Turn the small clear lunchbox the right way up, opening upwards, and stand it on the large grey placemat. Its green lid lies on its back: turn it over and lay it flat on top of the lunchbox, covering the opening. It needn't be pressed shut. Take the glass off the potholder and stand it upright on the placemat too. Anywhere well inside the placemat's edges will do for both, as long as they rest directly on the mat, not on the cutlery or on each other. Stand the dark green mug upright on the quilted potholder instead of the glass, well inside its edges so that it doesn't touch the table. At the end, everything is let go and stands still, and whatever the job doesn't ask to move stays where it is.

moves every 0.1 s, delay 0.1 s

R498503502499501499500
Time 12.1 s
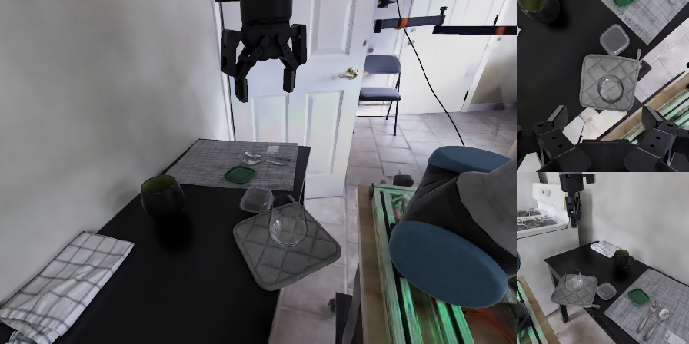C533 R501531358497600503585501553085

R494512507495503498500
R489526515489506496500
R485540523482510495500
R483551529477513493500
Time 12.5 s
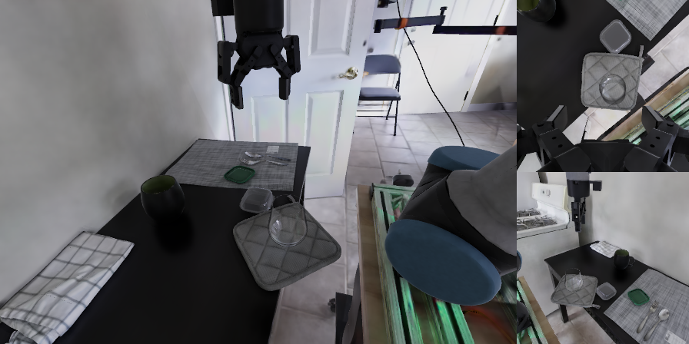C533 R498537362500600494588503548085

R484560534474516493500
R486567536471519493500
R490572537469522494500
R493573537467524495500
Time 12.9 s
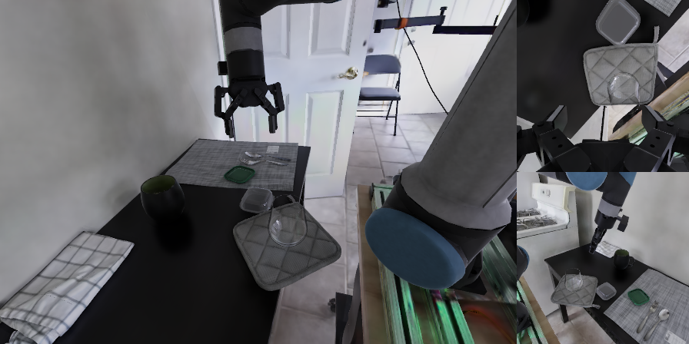C533 R493556372504594466595507530085

R498572535468524496500
R501569532469524497500
R504564527471524497500
R505557523474522498500
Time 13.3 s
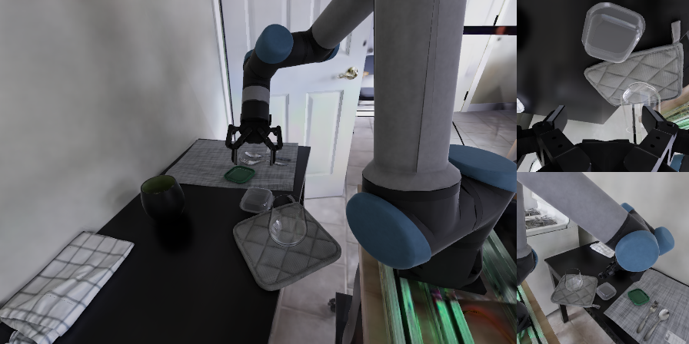C533 R491585387490570429600507493085

R506547517479519499500
R505535512484515500500
R504521507490509500500
R502509502495504500500
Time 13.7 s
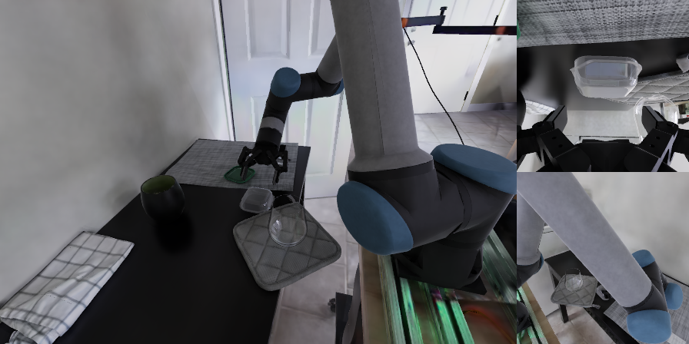C533 R493602393473550418595501470085

R501502500
hold
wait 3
R498508493
R495523484
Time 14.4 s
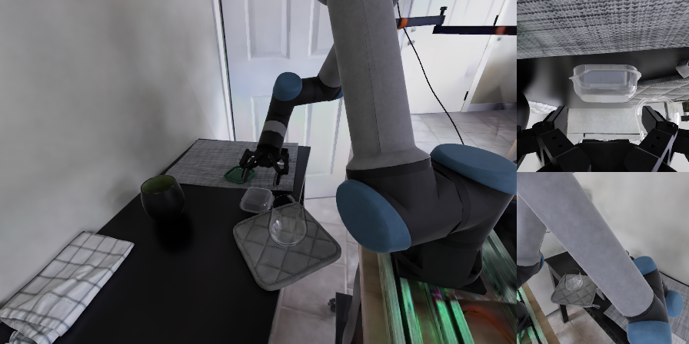C533 R493603394472548417595500468085

R494529480
R496519486
R498506494
R499500498
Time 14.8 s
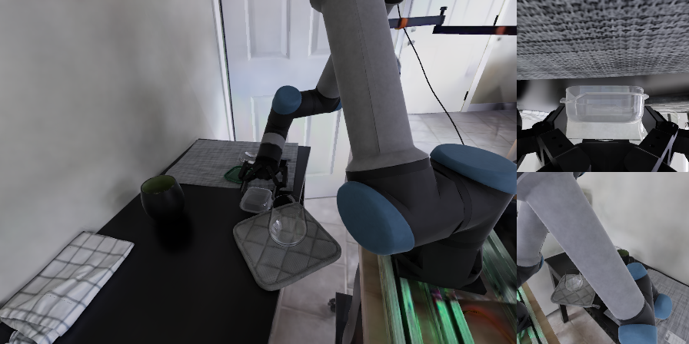C533 R492611389471548417595500467085

hold
hold
R500500500500500499460
R500500500500500500460
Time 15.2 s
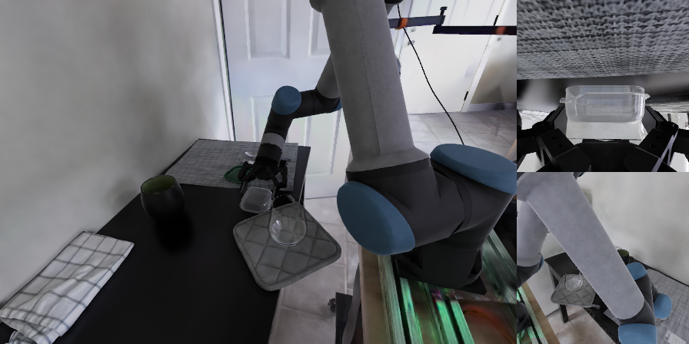C533 R492611389471548417595500468084

R500500500500500500460
R500500500500500500460
R501494500500500500460
R501489500500500500460
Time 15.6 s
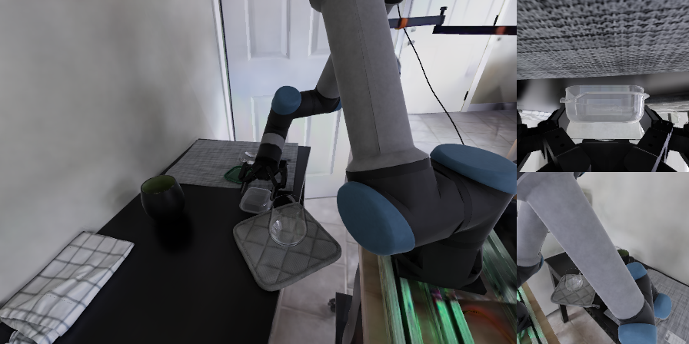C533 R492610388471548417595500467078

R500484501
R500484501
R500484501
R500484501502497504490
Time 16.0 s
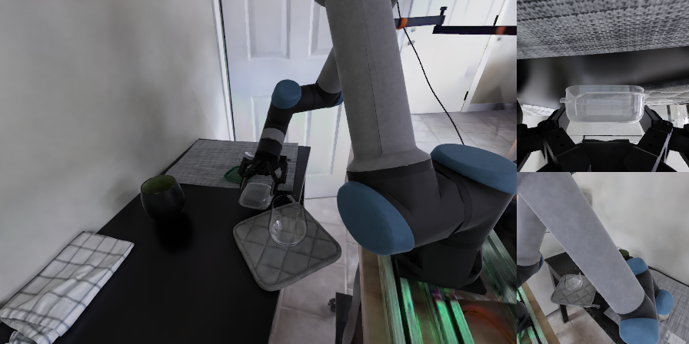C533 R492606388471548417595500467078

R500483502504495508490
R500484502505494511490
R500484501505493512490
R500484501505492514490
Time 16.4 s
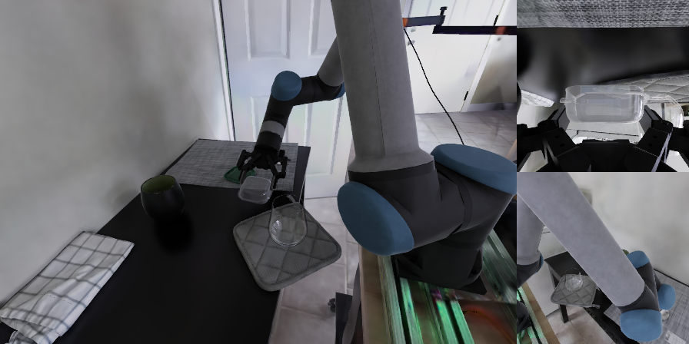C533 R492601388472548417596508472078

R500489501510483529490
R501494502516475544490
R501498502519469554490
R500498502519469553490
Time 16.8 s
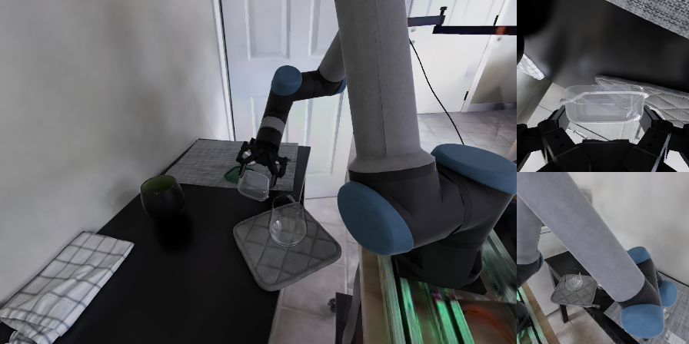C533 R492597388471548417586550499078

R500499501519469553490
R500500501519469553490
R500499501519469553490
R500499502519469553490
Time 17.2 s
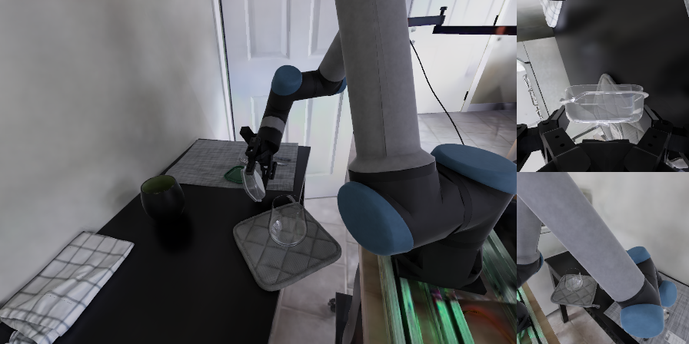C533 R492597388471548417528587541078

R500499501519469553490
R500499501519469553490
R500499501519469553490
R500499501519469553490
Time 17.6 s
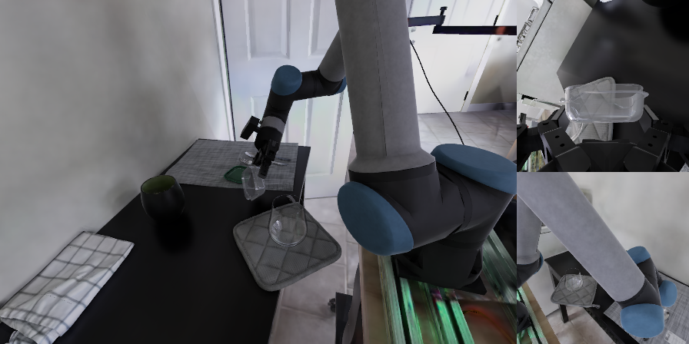C533 R492597388472548417451567556078

R500499501519469553490
R500499502519469553490
R500499501512480533490
R501499501505492514490
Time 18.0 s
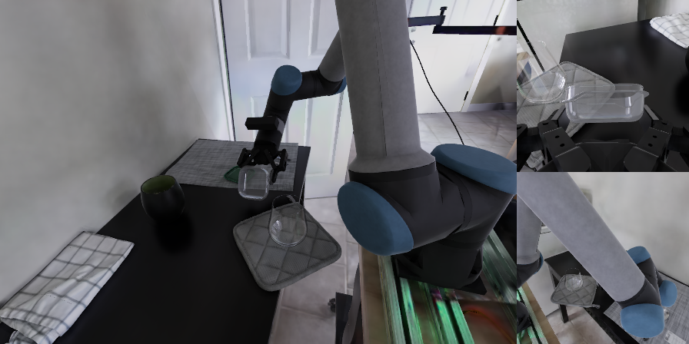C533 R492597388472548417407506536078

hold
hold
hold
hold
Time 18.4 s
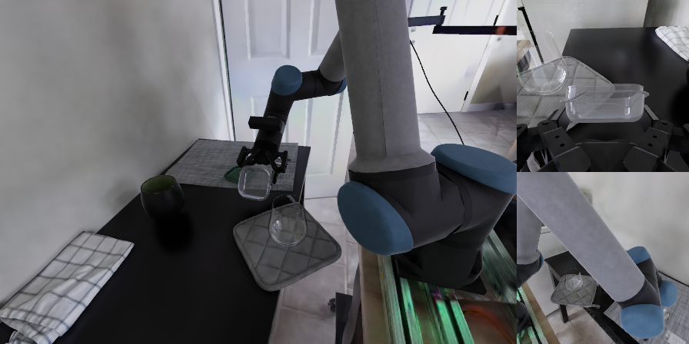C533 R492597388471548417405500533078

R495500508500501500490
R481502528499506501490
R462506554498512501490
R446510577497518502490
R437513592496522503490
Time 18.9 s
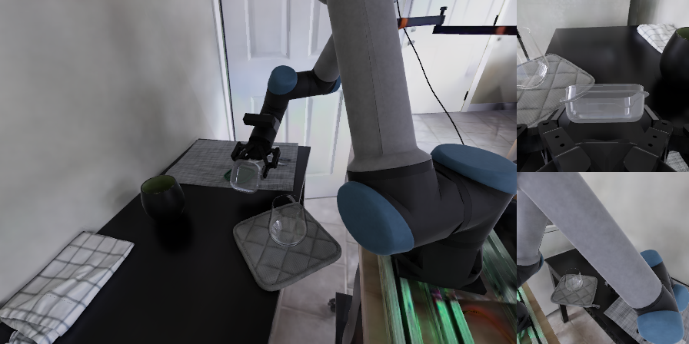C533 R486598397465547419408500539078

R435516598494523504490
R439517595493522504490
R448518585493519504490
R460515567494515504490
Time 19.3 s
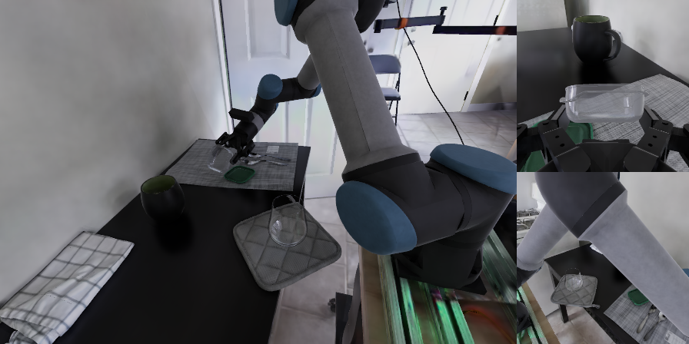C533 R460603436440539430424499565078

R476511542496510503490
R490506518498505501490
R499503504
R501502501
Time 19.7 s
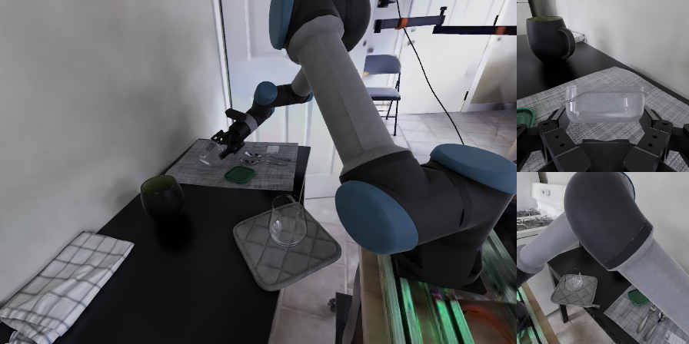C533 R451606450431534436432500574078

hold
hold
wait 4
R500500500500500500514
R500500500500500500507
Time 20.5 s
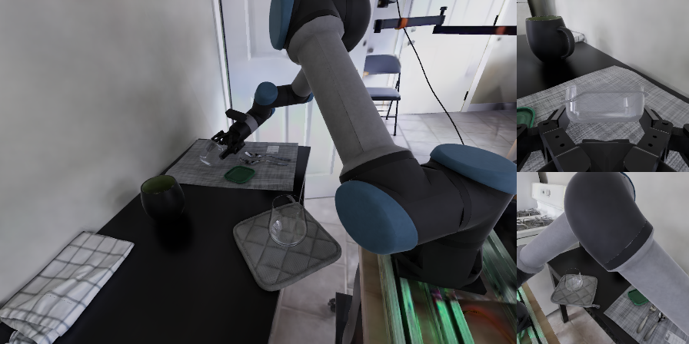C533 R451607450431534437433500574078

R500501500502500498507
R500503501505500495500
R500504501509500490500
R500504500512500487500
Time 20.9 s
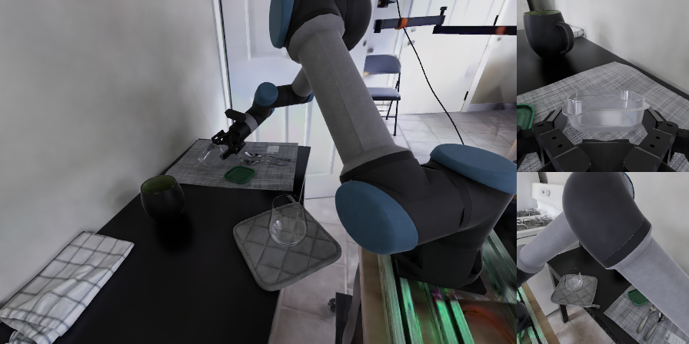C533 R452608450432540438433500574085

R501504500515500484500
R501504500515499484500
R501504501515499483500
R501503502515500483500
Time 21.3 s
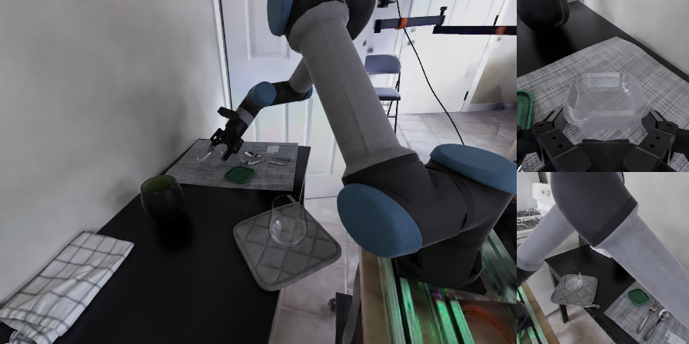C533 R452611451442562447432500574085

R503502503516500483500
R504500503516500484500
R506496505510500490500
R507491507504500496500
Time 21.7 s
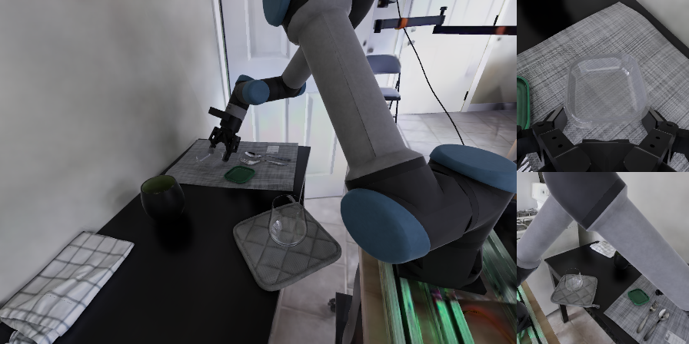C533 R454612452458582461432500574085

R509489508
R509488509
R509488510
R508488509
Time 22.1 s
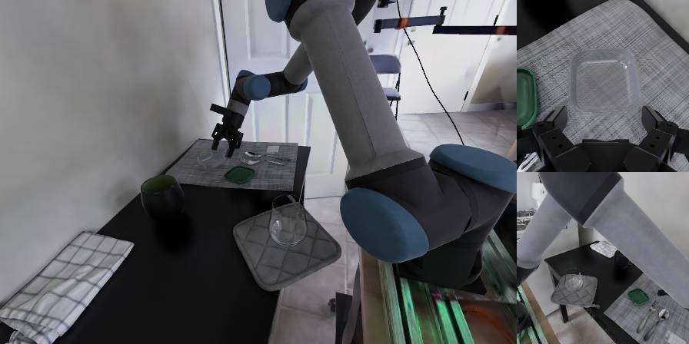C533 R457610455459583462432501574085

R506486507
R505483505500500501500
R504481505499500502500
R502486503
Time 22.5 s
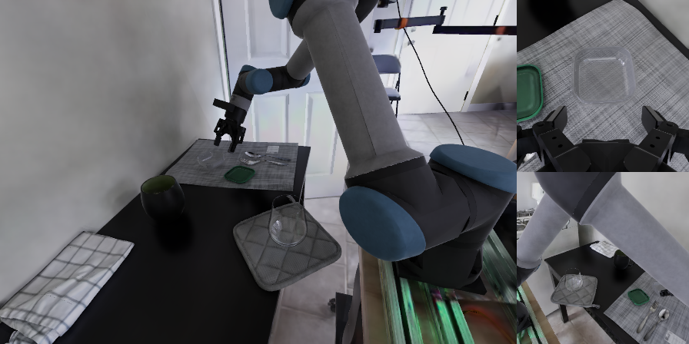C533 R460606457459582461432501574085

R500492502
R499496501
R499496501
R500497501
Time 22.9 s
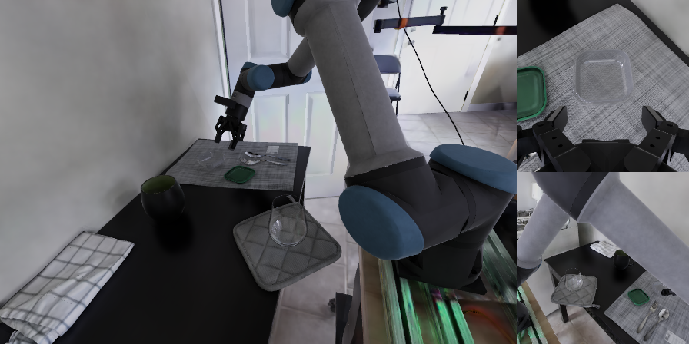C533 R460604458458582461432500574085

R500498500
hold
hold
hold
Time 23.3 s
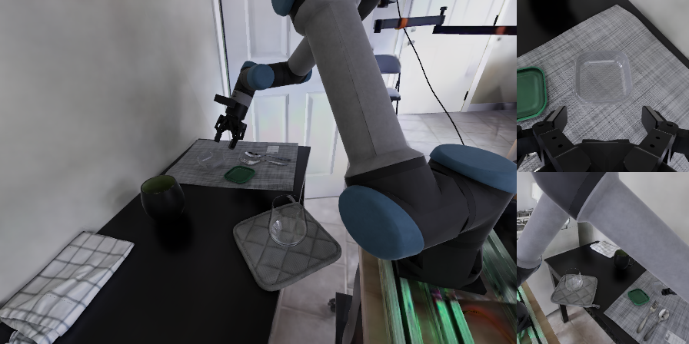C533 R460603458458582461432500574085

hold
R505502495500498500500
R518508483498494501500
R534514467496489502500
R546517454495485503500
R548516448494484505500
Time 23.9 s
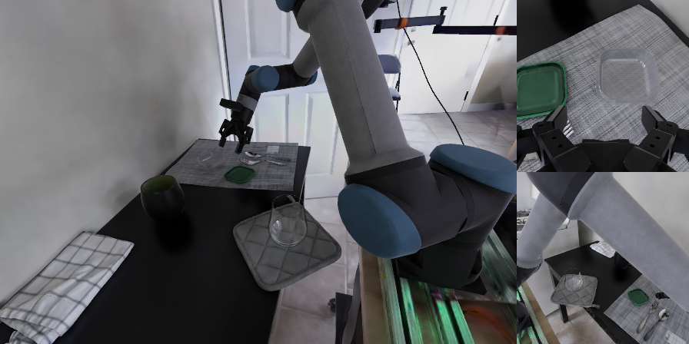C533 R468606450460580455426501567085

R542512452494486505500
R528508466496491504500
R513503484498495502500
R504502496
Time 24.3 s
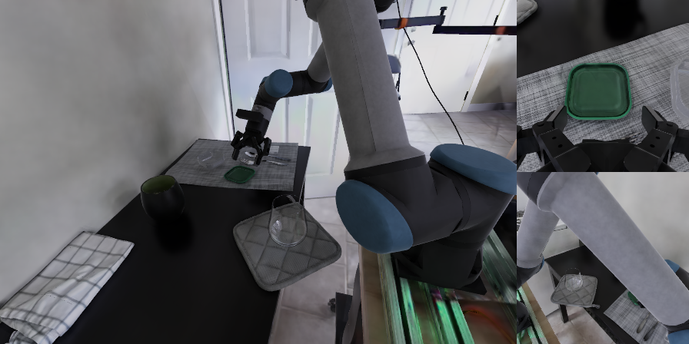C533 R481610435464574444416500555085

hold
R502502500
R502502499
R502502499
R501502499
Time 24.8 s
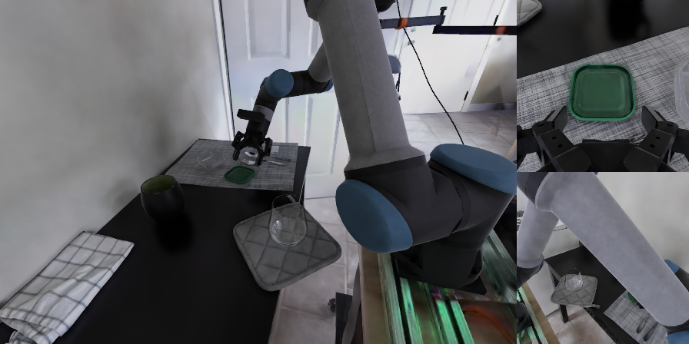C533 R481610435464574443416500554085

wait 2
R499504498
R498511494500501500500
R497513492
R498509494
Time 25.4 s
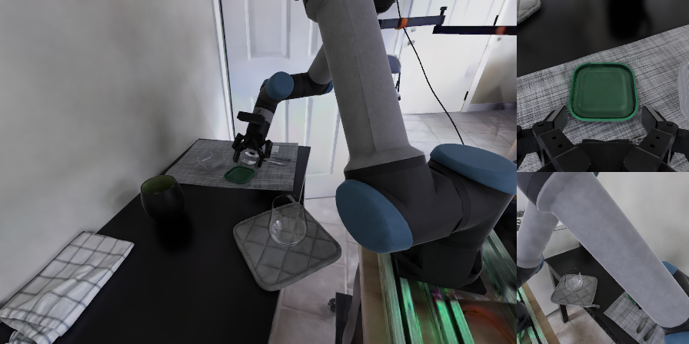C533 R481611434464574443416500554085

R498503497
hold
hold
hold
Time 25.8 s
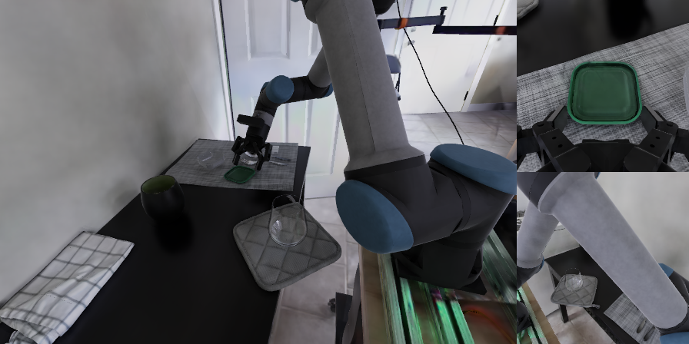C533 R481614433463574444416500554085

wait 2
R497500495496500502500
R491499484488499508500
R485498477481500513500
R486497482482501512500
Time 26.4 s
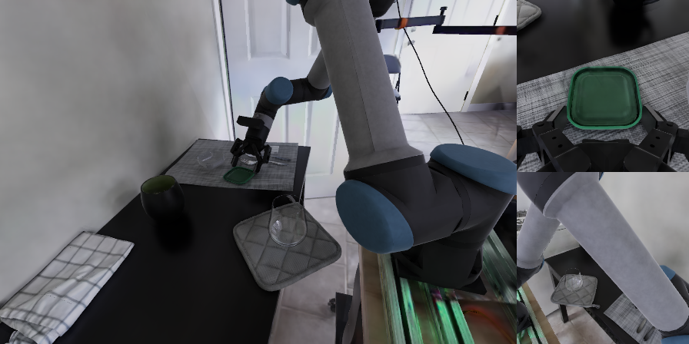C533 R479614429460566437416500554085

R493498493491501506500
hold
R501499502
R501498502
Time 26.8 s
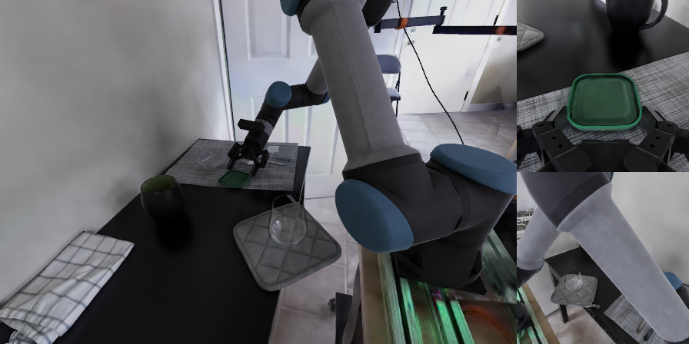C533 R476613425455555430416500555085

R501498502
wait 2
R499499498497500502500
R496499493491500506500
R494499490486500509500
R494499492487500508500
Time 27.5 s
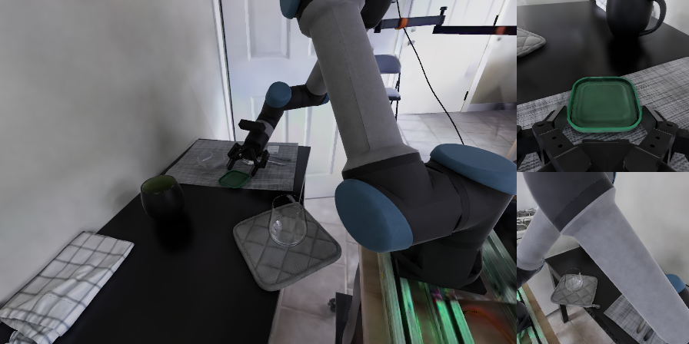C533 R475613424452548427416500554085

R497500496493500505500
R499501499
hold
hold
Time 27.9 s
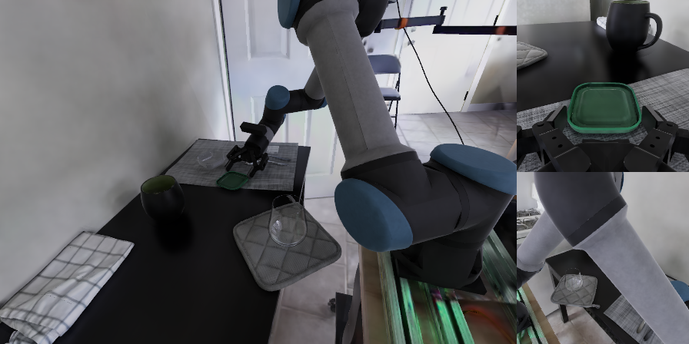C533 R474612422450539423416500554085

hold
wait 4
R500500500500500500489
R500500500500500500489
R500499500500500500489
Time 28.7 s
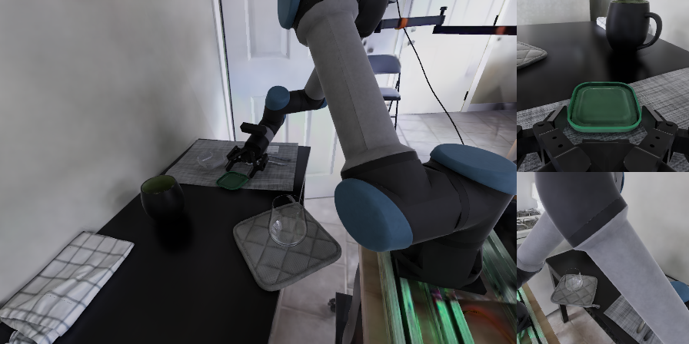C533 R474613422450539423416500554084

R500499500500500499491
R500499500500500500492
R500499500500500500492
hold
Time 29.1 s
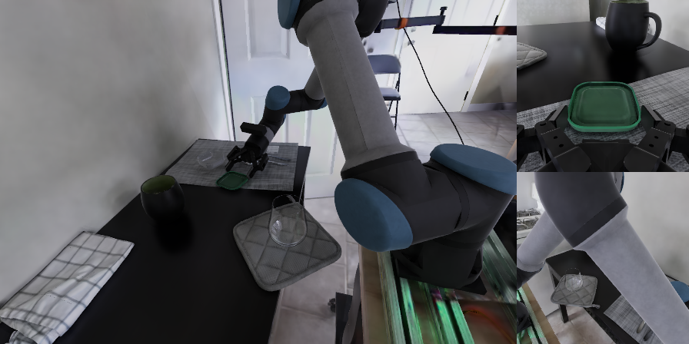C533 R474612422450539423416500555081

hold
hold
R500493500
R500487500501500499490
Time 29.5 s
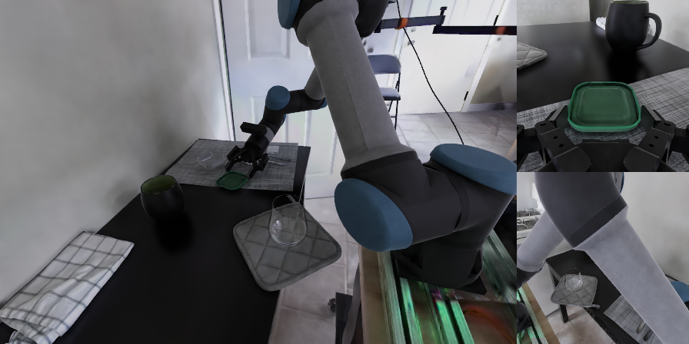C533 R474612422450539423416500555081

R500488500
R500488500
R500487499
R500483500
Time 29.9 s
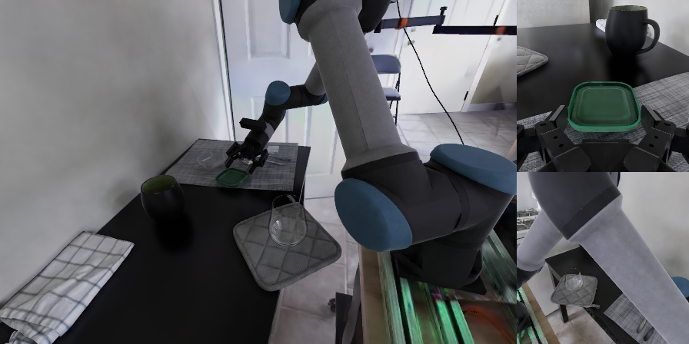C533 R474608423450540423416500555081

R500487500501500500490
R500487500499502496490
R500486499497503493490
R500483499495504490490
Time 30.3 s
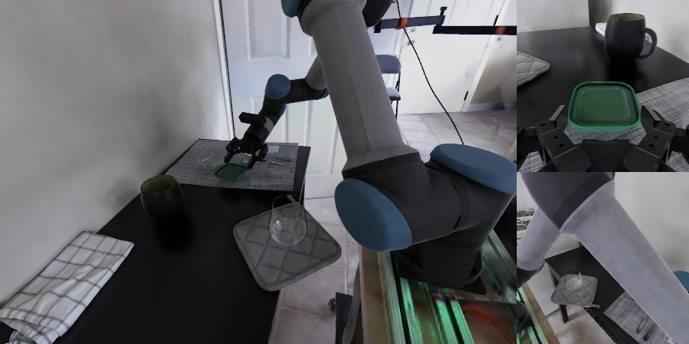C533 R474603423450541424417503556081

R499487499497503493490
R499487500496505491490
R500486500494506489490
R500488500494505491490
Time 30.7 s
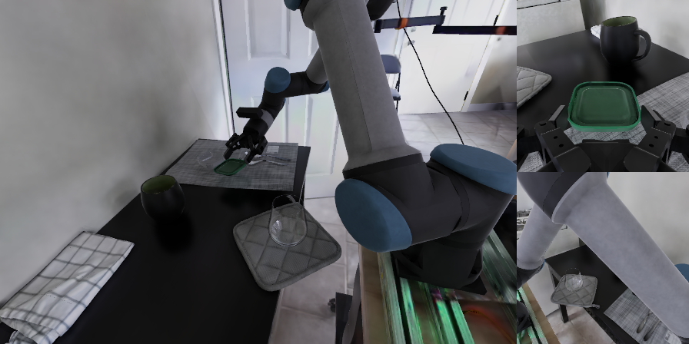C533 R474598423450542424421515560081

R500493500485512478490
R499498500476520464490
R500499500468527451490
R500499500468527451490
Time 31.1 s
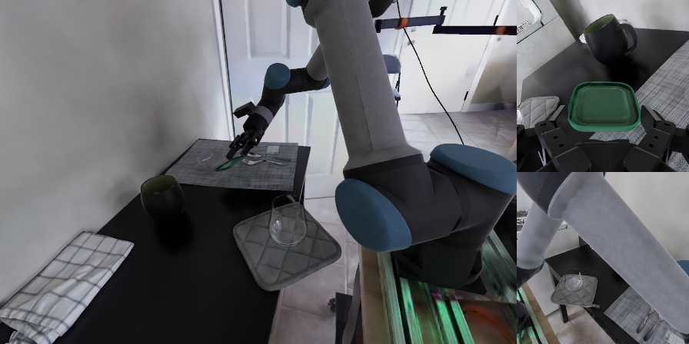C533 R474596423450542424445553565081

R500499500468527451490
R500499500469527452490
R500499500469527452490
R500499500468527452490
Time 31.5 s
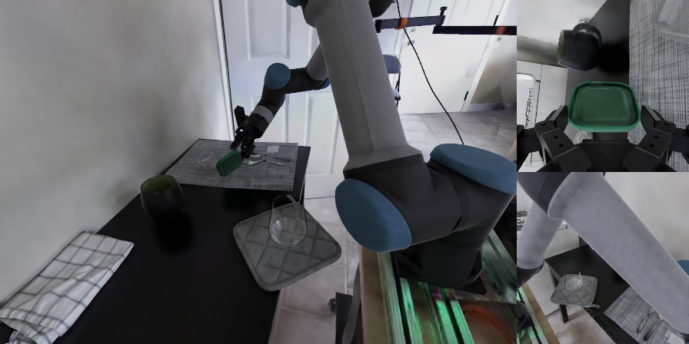C533 R474596423451542424504588547081

R500499500468527451490
R499499500468527452490
R500500500468527451490
R499500500468527452490
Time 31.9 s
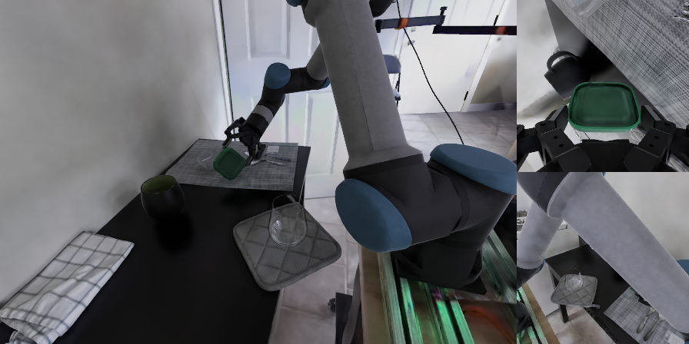C533 R474596423451542424572569492081

R500500500468527452490
R500500500468527452490
R500500500480517469490
R500500500492507487490
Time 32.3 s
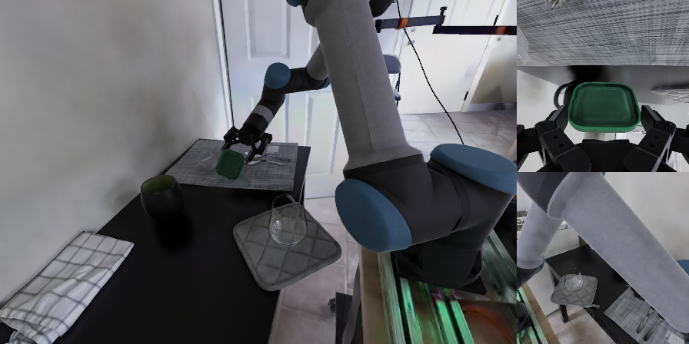C533 R474596423450542424585506448081

hold
hold
hold
R497499504499501501490
R489498515497502503490
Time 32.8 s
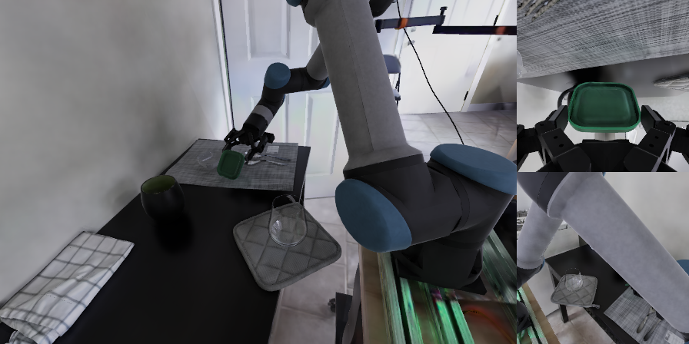C533 R474596423451542424584500445081

R478498530494504506490
R469498543491507508490
R464500550490509509490
R464503552490510509490
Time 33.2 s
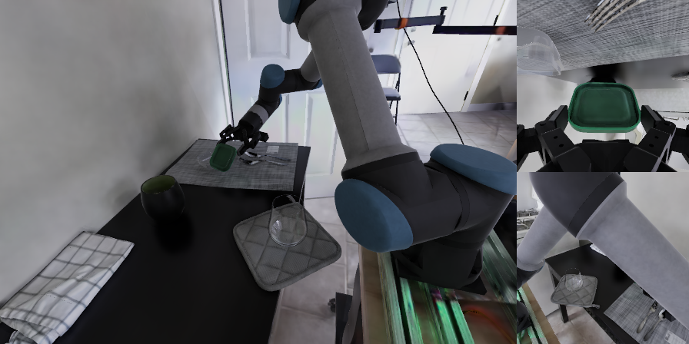C533 R468595432445534424581501442081

R467506548491509508490
R474507538493508506490
R483506524495505504490
R493504510498503502490
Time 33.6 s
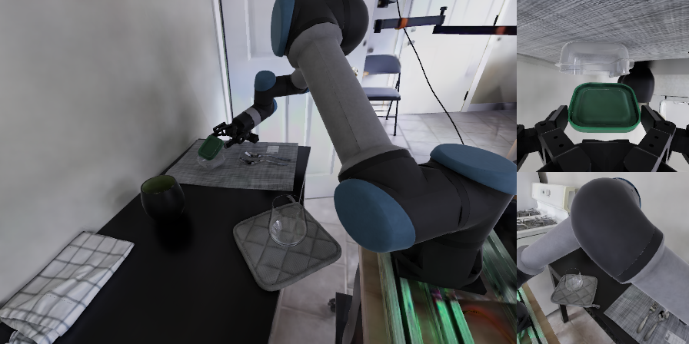C533 R455596451433519429573502432081

R498503502
R500502500
hold
hold
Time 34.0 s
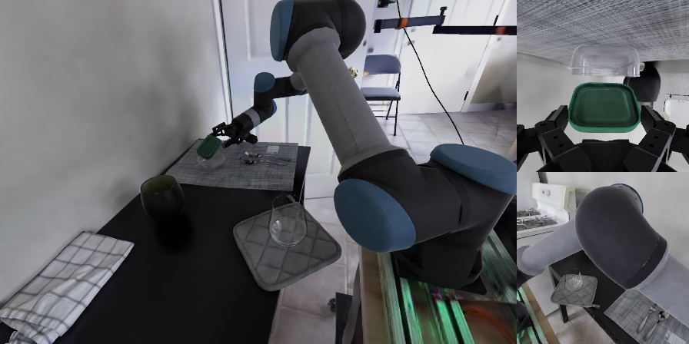C533 R454596452431518430572503430081

hold
hold
R500504500
R501510500
R501512500
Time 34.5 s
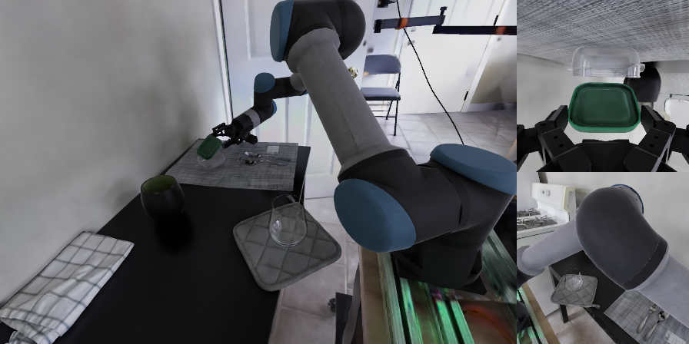C533 R454597452431517430572503430081

R501508500
R500503500
hold
hold
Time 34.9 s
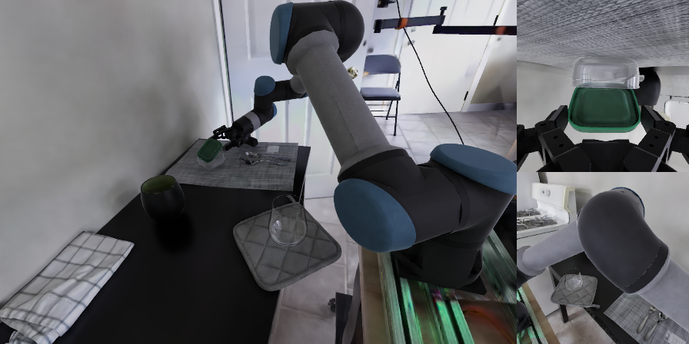C533 R454599452431517430572502430081

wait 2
R501500500500499500514
hold
R503505502502500496500
R504509505504502492500
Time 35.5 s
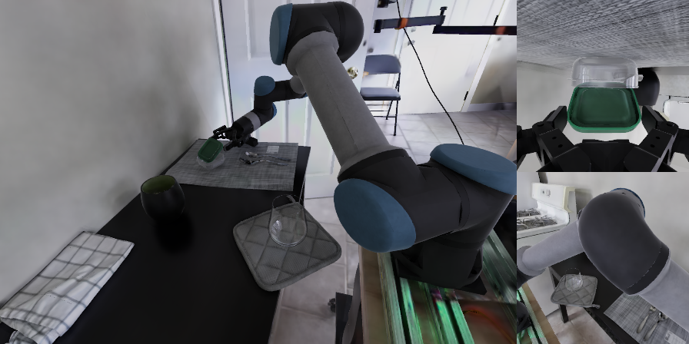C533 R454600452432518429572502431085

R505511506505501491500
R505510505505500493500
R508505507504500496500
R510500509503500497500
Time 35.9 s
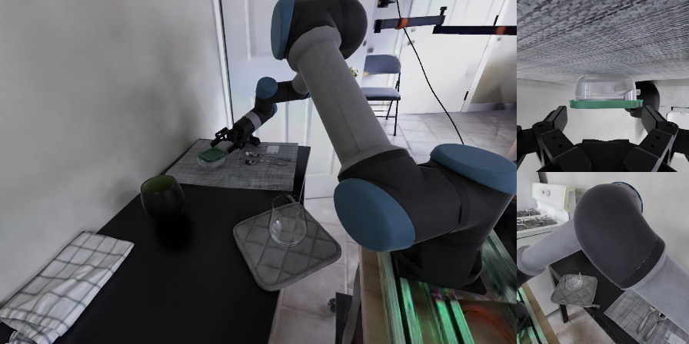C533 R455604454433527431571499430085

R512497504
R513498496
R513499490502500500500
R513499490
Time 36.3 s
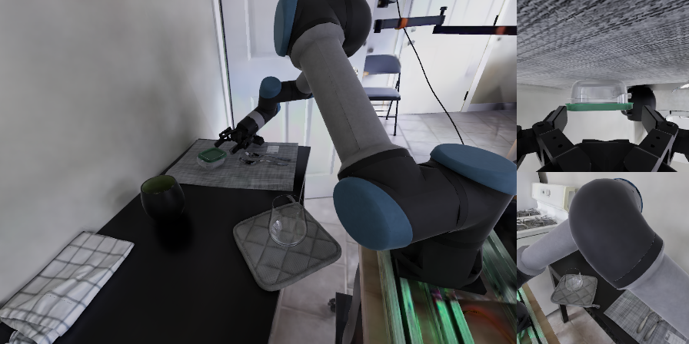C533 R460605454433530432571499430085

R512498491
R511498492501500499500
R509498494
R503498494
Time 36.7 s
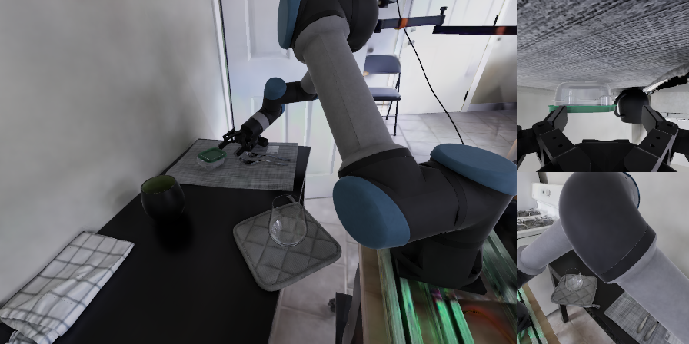C533 R463606451433531433571500430085

R498497495
R494497494
R494496494
R496496496
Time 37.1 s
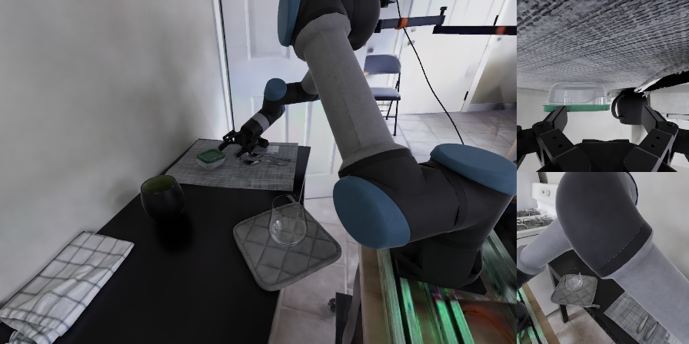C533 R463606449433532433571499429085

R498496498
R498497500
R500496501
R502495503
R503495504
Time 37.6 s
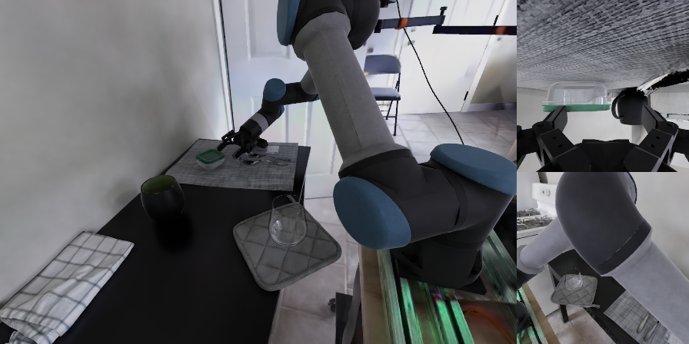C533 R462606448433532433571499429085

R503495504
R502490503
R503485503
R502482503
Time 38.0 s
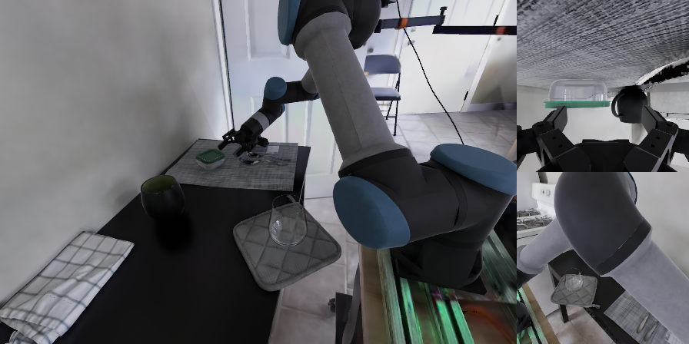C533 R463604449433532433571499429085

R502488503
R501493502
R501496502
R501496501
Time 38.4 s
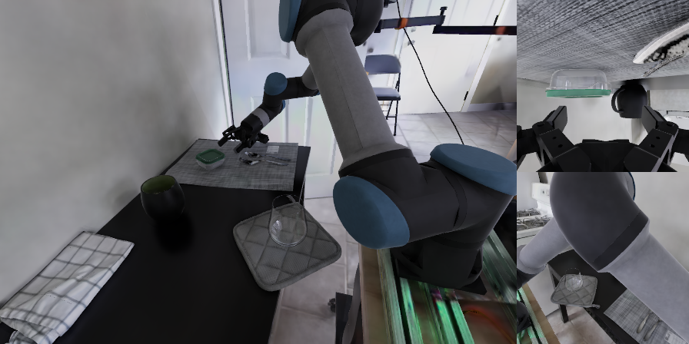C533 R464601449433532433571499429085

R501496501
R501498501
R500499501
hold
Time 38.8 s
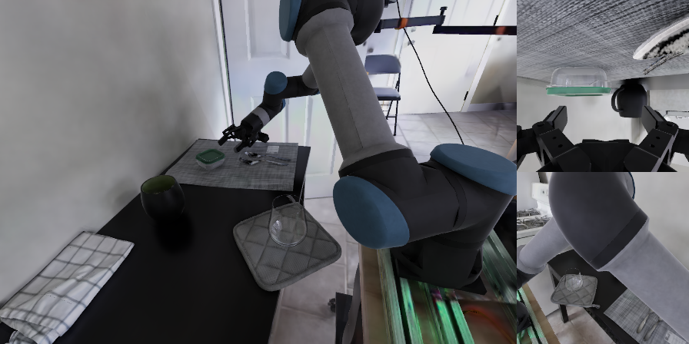C533 R464601450433532433571500430085

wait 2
R500498496501499499500
R499493485502496498500
R498485470504493495500
R497479453506490493500
R499474439509487490500
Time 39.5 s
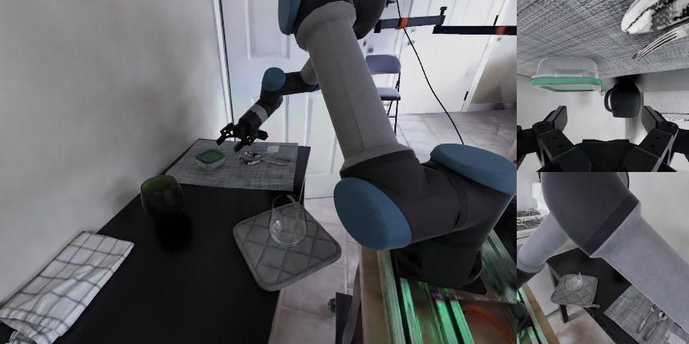C533 R464597443439537430575499434085

R503472428511485488500
R509471420514484486500
R515474414516485485500
R523477411519485484500
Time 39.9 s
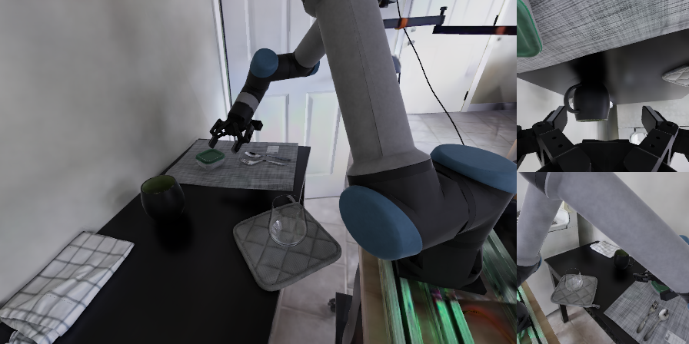C533 R465588421456553427584496446085

R530482412521487484500
R537486416524488484500
R542492422525490486500
R545496430526492488500
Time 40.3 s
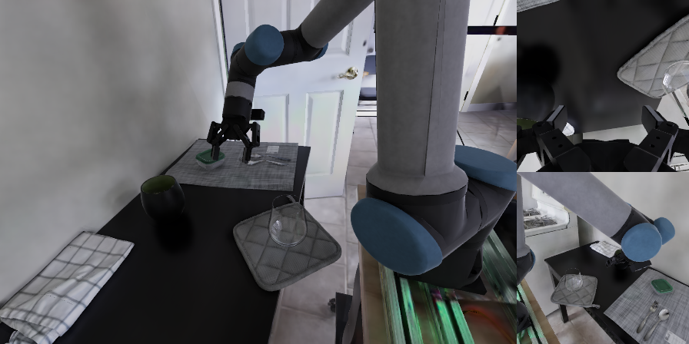C533 R478580385484580442592490461085

R547501439526495490500
R547504449526497492500
R545507458525498495500
R541509466523499497500
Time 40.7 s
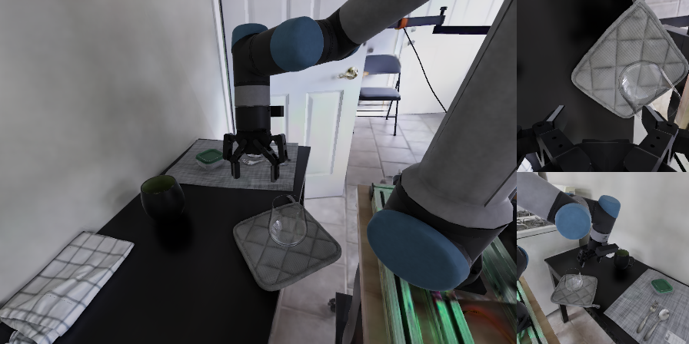C533 R495580364498596472593491464085

R535509473520500498500
R529508480516501499500
R522507487512501500500
R513505492507501501500
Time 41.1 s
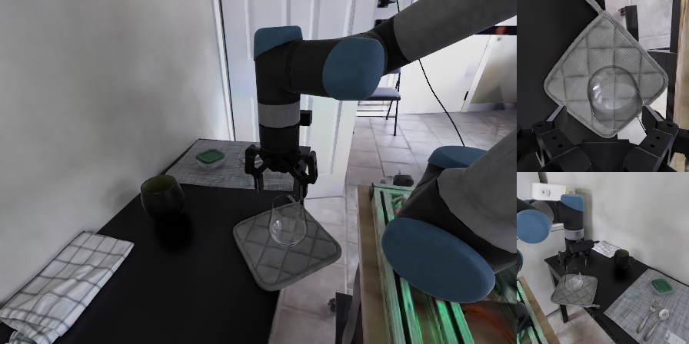C533 R507583355501600494593497463085

R506503496
R501501498
hold
hold
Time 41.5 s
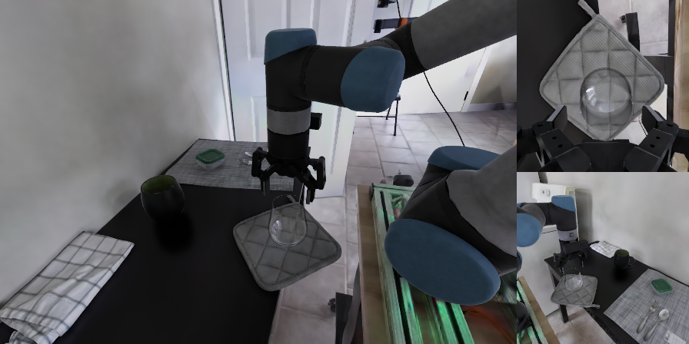C533 R510584353500600500592501462085

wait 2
R500510500
R501527500
R502533499
R502521499
R501506499
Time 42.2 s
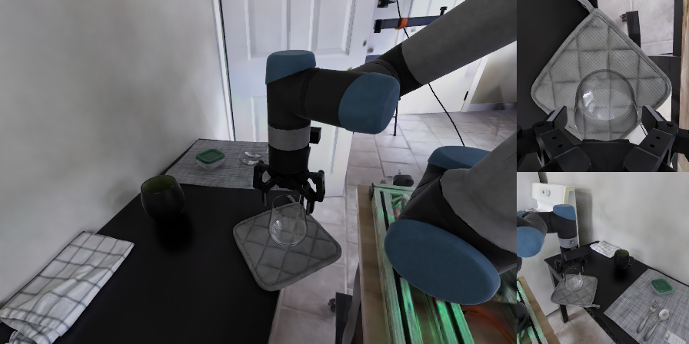C533 R510592353500600500592500462085

hold
hold
hold
R500501500500500499460
R500501500500500499460
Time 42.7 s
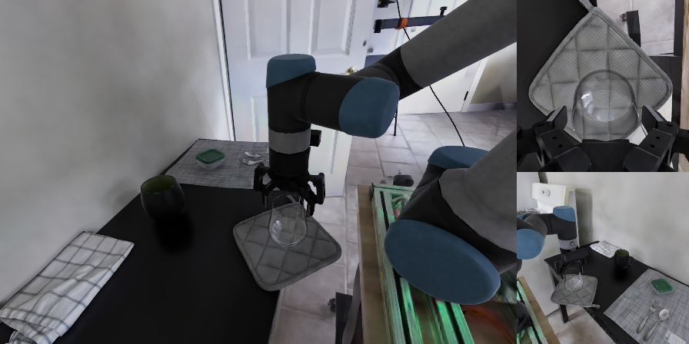C533 R510593353500600500592500462084

R500495500500500500460
R500489500500500500460
R500486500500500500460
R499486501500500500460
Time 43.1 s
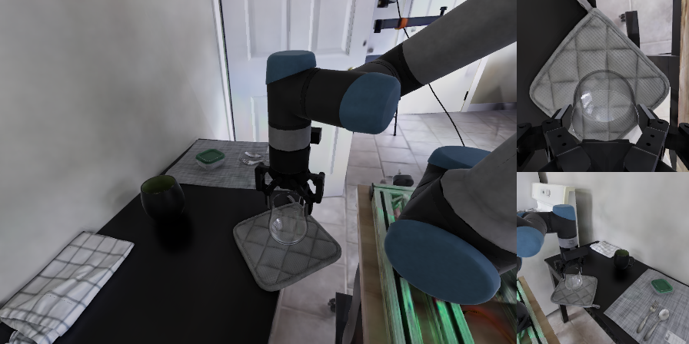C533 R511591353500600500592500462072

R499491501
R499495501
hold
hold
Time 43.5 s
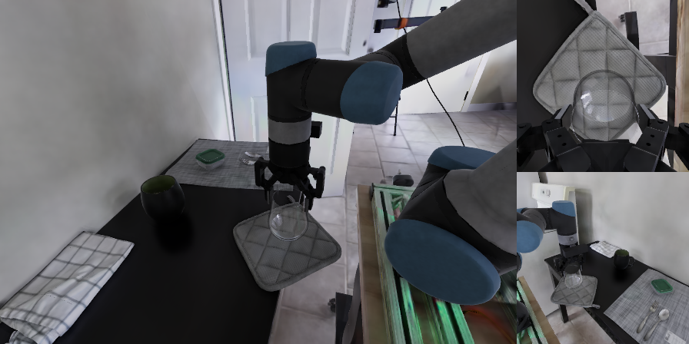C533 R511588353500600500592500462072

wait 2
R495498508500501500490
R485493527500504500490
R472489556500508500490
R463488584500512500490
R461493607500515500490
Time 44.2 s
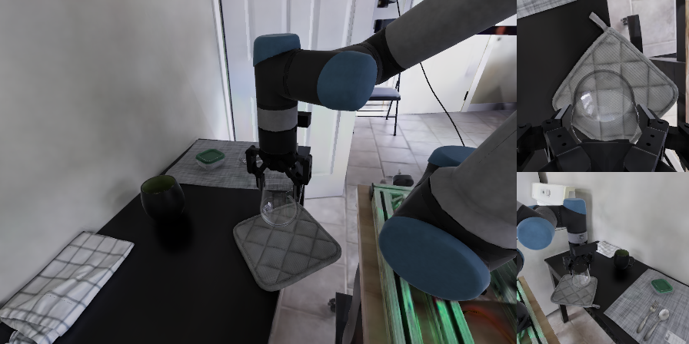C533 R504585366500600500590500456072

R466502620500516500490
R475511623500516500490
R485518614500514500490
R494520593500512500490
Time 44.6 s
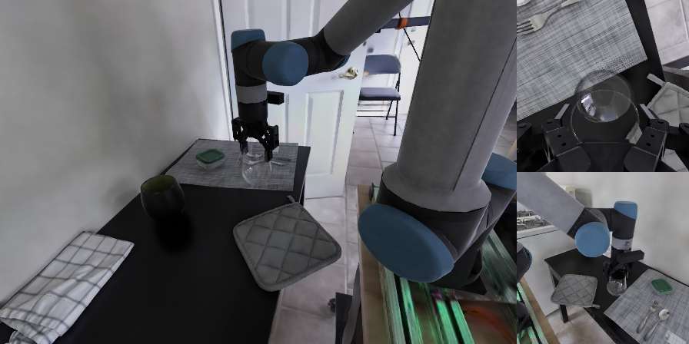C533 R492586408500600500579500439072

R499516561500507500490
R500508527500503500490
R500502507
hold
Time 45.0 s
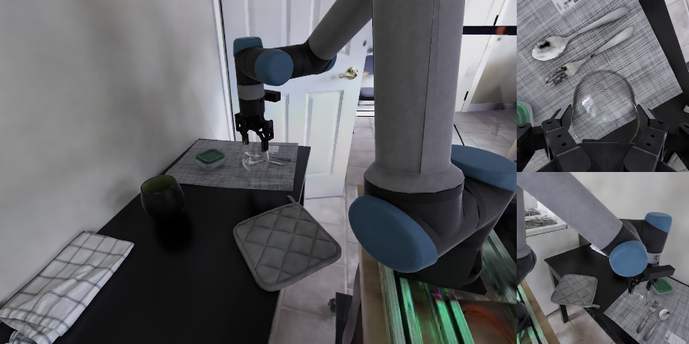C533 R492591428500600499574499433072

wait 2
R499503500
R499507500
R500509500
R500506500
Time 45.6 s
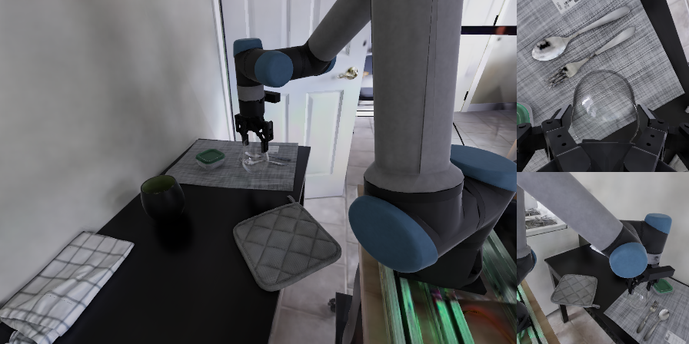C533 R491592429500600500574500433072

R500503499
hold
hold
hold
R500501499500500500514
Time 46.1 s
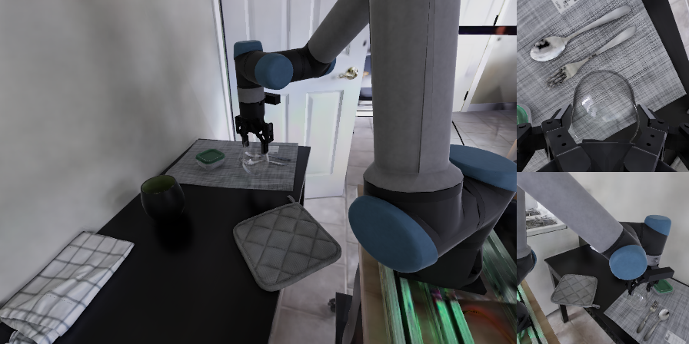C533 R491593429500600500574500433072

R500500499500500500512
R500494499500500500512
R500488500500500500508
R500484500
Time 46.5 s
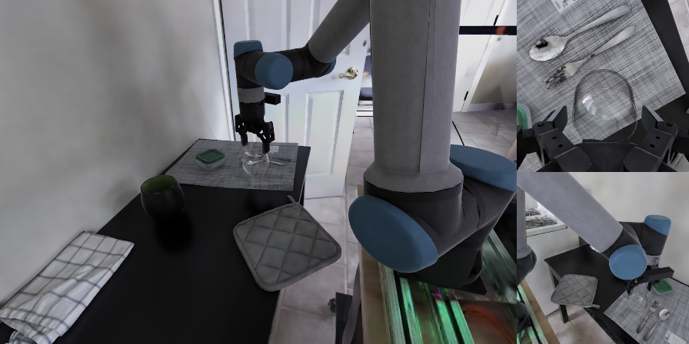C533 R492593429500600500574499433084

R500483500
R500482500
R499484501
R499490501
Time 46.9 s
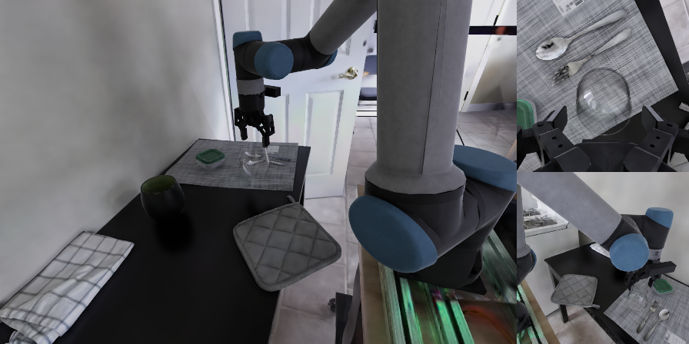C533 R492587428500600499574499433085

R500496501
R500498500
R500498500
R500498500
R500498500
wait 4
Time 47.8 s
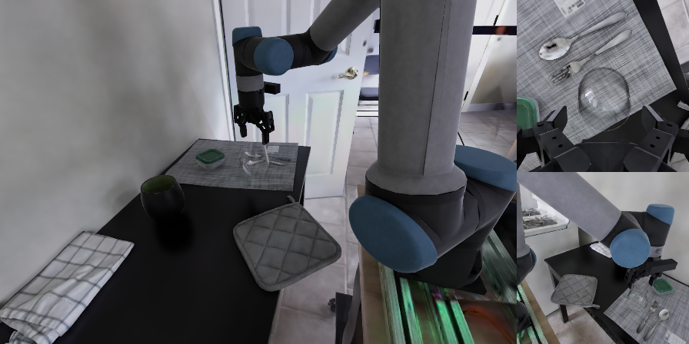C533 R491585429500600500574500433085

R492499496
R469499482498498499500
R439498461495495497500
R415498437493492495500
R406498417493491493500
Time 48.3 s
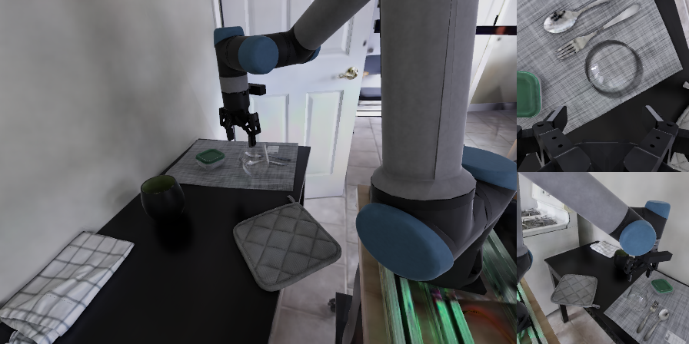C533 R477584420503600496576496436085

R409500403494491492500
R422501401495492492500
R441501412497494493500
R465501440498496495500
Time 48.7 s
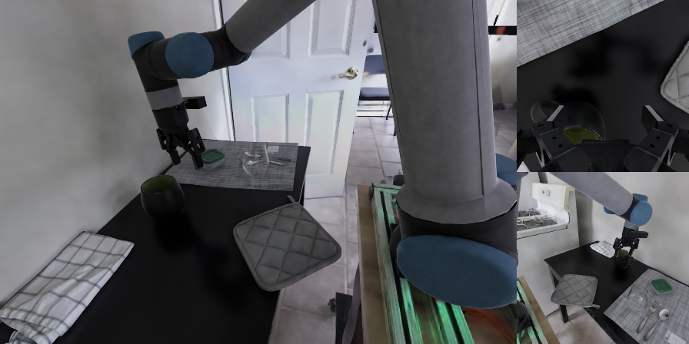C533 R446583386513599490582484445085

R485502472499498497500
R497503493
R500503499
R500503499
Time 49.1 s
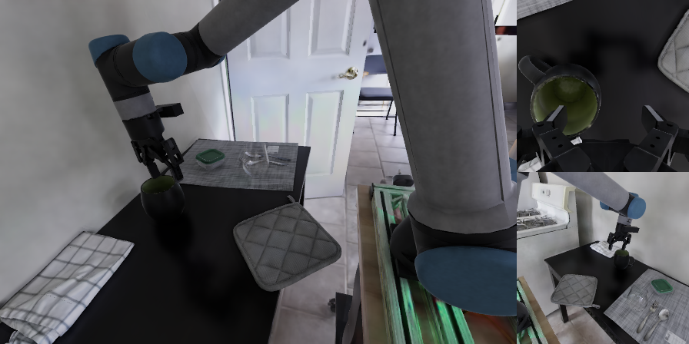C533 R440583375516598489583481447085

R500503499
R500503500
hold
hold
hold
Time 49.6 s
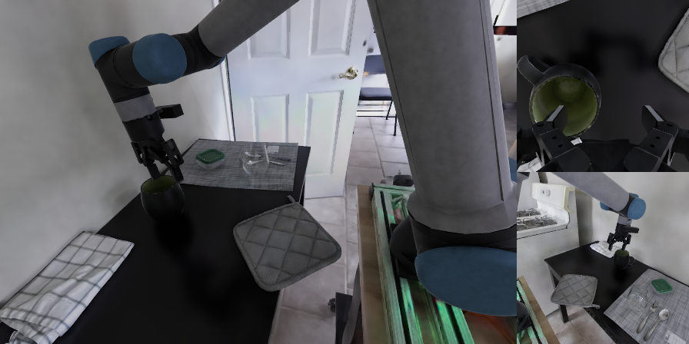C533 R440584375516598489583481447085

hold
R500511500
R500531500
R501539500
R501526499
R501508499
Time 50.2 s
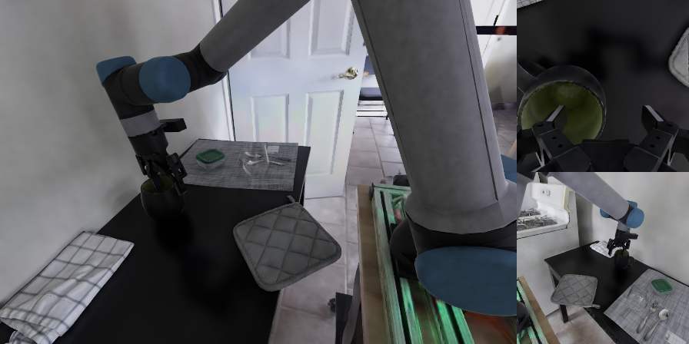C533 R440593375516598489583481447085

hold
hold
hold
R500500500500500500460
R500500500500500500460
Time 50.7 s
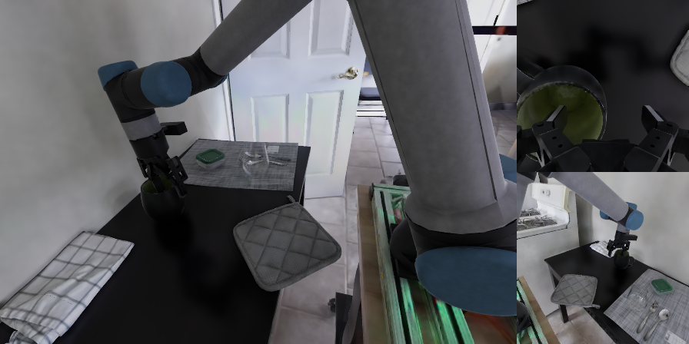C533 R440594375516598489583480447084

R500500500500500500460
R500500500500500500460
R500500500500500500460
R500500500500500500460
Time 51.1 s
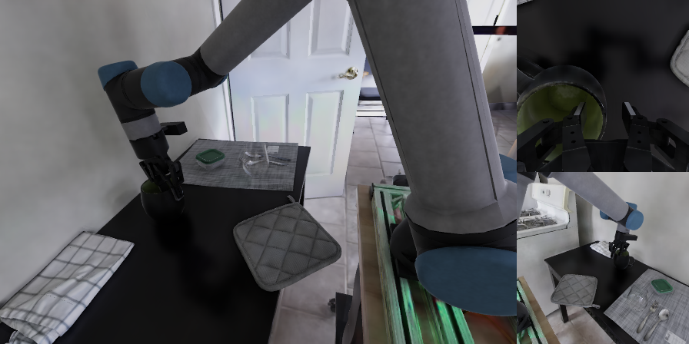C533 R440594375516598489583480447035

R500499500500500500472
R500499500500500500486
R500499500500500500493
R500499500501500500493
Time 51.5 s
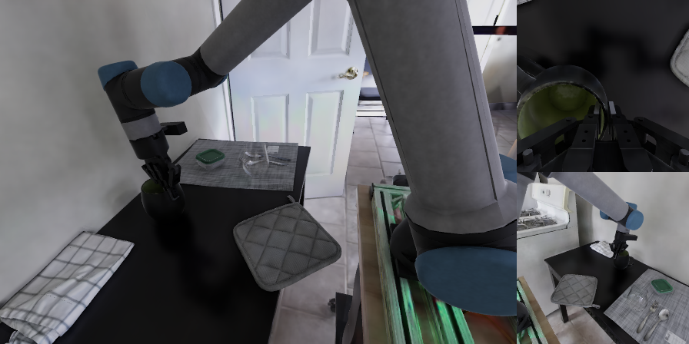C533 R440594375516598489583480447007

R500493500501500500493
R500488501
R500483501
R499482501
R499487501
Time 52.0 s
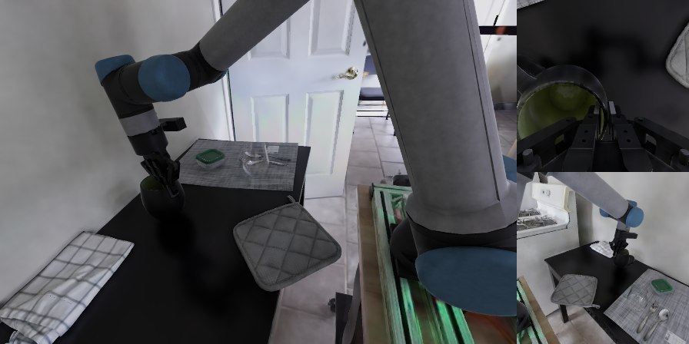C533 R440591374517598490583480447007

R499493501
R499497501
R499497501
R499497501
R499498501
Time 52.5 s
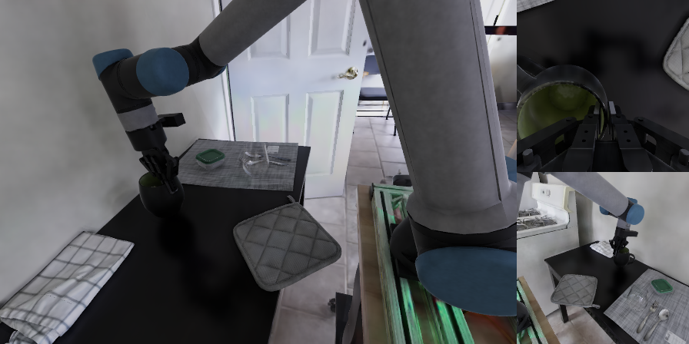C533 R440589374517598490583480447007

hold
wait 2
R504497500
R518493497
R538488493
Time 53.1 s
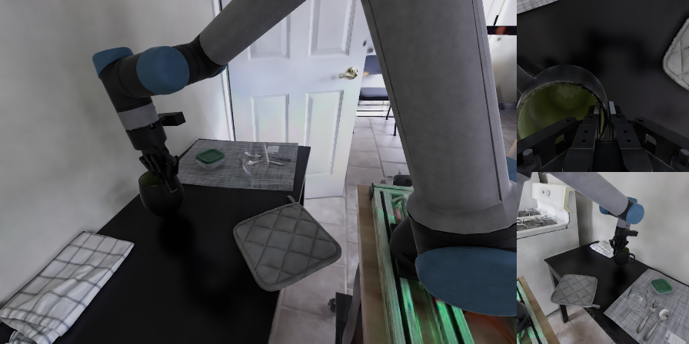C533 R441588374516598490583481447007

R557485488
R572485483
R582489477
R588495471
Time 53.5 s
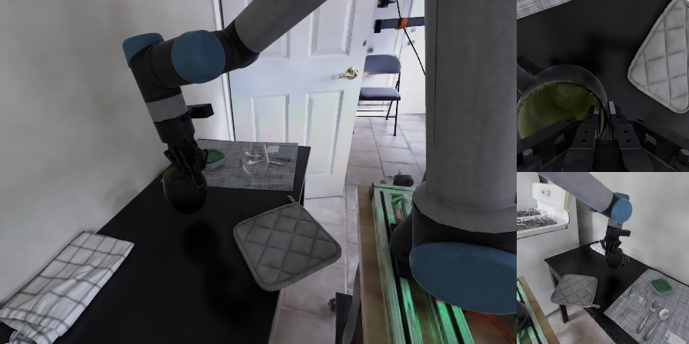C533 R462582370516598490583481447007

R589502467
R585509465
R577515466
R564517469
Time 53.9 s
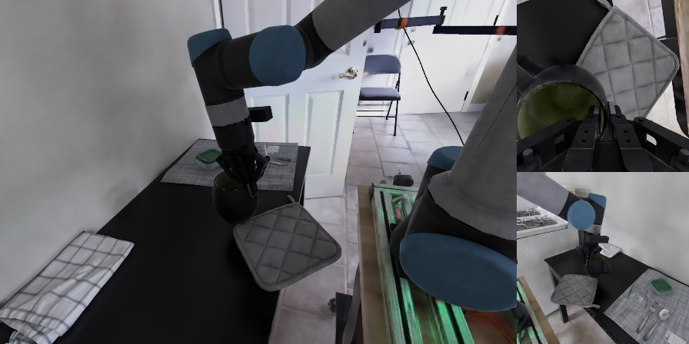C533 R494583358516598490583481447007

R549516475
R530512484
R514507493
R504503498
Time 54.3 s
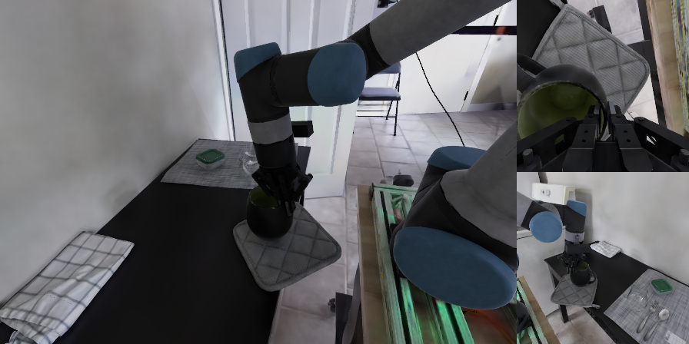C533 R510588350516598490583481447007

R501501499
R501502499
R501502499
hold
hold
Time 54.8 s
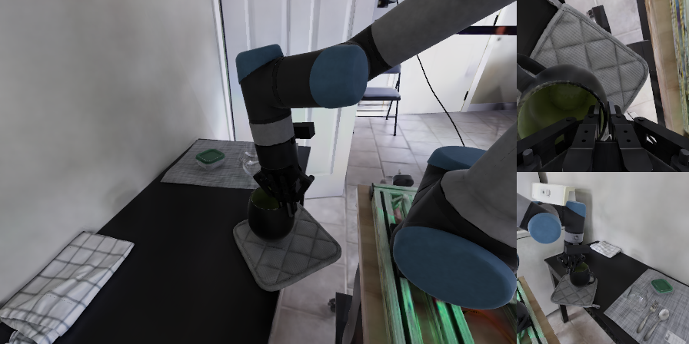C533 R511588349516598490583481447007

R501503500
R501509500
R500511500
R500507500
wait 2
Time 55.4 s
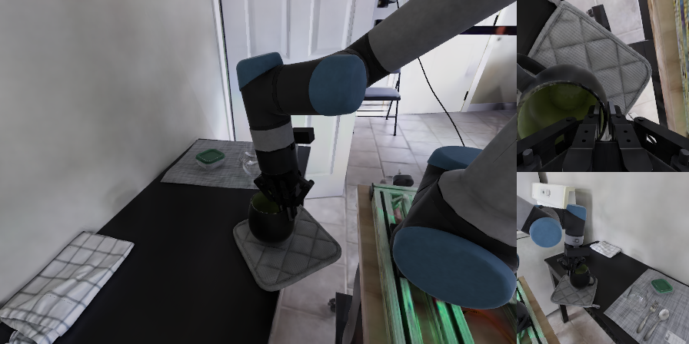C533 R511591349516598490583481447007

hold
hold
R500500500499500500540
R500500500499500500540
R500500500500500500540
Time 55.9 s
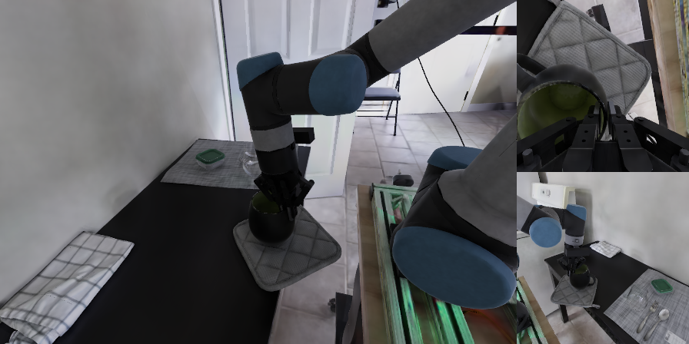C533 R511591349516598490583481447014

R500500500500500500540
R500494500500500500540
R500488499500500500540
R500486500500500500531
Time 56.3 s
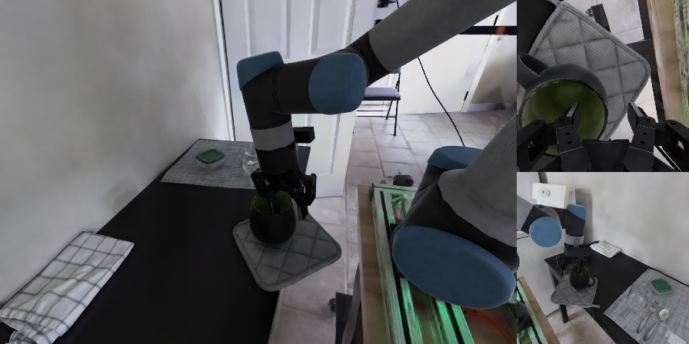C533 R511590349516598490583481447060

R500486500500500500519
R499485500500500500508
R499483500
R499483500
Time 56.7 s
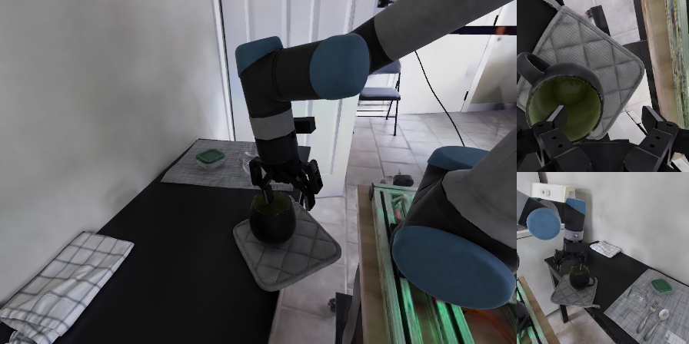C533 R511585349517598490583480447085

R500482500
R500488500
R500488501
R499487501
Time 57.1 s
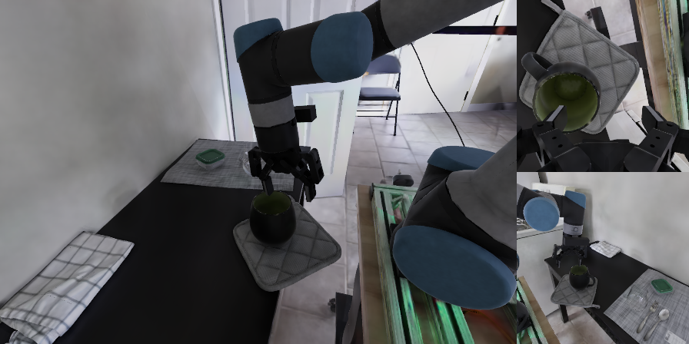C533 R511580349517598490583480447085

R499487501
R500493500
R500498500
hold
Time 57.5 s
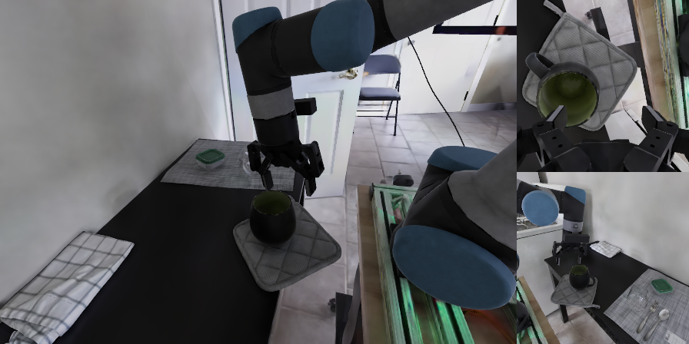C533 R511576349517598490583480447085

hold
hold
hold
hold
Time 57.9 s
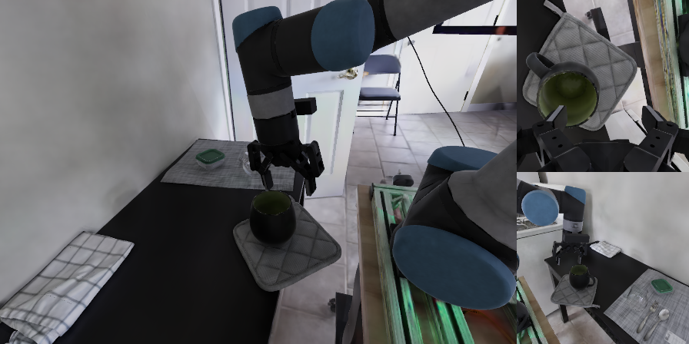C533 R511576349516598490583481447085

hold
hold
hold
hold
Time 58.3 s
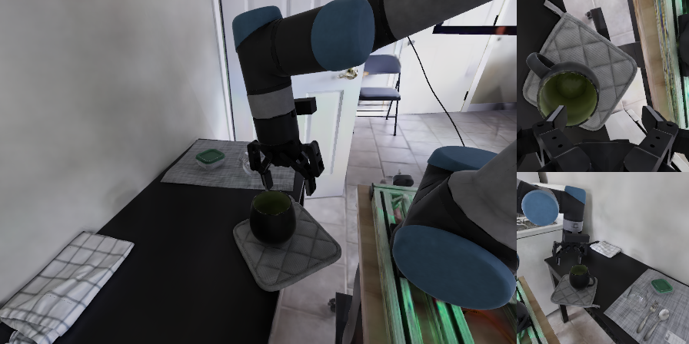C533 R511576349516598490583481447085

hold
hold
hold
hold
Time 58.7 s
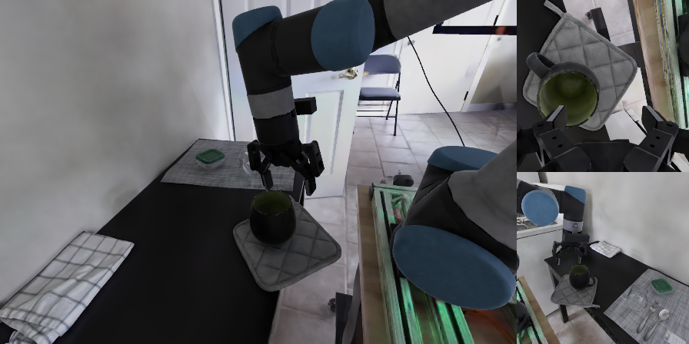C533 R511576349516598490583481447085

done
